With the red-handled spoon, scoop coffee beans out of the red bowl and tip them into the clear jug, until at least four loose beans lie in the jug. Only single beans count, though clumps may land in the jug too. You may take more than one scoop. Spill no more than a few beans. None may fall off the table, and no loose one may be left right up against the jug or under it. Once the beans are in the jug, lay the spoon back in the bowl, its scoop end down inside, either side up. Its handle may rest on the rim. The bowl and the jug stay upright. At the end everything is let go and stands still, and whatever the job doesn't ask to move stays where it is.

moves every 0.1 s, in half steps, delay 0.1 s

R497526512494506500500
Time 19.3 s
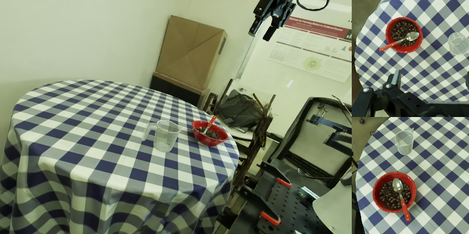C521 R553481384495598521426511433087e644403289

R493554526488514501500
R490570535484518501500
R490586545480522501491
R494592548478524501491
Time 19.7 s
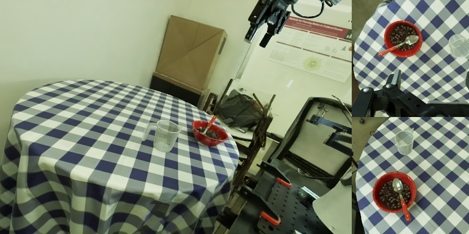C521 R553489386497599516423508437086e640401294

R496594550478524501493
R496568542484520501500
R496564542484518501500
R496564544482520501500
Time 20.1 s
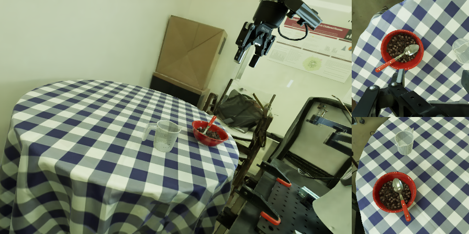C521 R554502391499600506418503444078e631397303

R498572550480520501500
R496560546484518501500
R498566548482520501492
R500570550480522499492
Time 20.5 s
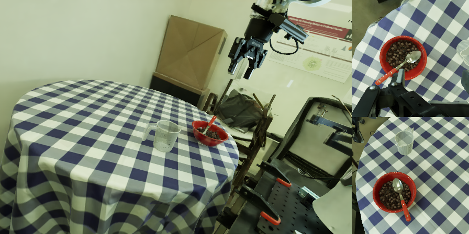C521 R555512396500600497413498451077e624395313

R504574552476524499493
R505580560474526499495
R503584566474526499495
R501580564476524499495
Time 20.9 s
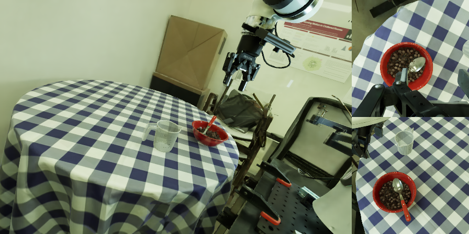C521 R557523401499599485407494463065e615395325

R503578570474526499500
R503576572472528501500
R503560562474524501500
R505556566470528499491
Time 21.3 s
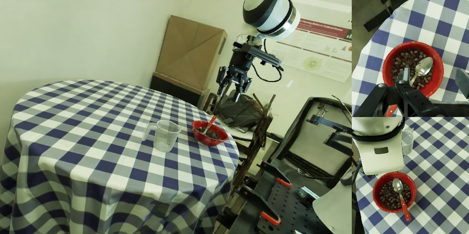C521 R559534409497597474403491478065e606399340

R505556570468532498491
R506556580464536498489
R508560588462538498500
R508562592460540498492
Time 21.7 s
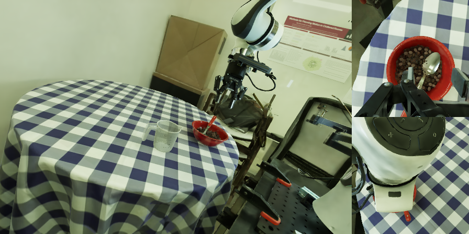C521 R561542417492591460401490495052e599407354

R506562594460540498500
R506558594460540498492
R505554596460540498500
R505544594460540498492
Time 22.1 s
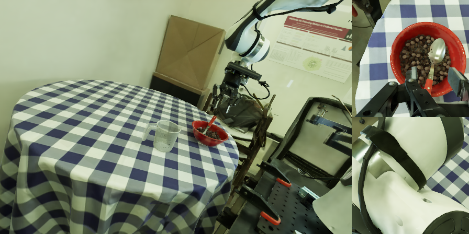C521 R564551428484583446402491516043e596420371

R504534590462538500500
R502524574470530499500
R501512564474526499500
R499504554476524499500
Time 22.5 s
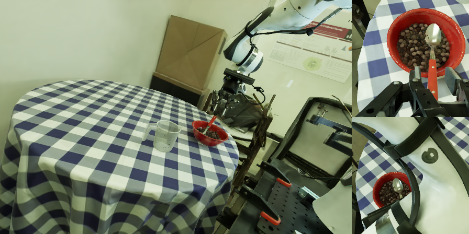C521 R566556438474574437406495533039e598434383

R496496546480520499500
R496494540482518499500
R498492534484516499500
R497492530486516499500
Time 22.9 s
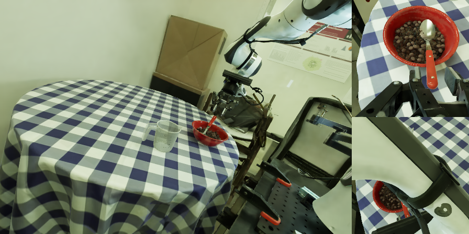C521 R567556442469569434409499541039e600442388

R497492526488514501500
R499492514492508500500
R498490502498504500500
R496488496
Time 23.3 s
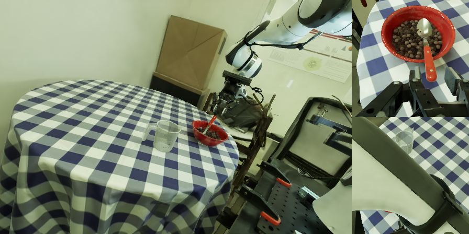C521 R568557444467567433410500544039e601445390

R496488496
R496488496
R496488496
R496488496
R496488496
R496488496
R496488496
R498490496
R500492494
R500496496
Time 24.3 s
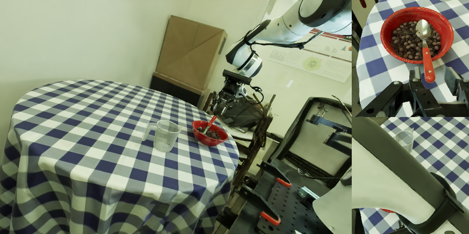C521 R567555444467567433411500545039e601445389

hold
hold
hold
hold
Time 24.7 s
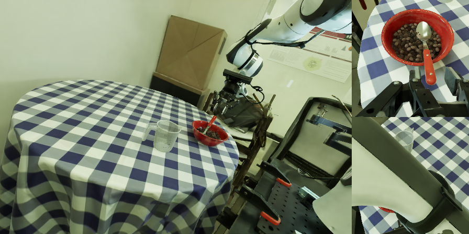C521 R567555444467566433411501545039e601444389

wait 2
R496518496504498502500
R494534490506496502500
R491548482506496502500
R491552476504494502500
R495542480504494502500
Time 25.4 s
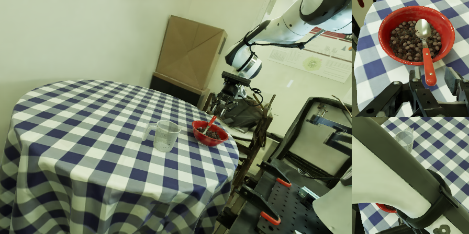C521 R566559442467567434411501546039e600444389

R495538484504494502500
R498534490504494504500
R498532492504494504500
R500530494502494504500
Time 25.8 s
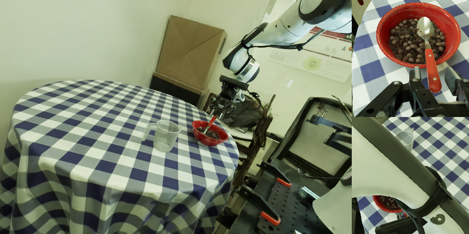C521 R565563439467568434411501545039e599444389

R500530494502494502500
R498530496502494502500
R500520500500496502500
R500510504
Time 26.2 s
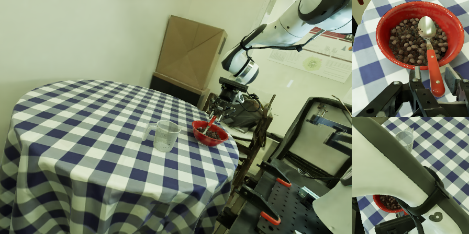C521 R565565438468567433410501544039e599444389

R502508506
R502506506
R502506506
R502506506
R502506506
R502506506
R502506506
R502506506
R502506506
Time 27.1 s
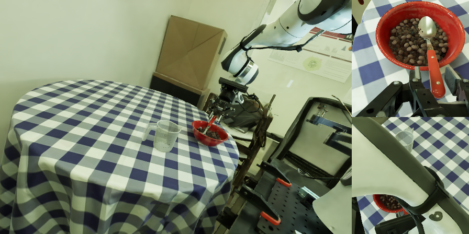C521 R565565438468567433410500544039e599445389

R502506506
R500504504
hold
hold
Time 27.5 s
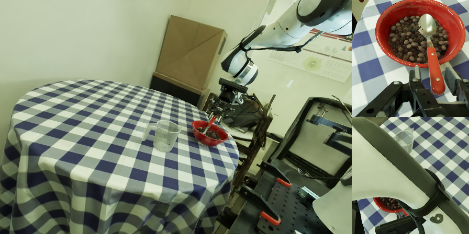C521 R565566438468567434410499543039e599445389

hold
hold
hold
hold
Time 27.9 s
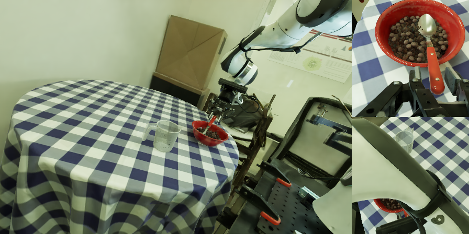C521 R565566438468567433410500543039e599446389

hold
hold
R500500500498500498461
R502500500498500500461
R502500500498502500463
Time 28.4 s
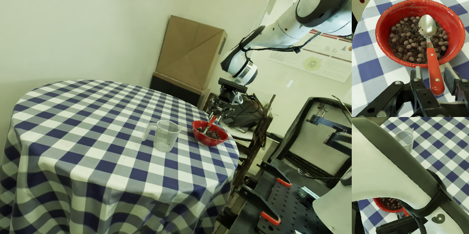C521 R565565438468567433410500543027e599446389

R502502502500502498473
R500502502500502500483
R500502500500500498483
R500502500500500498483
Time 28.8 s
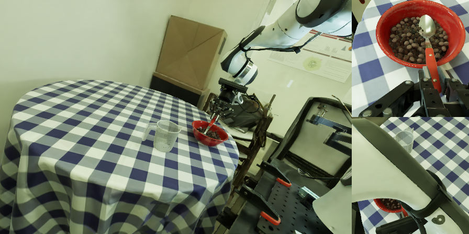C521 R565565438468567433410500543017e599446389

hold
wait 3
R506488496500500496490
R512476489498500494490
R513452485504500492490
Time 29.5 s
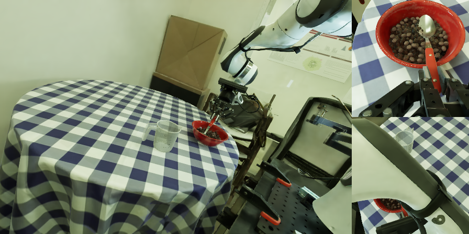C521 R565565438468567433410501544017e599445389

R515428479510500492490
R517402475523498489490
R516384467535496484490
R516382461545496482490
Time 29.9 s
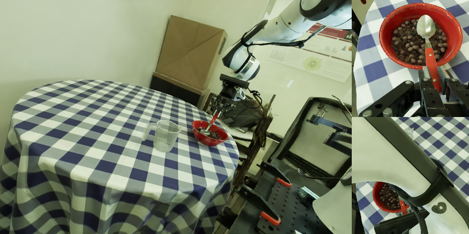C521 R566558440471573437410502543017e598437384

R514382451551494480490
R511394439553494479490
R513404431553494481490
R510416425553494483490
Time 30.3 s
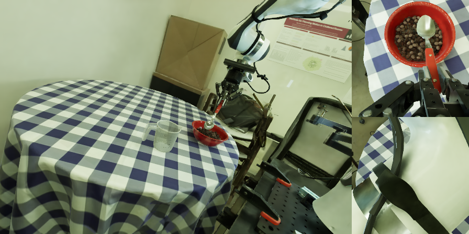C521 R566543439482588457409501541017e597418369

R510424423553494483490
R506432420553494483490
R502436418553494483490
R496442416553492485490
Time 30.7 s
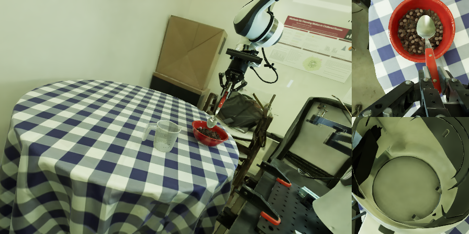C521 R565534434492598481408501539017e601405351

R492446414553490487490
R492452414553490487490
R492456414553490487490
R488462414553488487490
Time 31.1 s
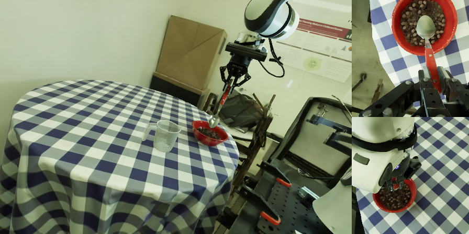C521 R563528426504600507407501536017e608398336

R484466415553488487490
R478478415553486487490
R476488421549486488490
R485496437538488492490
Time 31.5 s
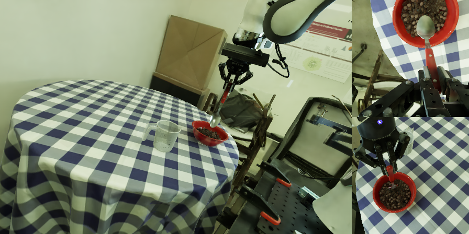C521 R558525417513593533405502532016e613395327

R494510460520490497490
R501516480508492500490
R504520494502492502490
R502520496500492502490
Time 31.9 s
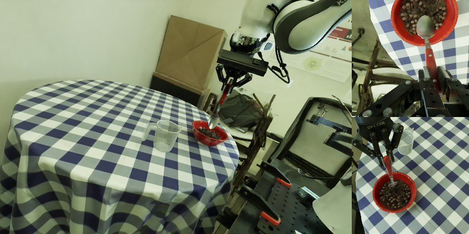C521 R557526414515590541405501531016e613395325

R502524494498492502490
R500526492496492502490
R500520494496492502490
R500518490496492504490
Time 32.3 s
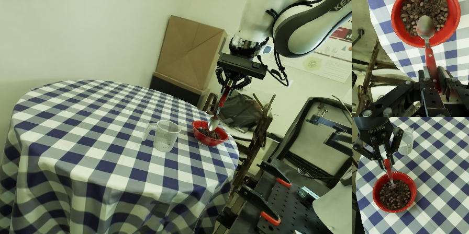C521 R557529414514591540405502530016e612395326

R501516486494490504490
R501514482492490506490
R503512482494490504490
R503510482494490504490
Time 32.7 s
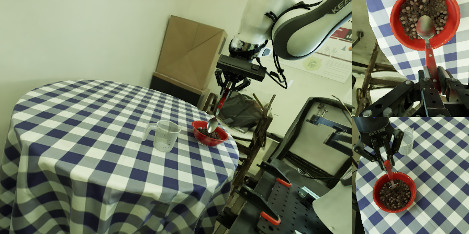C521 R557530414513591539405501530017e612396327

R505508482496490502490
R505506484496490502490
R505506484496490502490
R505506484496490502490
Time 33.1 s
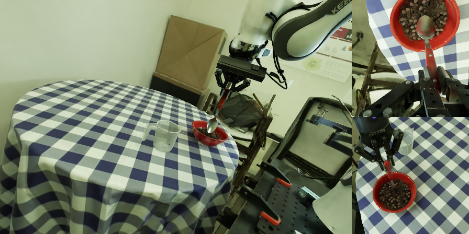C521 R557530413512592538404501529017e612396328

R505504486496492502490
R503500488
R502494492
R500492496
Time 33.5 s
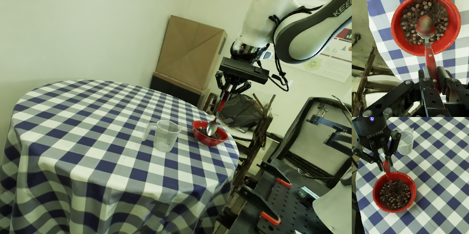C521 R558532412510592537403500526017e612395327

R500490498
R500494498
hold
hold
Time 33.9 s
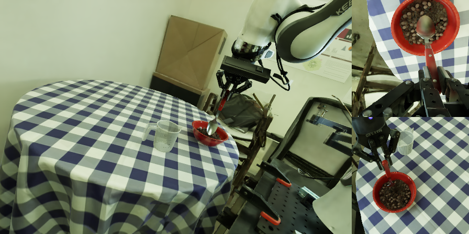C521 R558531412510592537403500526017e613395326

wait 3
R498502502500502498490
R494504502498504496490
R490508502496504498490
R486512507496502500490
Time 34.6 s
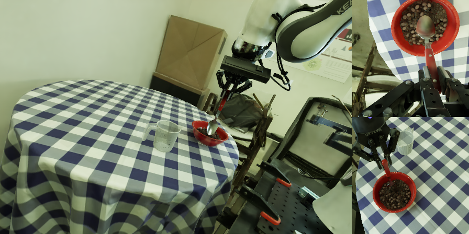C521 R557531411510593536404500527017e613395326

R488516511
R491522514496500500490
R491528514
R489530519494498502490
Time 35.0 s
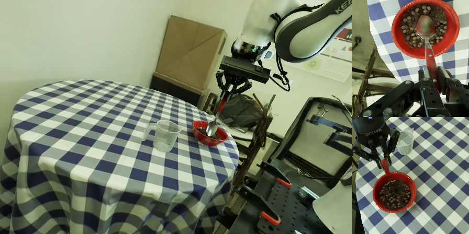C521 R558532410510593535404500528017e612395327

R489532519494498502490
R489530521494498502490
R491528520494498502490
R491528522494498502490
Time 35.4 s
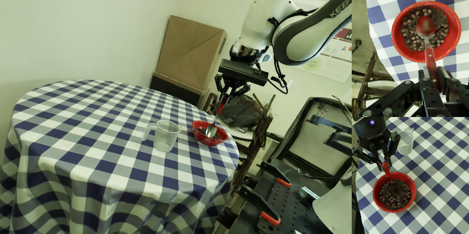C521 R557535411510594533404500528017e610396330

R491526522
R491526520
R491528518496498502490
R491528518
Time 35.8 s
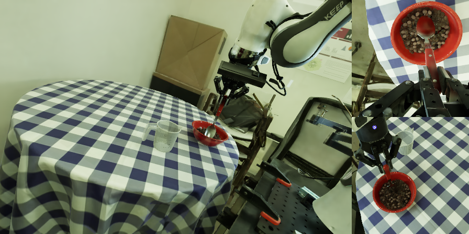C521 R558537411509594531404500528017e609396332

R491528520492498502490
R493528520490498502490
R495526522486498501490
R497526522482498501490
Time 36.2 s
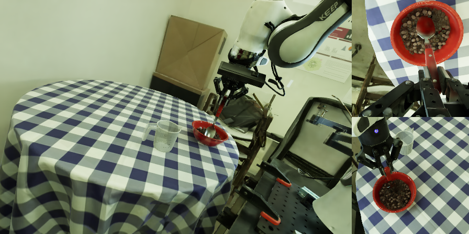C521 R558538413509596528404501528017e608397333

R497526524480498503490
R497528526480498503490
R497528528478498503490
R497530528478498501490
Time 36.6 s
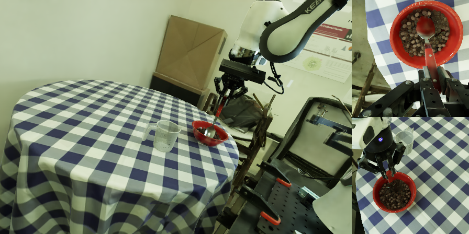C521 R559539416505598520404500528017e608398335

R497530528476498501490
R495530528476498501490
R495530526476498501490
R495528526476498501490
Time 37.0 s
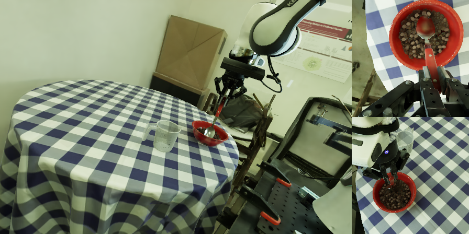C521 R560540419502600510404500528017e606399339

R495528524476498501490
R495528524476498503490
R495528526474498503490
R495528528474498503490
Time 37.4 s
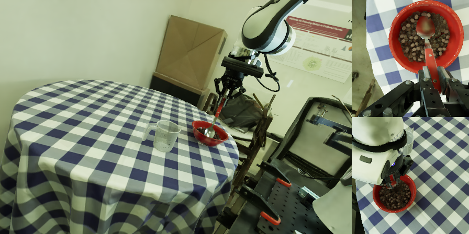C521 R560541421500600499404500528017e605400344

R495528530474498503490
R496526532474498503490
R496528532472498505490
R496528534470498505490
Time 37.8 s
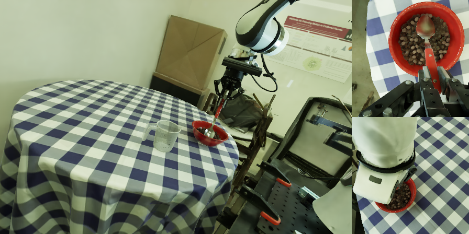C521 R561543424497599488404500528017e604403349

R496530536470498505490
R496530538470498505490
R496534540468498506490
R496536542466498508490
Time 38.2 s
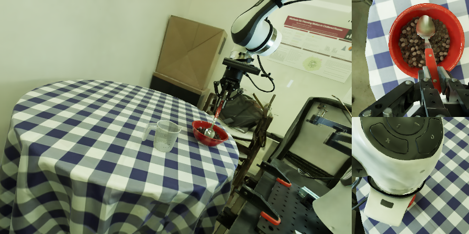C521 R562545427493596475404500527017e603407357

R496540544464500508490
R498542546462500508490
R500546546460502510490
R502548546458504510490
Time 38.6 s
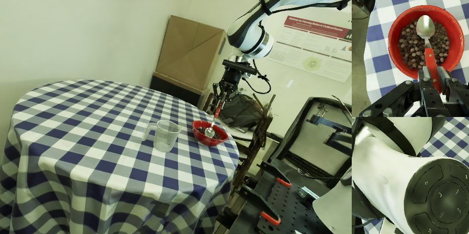C521 R563548431488590459404500528017e603415368

R506550546456508510490
R510552546456510510490
R512550545454514510490
R516550543454518510490
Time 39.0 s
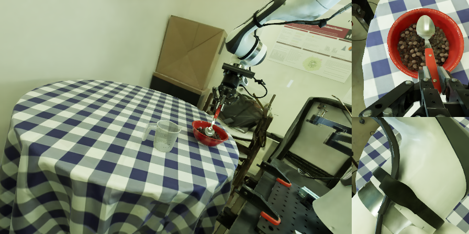C521 R565552435480579443406500533017e605427379

R518542535454518510490
R521534525456516510490
R520512503466520508490
R519492485478526505490
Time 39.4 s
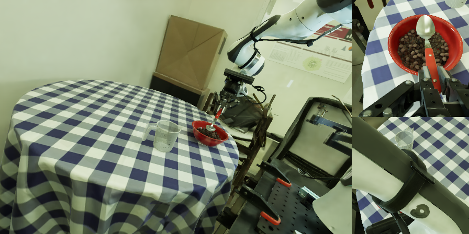C521 R568554438468565431409499541017e609438388

R510478467486532501490
R504466450490536498490
R495466432492538494490
R488470422494540492490
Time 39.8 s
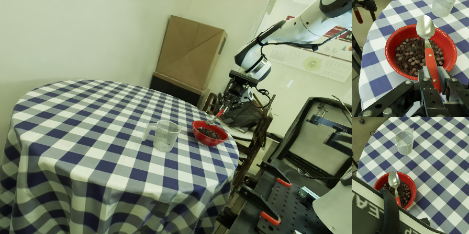C521 R569551436454559433416496555017e613436387

R482478411496542490490
R475484405496542490490
R471488401493540488490
R467490401493538488490
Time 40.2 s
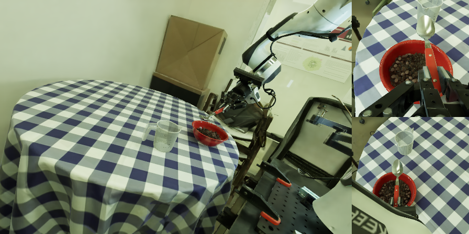C521 R564547426441557443428496569017e615425379

R462494408493532488490
R456498416493524488490
R450498422495516486490
R449498432497512484490
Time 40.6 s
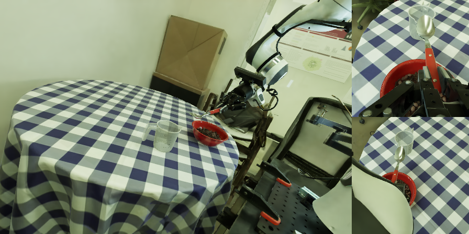C521 R556546416435556449437497578017e614417372

R459500448499508482490
R466498456501506482490
R472498463501504484490
R476500469501504484490
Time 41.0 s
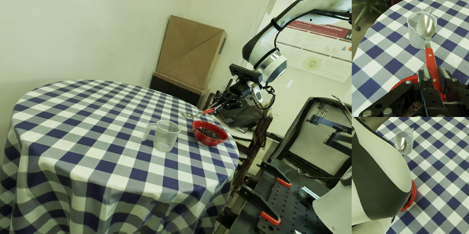C521 R549545409436559451438498579017e611413367

R487502477501504486490
R489504479499504488490
R489506481499504488490
R489506482500504490490
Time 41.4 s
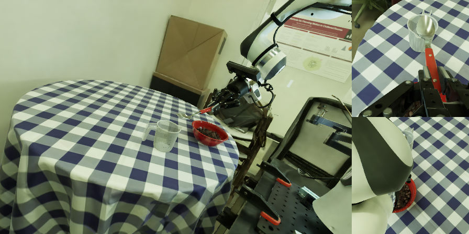C521 R546544407437561452438498578017e610411365

R487508483499504488490
R487506483500504490490
R491508488498502492490
R494510496496500496490
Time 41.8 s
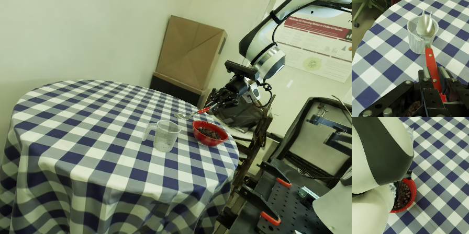C521 R544544405438562452438498578017e609411364

R500510498494500496490
R500510500496500496490
R500510500496500496490
R500510500496500496490
R500510500496500496490
R500510500496500496490
R500510500496500496490
R500510500496500496490
R500508502496500496490
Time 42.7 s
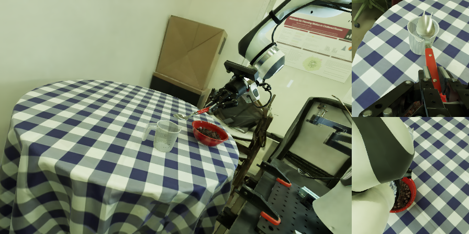C521 R544545405438562452438499578017e609411364

R500504502
hold
hold
hold
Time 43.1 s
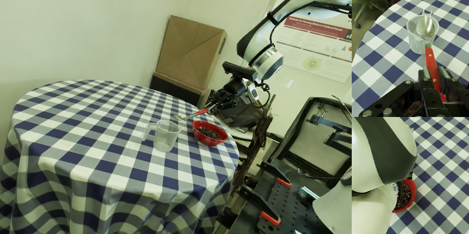C521 R544546405438562451438501579017e608411365

R502498498
hold
hold
hold
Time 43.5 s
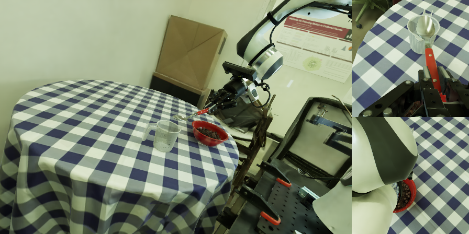C521 R544545405439562451438501578017e608411364

hold
R518484497501504486490
R536470494503508472490
R546454500504514460490
R550442504508520454490
R546436506512522451490
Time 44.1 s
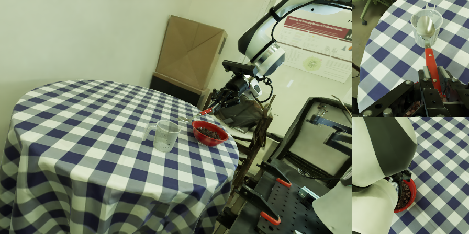C521 R549542407447569451442512580017e608408360

R542438508512524449490
R538440508510524449490
R532442508506522452490
R527448511506522452490
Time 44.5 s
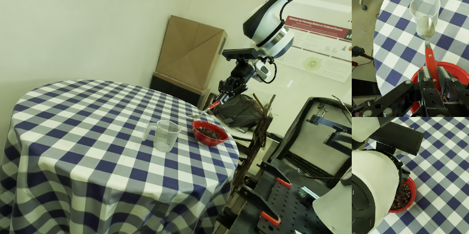C521 R554533409462582457455524586017e608403350

R523454515508522452490
R513462525506522452490
R506470534506522452490
R502472536504522452490
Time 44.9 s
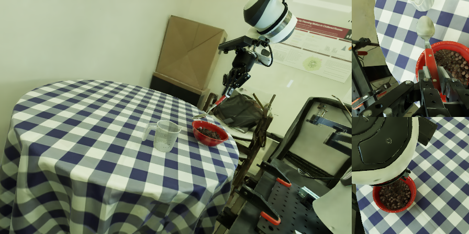C521 R557528412481591463472531591017e608401345

R500474538504522452490
R496480540504520452490
R492486544504520452490
R488494547502520452490
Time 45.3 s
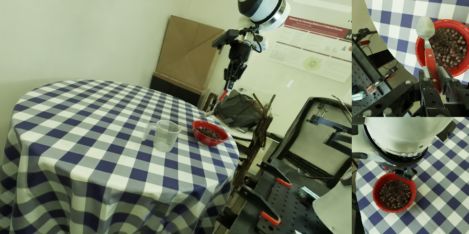C521 R558523417502594467490533594017e605402347

R484498551502520452490
R479506553502520452490
R475510555502520452490
R474526549502520452490
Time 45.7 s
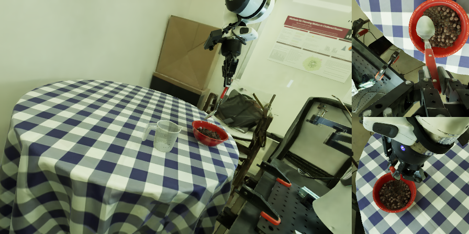C521 R558521423523592468509531595017e598407353

R476538545502518454490
R480538535500512468490
R483540519499506486490
R488534505498502500490
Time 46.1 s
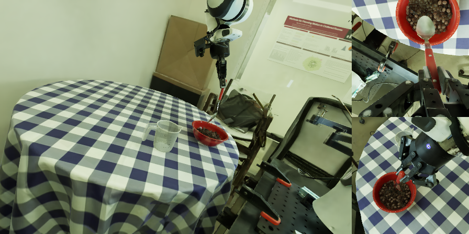C521 R556526428538586467523526594017e591413361

R496526494498500508490
R496520492501498512490
R494518490501498514490
R493522486501498514490
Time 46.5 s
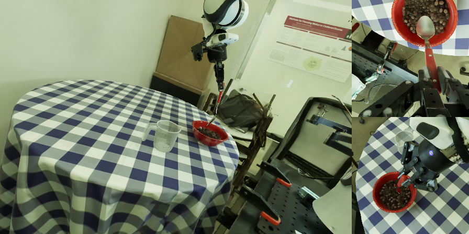C521 R557528429538586467524525594017e590415363

R495524484501498516490
R495520484499498516490
R495518486501498516490
R493518486503500518490
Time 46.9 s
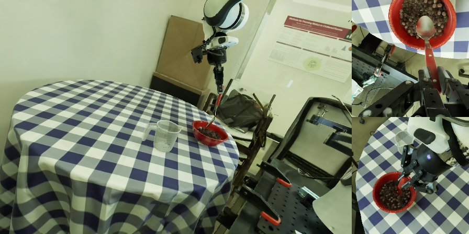C521 R557531429537587468524525594017e590415363

R491512486501500518490
R491508482501500516490
R491502482499498514490
R491502482499498514490
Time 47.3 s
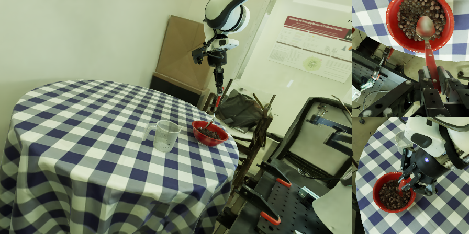C521 R558533429536588469524524594017e591415362

R491502482499498514490
R489502482499498514490
R493500484499498512490
R497500488498498508490
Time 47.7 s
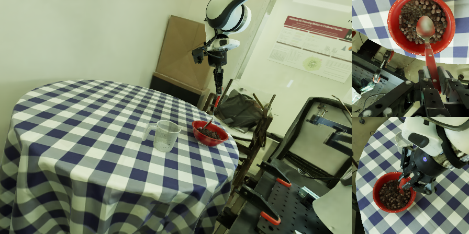C521 R557533428532590469523524594017e591414361

R500500494
R498500496
hold
R496502502
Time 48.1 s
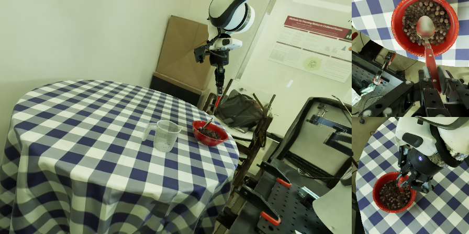C521 R557533426530590469522525594017e593412360

R498502504
R498502504
R500502504
R498502504
R498502504
R498502504
R498502504
R498502504
R498502504
R498502504
R498502504
R498502504
hold
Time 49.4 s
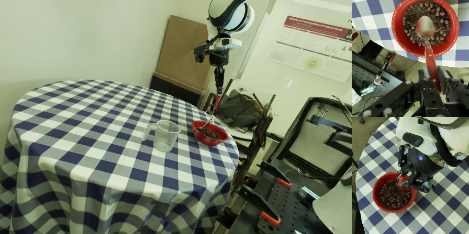C521 R556533427530590469521525594017e593413360

hold
hold
hold
hold
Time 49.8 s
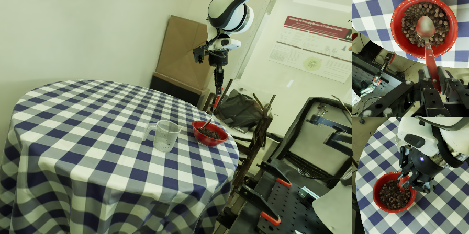C521 R556533427530590469521525594017e592413361

R502498498
R502500494498498502490
R501504488496498506490
R503508488498498508490
R505512486498498508490
R507518488500498508490
R507522488500498510490
R507522486500498510490
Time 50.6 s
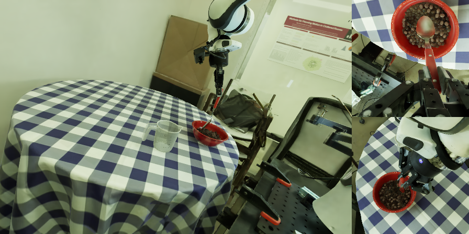C521 R557535427529590468521526594017e593413361

R507520486500498510490
R507518486502498510490
R505518488502498510490
R505518488502498510490
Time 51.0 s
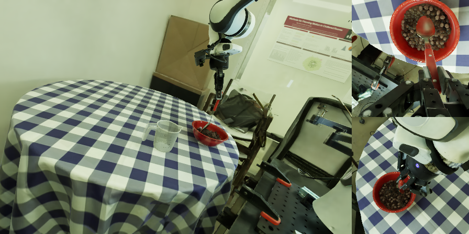C521 R557538426527591469521526594017e593413361

R505518488502498510490
R505514488502498510490
R505512486502498510490
R507508484503498512490
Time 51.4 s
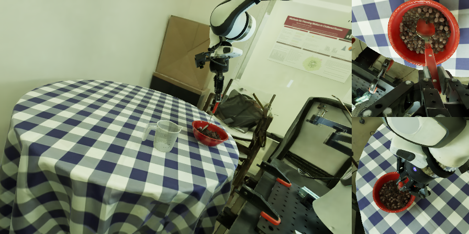C521 R557540426525592469520526594017e594413362

R509508482505498514490
R515504479505498516490
R519498477507498520490
R521494477509498522490
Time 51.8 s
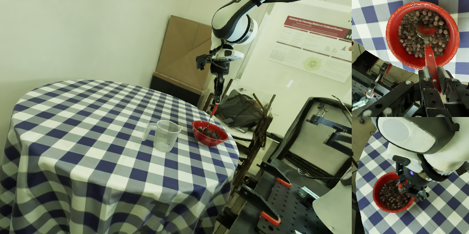C521 R558542426520593470519526595017e595412361

R523494475509498524490
R525494475509498524490
R525494475511498525490
R525496475511498525490
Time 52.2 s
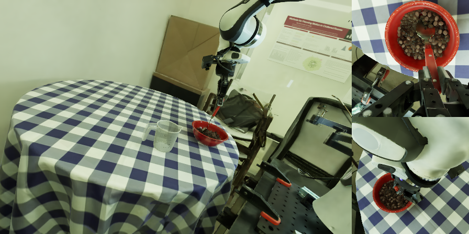C521 R561543425511596473516525595017e599409358

R525496475511498525490
R523496475511498525490
R521496477511498525490
R521496477511498523490
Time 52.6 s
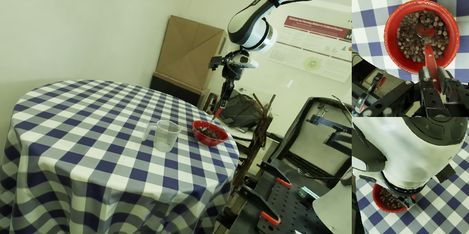C521 R564544424500597476514523596017e602406355

R521494477513498523490
R521494479513498523490
R523494479513498525490
R523496481513498525490
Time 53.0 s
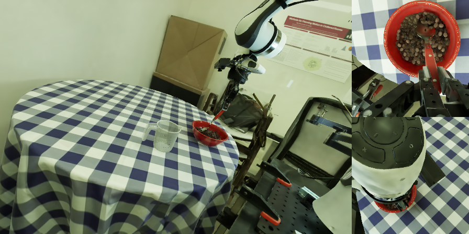C521 R566545423490597480511521597017e605405353

R525498481513498525490
R527500481515498523490
R527500479515498523490
R527508481515498523490
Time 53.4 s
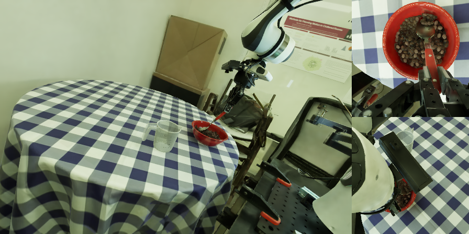C521 R569547423478596484509518598017e608403352

R527514483513498525490
R525514481511498529490
R525512479510496532490
R525516489512492533490
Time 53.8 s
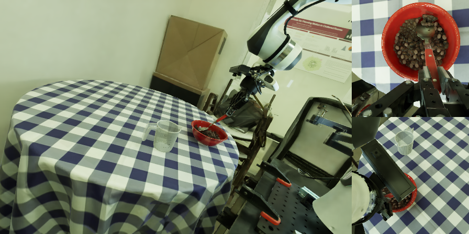C521 R571549422463592488506516599017e610403352

R524520499514490533490
R522522505514484535490
R522526505512480535490
R520526509508472534490
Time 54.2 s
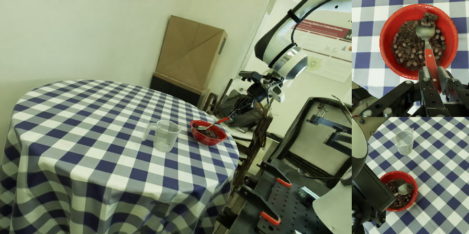C521 R575552422448585491498509600017e614405356

R519526515506468532490
R513524523504464532490
R509524528504462532490
R511522529501460530490
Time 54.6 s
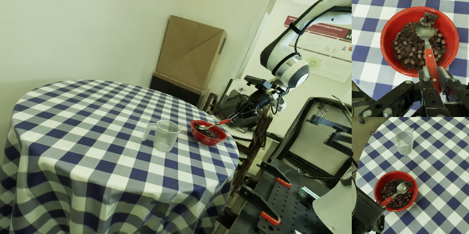C521 R577554425437576484481505598017e618410364

R513522529499458528490
R509520530499458526490
R507518530497458526490
R507514528497458524490
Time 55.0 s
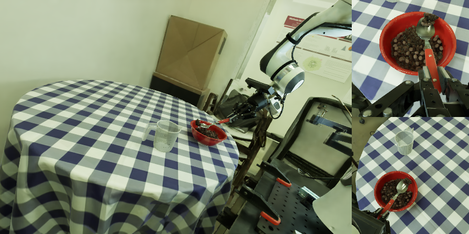C521 R577556429431567471462500592017e622418373

R509510524495460524490
R498488502493466516490
R487468483490470508490
R466462466494478502490
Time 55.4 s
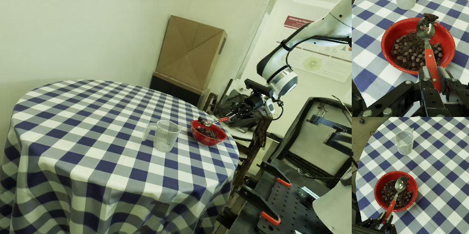C521 R576555431430558458447497585017e624424379

R448460456496484498490
R439464443498488496490
R439464431496490494490
R440466421496494494490
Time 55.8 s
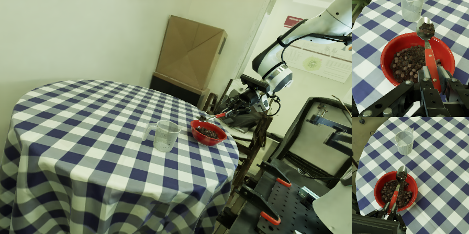C521 R567551428432556452441496580017e621424379

R442468417496496492490
R444472415498500492490
R446480414500502492490
R444484417501504488490
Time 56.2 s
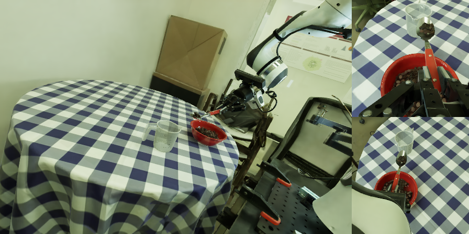C521 R557547418433554449438498578017e617420375

R448486422503504486490
R465488438503504486490
R471486445505504486490
R478488455505504486490
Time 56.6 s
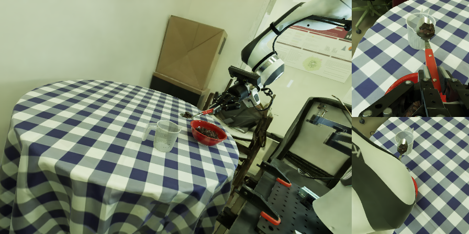C521 R549546410435556449437498578017e614416371

R480490459505506486490
R482492463505504486490
R484494465505504488490
R488494469505504488490
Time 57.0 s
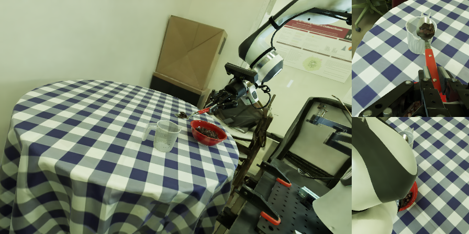C521 R544545407437559450437498578017e612414368

R491496470503506488490
R499496476504506490490
R505498484502504492490
R510502492500502494490
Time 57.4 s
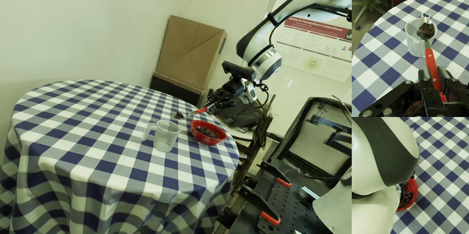C521 R542545406437560450437498578017e611413367

R512504495500502494490
R512504495500502494490
R512504495500502494490
R512504495500502494490
R510504496
R510504496
R508502494
R506502492
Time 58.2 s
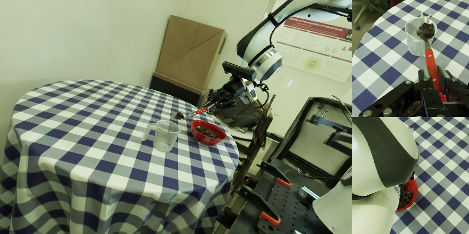C521 R543545406437560451438499578017e611413367

R506502492
R504500494
R504496496
R502494498
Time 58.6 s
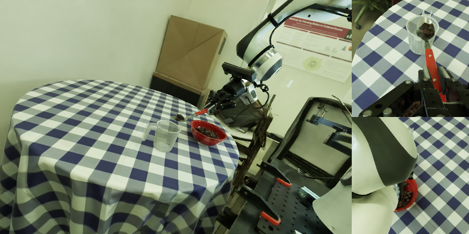C521 R543546405438561451438500578017e611412366

R502494498
hold
hold
hold
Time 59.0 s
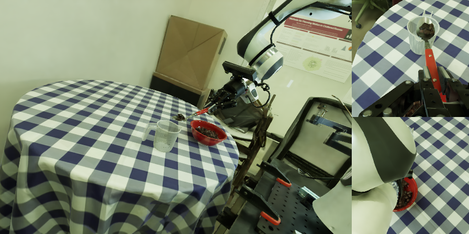C521 R544545405438562451438500578017e610412366

hold
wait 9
R502488494508498490490
R503476486515494479490
R497460480523494469490
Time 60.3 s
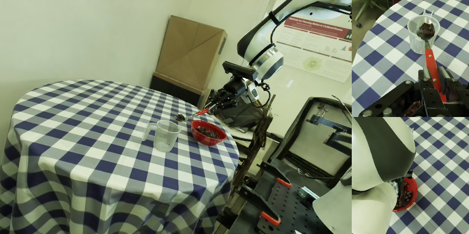C521 R544546405441564452437501578017e610410363

R489446477528496465490
R483438475534498460490
R483436471536500458490
R482442469538500458490
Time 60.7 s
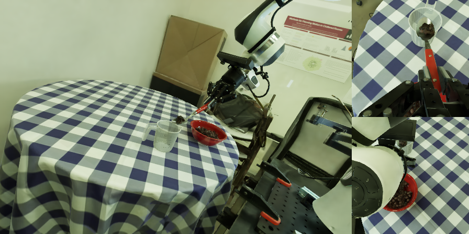C521 R541539404455580461435501576017e607404352

R482446469538500458490
R480452469538502458490
R479458471536502458490
R472458469534502458490
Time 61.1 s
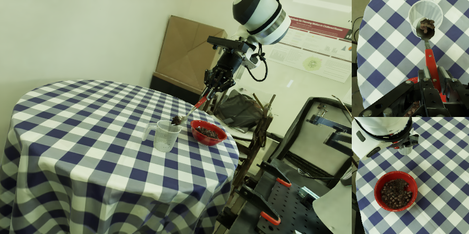C521 R536532400475594477435502576017e605399338

R467460470532502456490
R457470470532502456490
R447478473534502456490
R442482469534502458490
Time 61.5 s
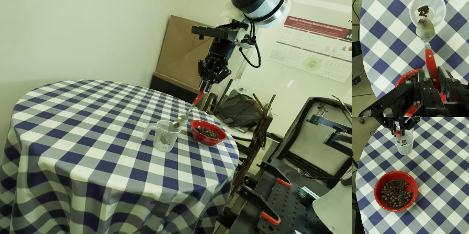C521 R530528395498600495435502576017e604397331

R442480467532502456490
R459464470524500467490
R473450477517498475490
R496442500504502490490
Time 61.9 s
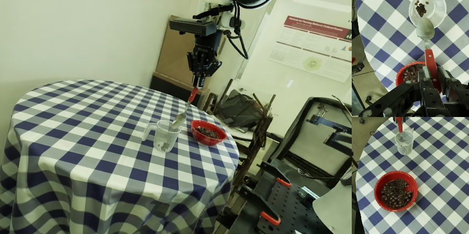C521 R523523388515598511435501576017e602397329

R517438519494506498490
R528456533488522499490
R532476535482536497490
R534492532480544493490
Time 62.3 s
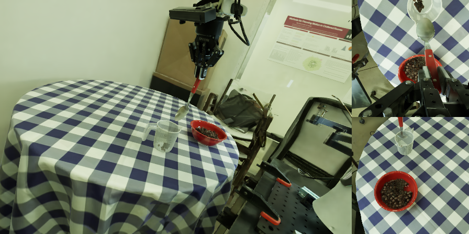C521 R526516392517598509442503581017e603397328

R531502531480552491490
R527506529478554491490
R525508529478554491490
R524508531478554491490
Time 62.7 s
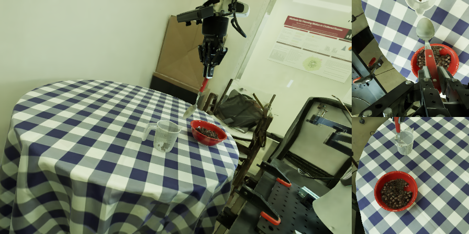C521 R532516396522598498465510593017e602398332

R524506535478554491490
R524506541478556491490
R526508547478556491490
R529510555478556491490
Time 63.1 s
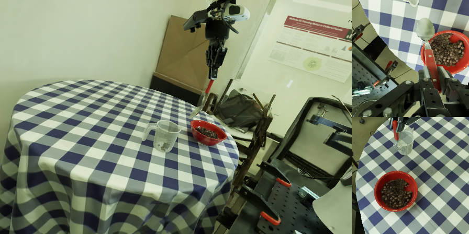C521 R538516402524596486492517598017e601400338

R531514559476554491490
R533516562476554491490
R533518566476554491490
R535520568476556491490
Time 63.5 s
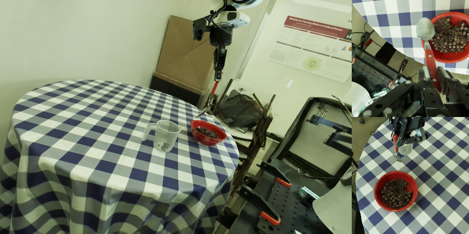C521 R546518411523593473519523595017e600403347

R535522570476556491490
R537524570476556493490
R540526572476556493490
R539534564480552495490
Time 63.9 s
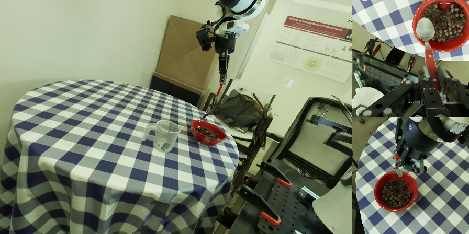C521 R554520421519590460546528584017e600408357

R535538556484548497490
R526538543488540499490
R511528525490528500490
R504524510494516504490
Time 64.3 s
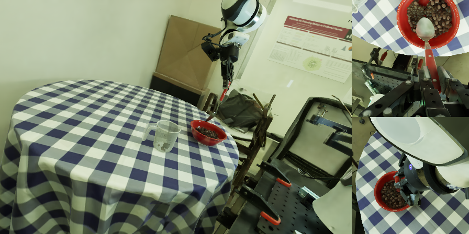C521 R562526428513588454564528572017e600413364

R500524500496510508490e492506504
R500524498498506510490e494500498
R500524496500504510490
R498526492500500510490
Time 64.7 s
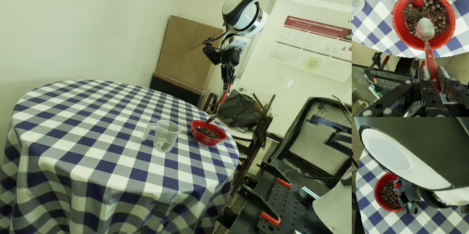C521 R563528429510588453567528569017e600413365

R495526488501498512490
R495522488501498512490
R493520488503498512490
R492518490505498512490
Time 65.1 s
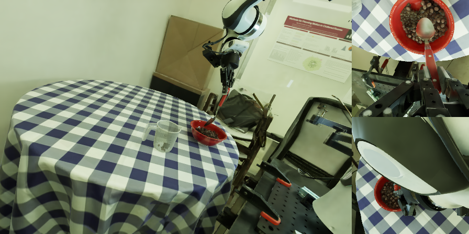C521 R563532429509589455567528569017e599413365

R492514490503498512490
R493506488500498510490
R495502488500498510490e493492486
R496498490498498510490e493492486
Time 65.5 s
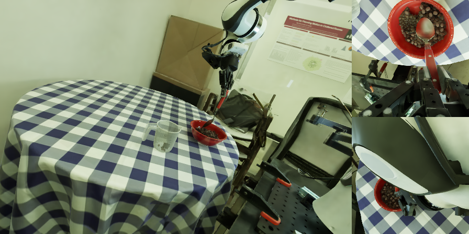C521 R562534429508590456567528569017e599413364

R496498490498498508490
R494498490498498508490
R498498490498498506490
R500500494
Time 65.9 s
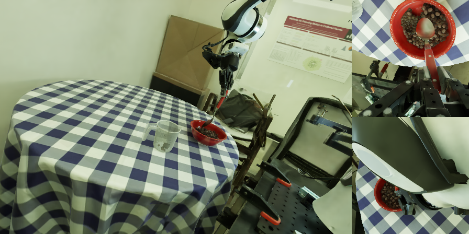C521 R562534428506590456566530569017e598413364

hold
hold
hold
hold
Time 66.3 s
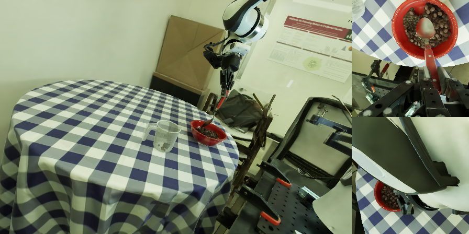C521 R562534428505590456565531569017e599412363

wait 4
R500506500502500502490
R500512496
R502518494504498504490
R504522492
R504520490504498504490
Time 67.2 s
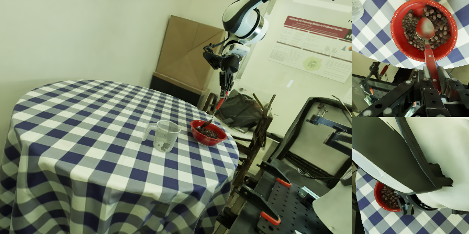C521 R562536428504590457565530570017e598412363

R504518490
R504516492502500504490
R502514492502500506490
R502512494504500506490
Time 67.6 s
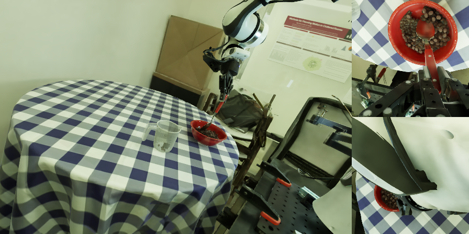C521 R562539427503591459564530571017e599412363

R504512494504500506490
R504510494e496494490
R504508492e496494490
R506508492504498504490
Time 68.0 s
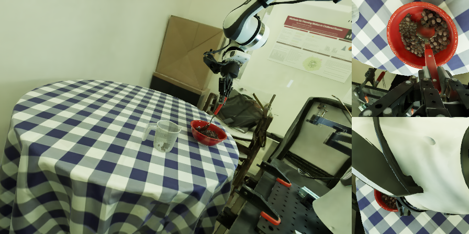C521 R562541427501592460564530571017e599412362

R504508490504498504490
R507506486508498508490
R509504484510498510490
R511502481513498511490
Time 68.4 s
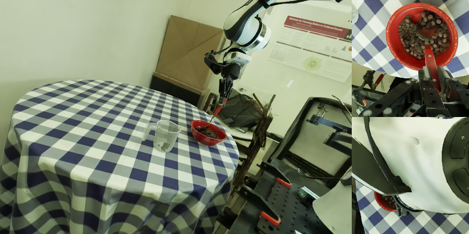C521 R562543426498593463563529572017e599410360

R513500481515498511490
R515500479515500513490
R515500479517500513490
R517500481517500515490
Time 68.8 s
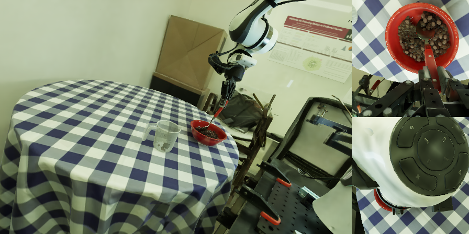C521 R564543424493595470561528574017e601407356

R517500481517498515490
R517500483517498515490
R515500483519500515490
R515498485519500515490
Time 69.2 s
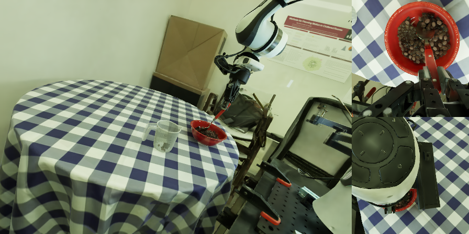C521 R566545422486597478559526576017e604404351

R513498485517500515490
R511498487517498515490
R511498487519498515490
R509498488519498515490
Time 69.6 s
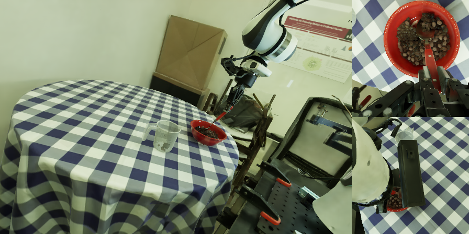C521 R568546420479597486558524578017e606402348

R509498488521498515490
R509498488521498517490
R507498488521498517490
R508500490521496519490
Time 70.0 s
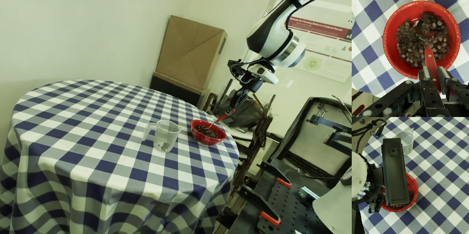C521 R570547418471596496556520580017e608400345

R506500490521496519490
R502508490521494521490
R498514490519494525490
R500516498521490525490
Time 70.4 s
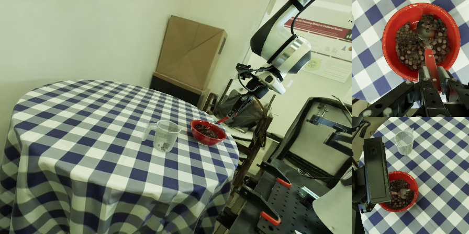C521 R571549415462592505554518583017e608400344

R502518510525486527490
R505520518525480525490
R503522520523476525490
R499522522519470525490
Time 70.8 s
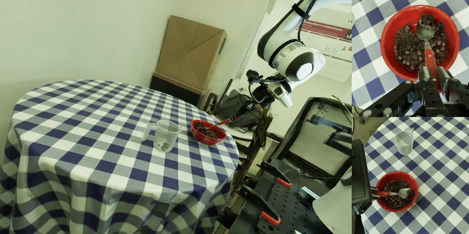C521 R574552414452586514546512588016e610400345

R497520526517464525490
R496518534515460525490
R496518542513458525490
R496518546511456525490
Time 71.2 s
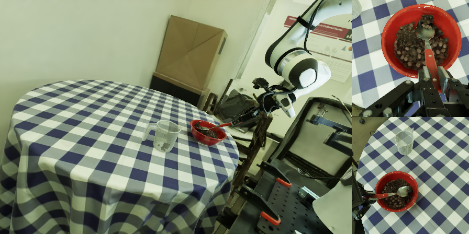C521 R576554415442580512529507595017e612402350

R496520546509454524490
R496520548505452524490
R494520548505452524490
R494520548503452522490
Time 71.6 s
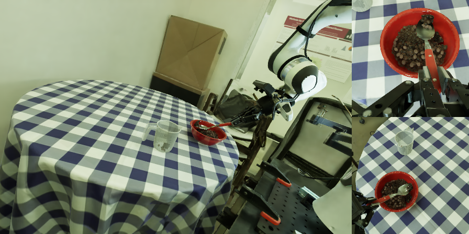C521 R578555419433574502508504600017e614406358

R494520546501452522490
R494518544499450522490
R494518544499450522490
R494518546497450522490
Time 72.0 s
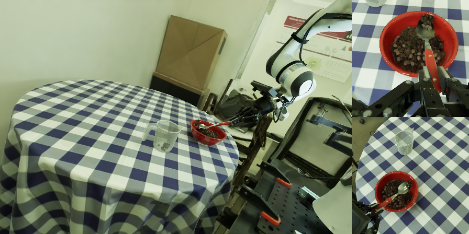C521 R578556424428569488485501599017e616412366

R492518544497450520490
R492516542495452520490
R492516540493454520490
R494512538491456518490
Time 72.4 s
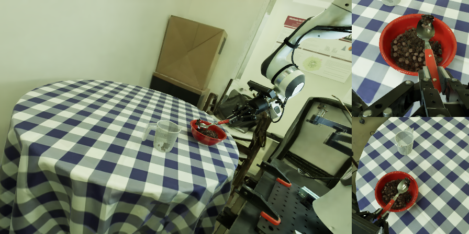C521 R577557429428563473463499593017e617419374

R496510536489458517490
R485492519489460513490
R472474503488462511490
R453468482490470508490
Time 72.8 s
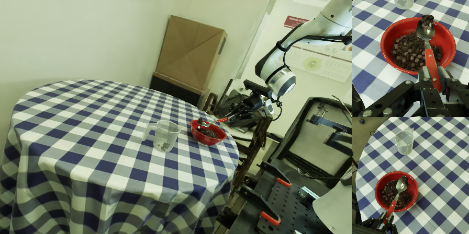C521 R575556432430558458448498585017e617425380

R440466467492478506490
R436470451492484502490
R435466439492486500490
R437462429490488498490
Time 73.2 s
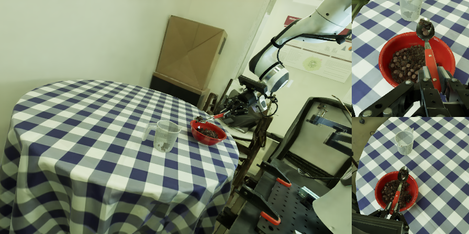C521 R566552428432555452440497580017e614425380

R438460427492490498490
R440464425492494496490
R440470423494496496490
R438476425496500494490
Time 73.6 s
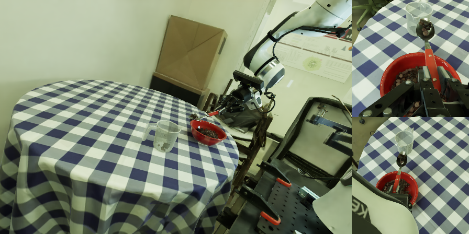C521 R557548419435554447436498577017e611421376

R439480431498500492490
R451482448498502492490
R456482458500502490490
R462482468502502490490e480472465
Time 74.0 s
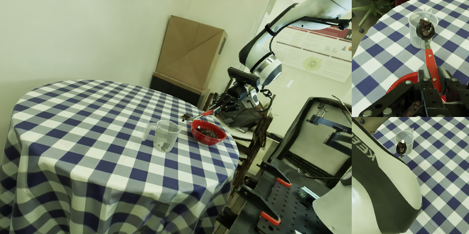C521 R549547411436556447435498576017e608417371

R465484472502504492490
R473484477500504492490
R479488479498504492490
R483488483498502494490
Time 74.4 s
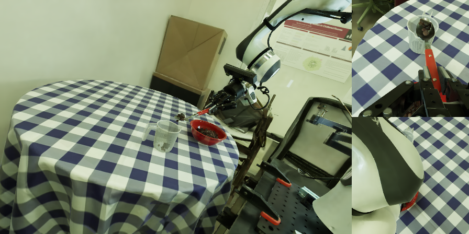C521 R544546407437558448435498576017e606414368

R483490485498504494490
R481490485500504494490
R485490487498504494490
R494492492
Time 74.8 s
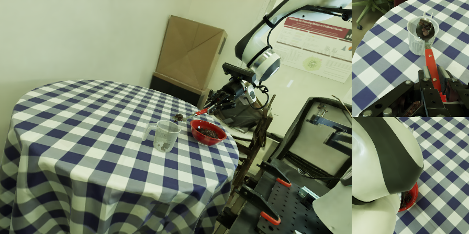C521 R543546406438560449436498576017e605413367

R500494500496502498490
R502494502
R502494502
R500494500
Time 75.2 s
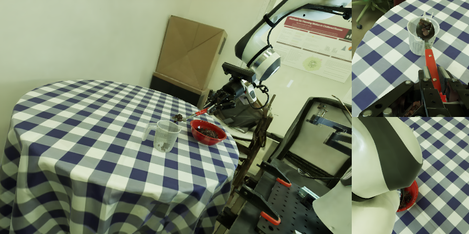C521 R543546406438560449436498577017e605413366

R498494500
R498494500
R498494500
R498494500
R498494500
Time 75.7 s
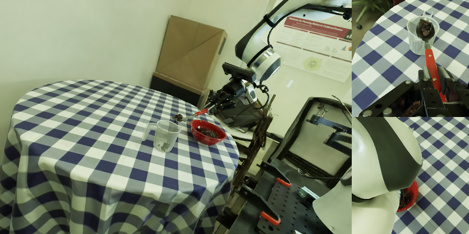C521 R543546406438560449436499577017e605413366

R498494498
R498494498
R500496500
hold
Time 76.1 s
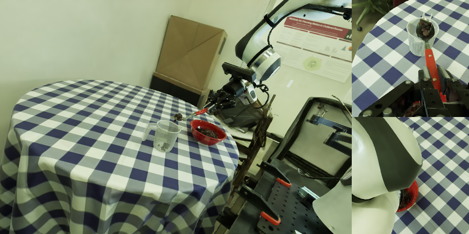C521 R543546406437559449437500577017e605413366

hold
hold
hold
hold
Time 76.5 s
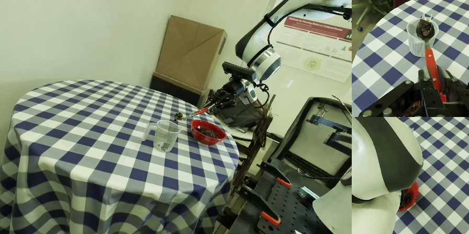C521 R543545406438559449436500577017e606413366

hold
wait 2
R502488490508498490490
R503476482515496479490
R497464478525496471490
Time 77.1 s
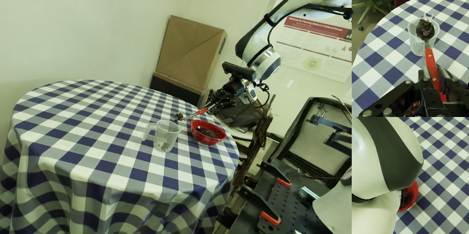C521 R544545406440561448435501576017e605411364

R489456475532496464490
R483452471536498460490
R482452467540500458490
R482456467540502458490
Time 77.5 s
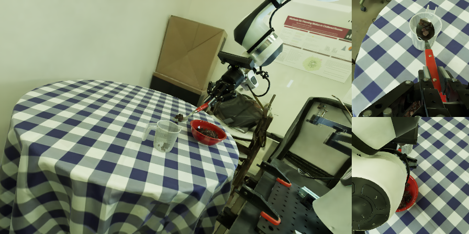C521 R540538404454577456434503575017e604405353

R484458467542502458490
R482462467542502460490
R478464469542502460490
R472464467538502460490
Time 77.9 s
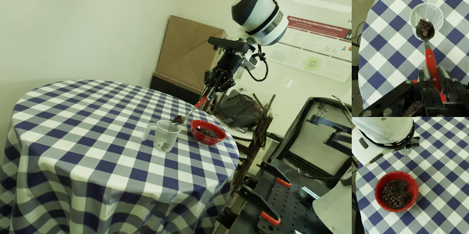C521 R536532401473592472434503575017e604399340

R466464468536502460490
R457472470536502460490
R449482472536500460490
R440488469538500462490
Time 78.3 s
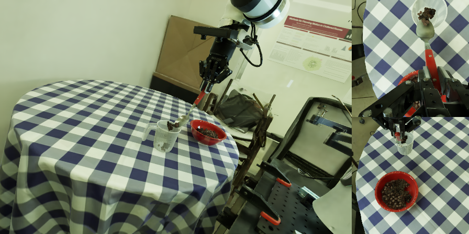C521 R532527396496599490435505576017e604397332

R436490465536500462490
R446476459531498469490
R454464456523496473490
R471452471512496489490
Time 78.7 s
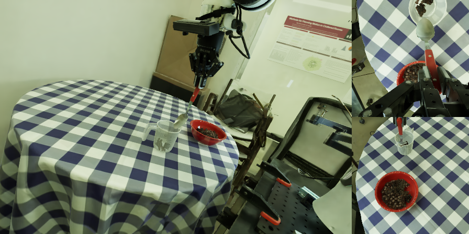C521 R525523390515599509436503577017e602397329

R487442487504496502490
R513464521491492512490
R534488542477488521490
R538506542473486521490
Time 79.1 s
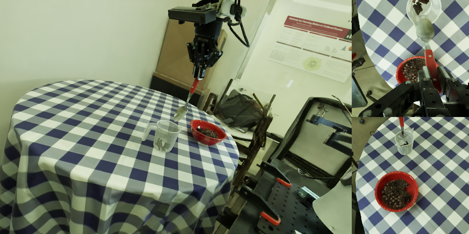C521 R524517392513599509435502576017e603397328

R543520554469484522490
R539526556469482524490
R531526555469480524490
R529532561469478526490
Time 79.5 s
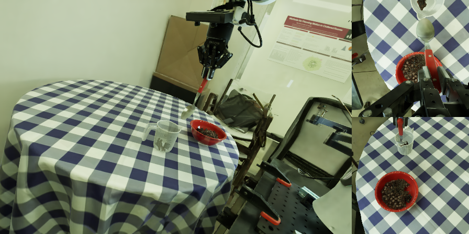C521 R534518401505600495431507572017e605397330

R525536569469478528490
R523538571469478528490
R526542573467478528490
R526546575467478528490
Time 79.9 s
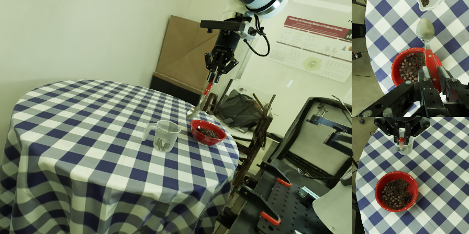C521 R541522411495598482425508566017e605399338

R524548573467478528490
R522554573469478528490
R520558573469478529490
R520562573471480529490
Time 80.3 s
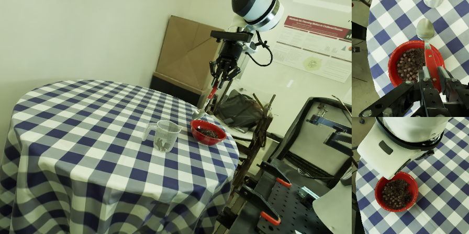C521 R549527421487594467420509559017e604403349

R507550556477484523490
R507554556479484525490
R507558556477482525490
R511564562475482529490
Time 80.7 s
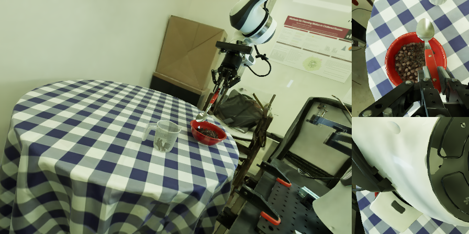C521 R554534428482588456415508552017e603411362

R507556554479486525490
R509566554479486525490
R508574552477486527490
R509580554475484529490
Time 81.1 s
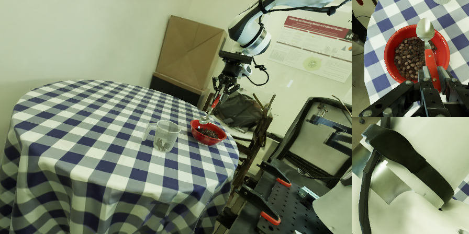C521 R559541434478581446412507547017e604421374

R500566546481488525490
R498578540479490525490
R493582530477492527490
R487574523479492525490
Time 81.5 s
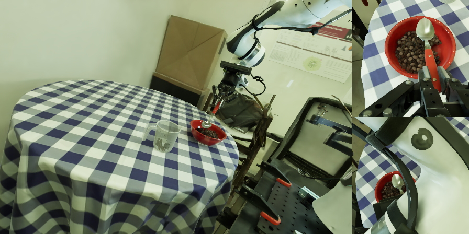C521 R563550439474573437410505543017e606433384

R487576517481496523490
R484570511485498521490
R482562509487498519490
R480554505491498516490
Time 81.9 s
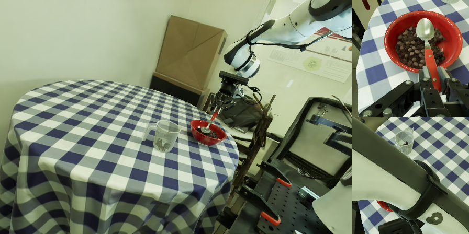C521 R565559440470565430409503542017e607445391

R478546505493498514490
R476538505495498512490
R478534503497498512490
R478528503499500512490
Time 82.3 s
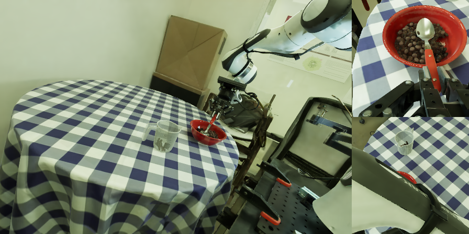C521 R565564440470563428409503541017e607451393

R478516501500500510490
R476504499504502506490
R478502499504502506490
R478502499504502506490
R480504499504502506490
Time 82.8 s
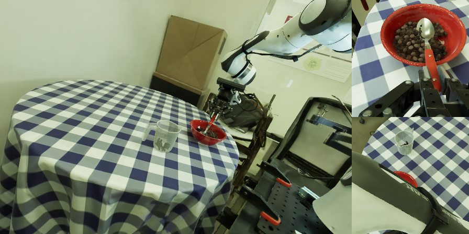C521 R564564440469562428409503542017e607452393

R480506497504502506490
R480506497504502506490
R484508495504500506490
R490506492
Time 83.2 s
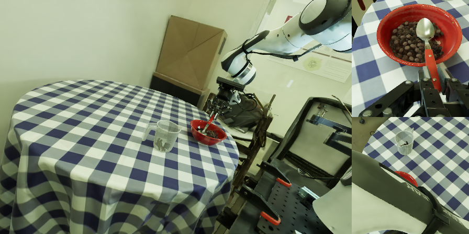C521 R562564441467563429410501543017e607452393

R496504492
R502502496
R504500498
R504500498
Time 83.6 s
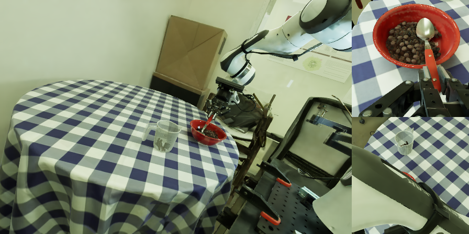C521 R561565440467563430409499542017e606451393

hold
hold
hold
hold
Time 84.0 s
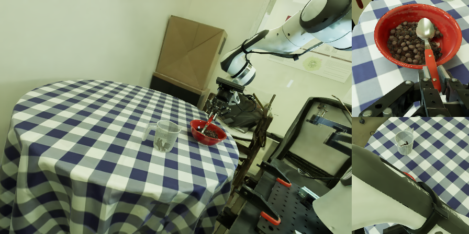C521 R562565439467563430409499542017e606451393

hold
R500500502498500500523
R500500502498500500523
R500500502498500500523
R500500502498500500515
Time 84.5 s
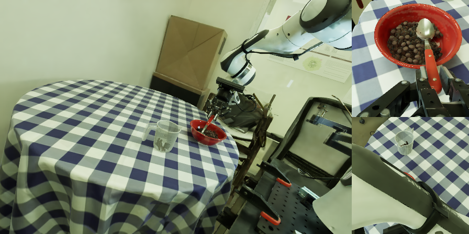C521 R562565440467563430409499542033e606451393

R500500502498500500506
hold
hold
hold
hold
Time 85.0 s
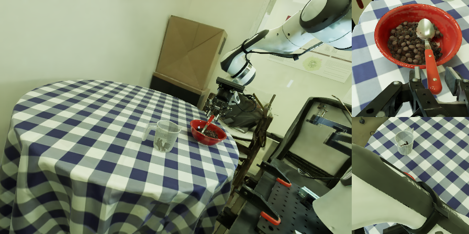C521 R562565439467563430409500542039e606451393

hold
R500504502
R498506502
R504496508500500496500
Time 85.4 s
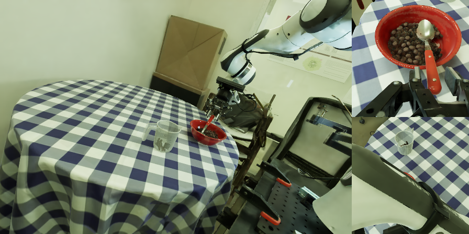C521 R562564440467563429409500542039e606451393

R511486516500500494500
R517458529500500492500
R522436539500500494500
R520416539
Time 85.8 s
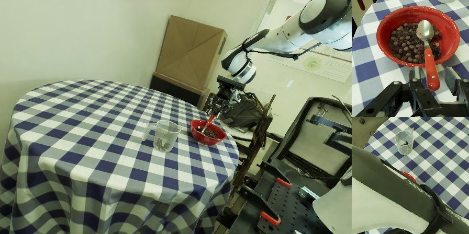C521 R563560442467562429409501542039e606451393

R516406533500502496500
R513410517
R510416504500502498500
R508446498
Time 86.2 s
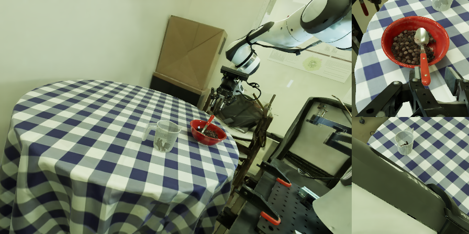C521 R564549447467562429409501542039e607450393

R506474498502500500500
R506494498
R506502496
R506502496
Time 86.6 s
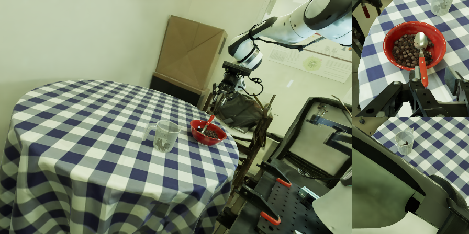C521 R565546448467563429409500542039e608448392

R506502496
R506502496
R506502496
R506502496
R504502494
R502500496
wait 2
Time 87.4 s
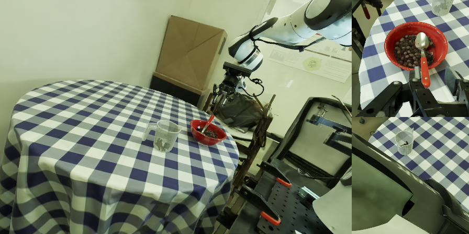C521 R565546447467562429409501542039e608448392

hold
R500496500
R502496498
R502496498
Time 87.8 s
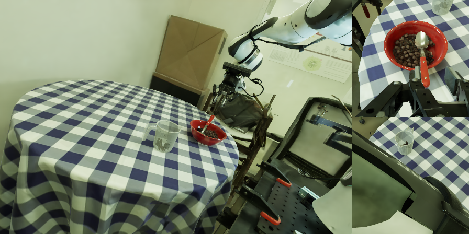C521 R565546447468563429409500542039e608447392

hold
hold
hold
hold
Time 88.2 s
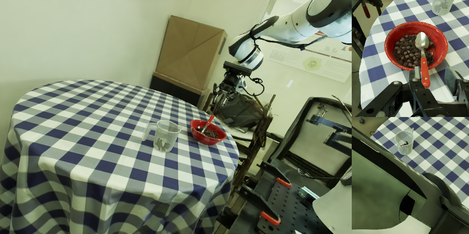C521 R565545447468563429409500542039e608446391

hold
hold
hold
hold
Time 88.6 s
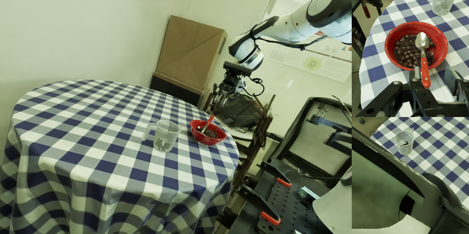C521 R565546447468563429409501542039e608446391

hold
hold
hold
hold
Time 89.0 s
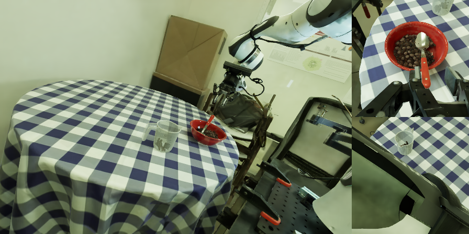C521 R565546447468563429409501542039e608446391

hold
hold
hold
hold
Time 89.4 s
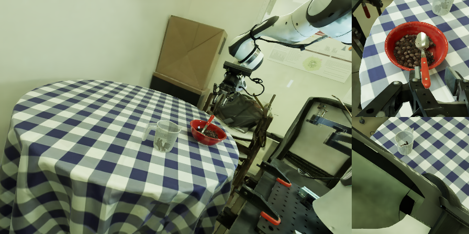C521 R565546447468563429409501542039e608446391

done
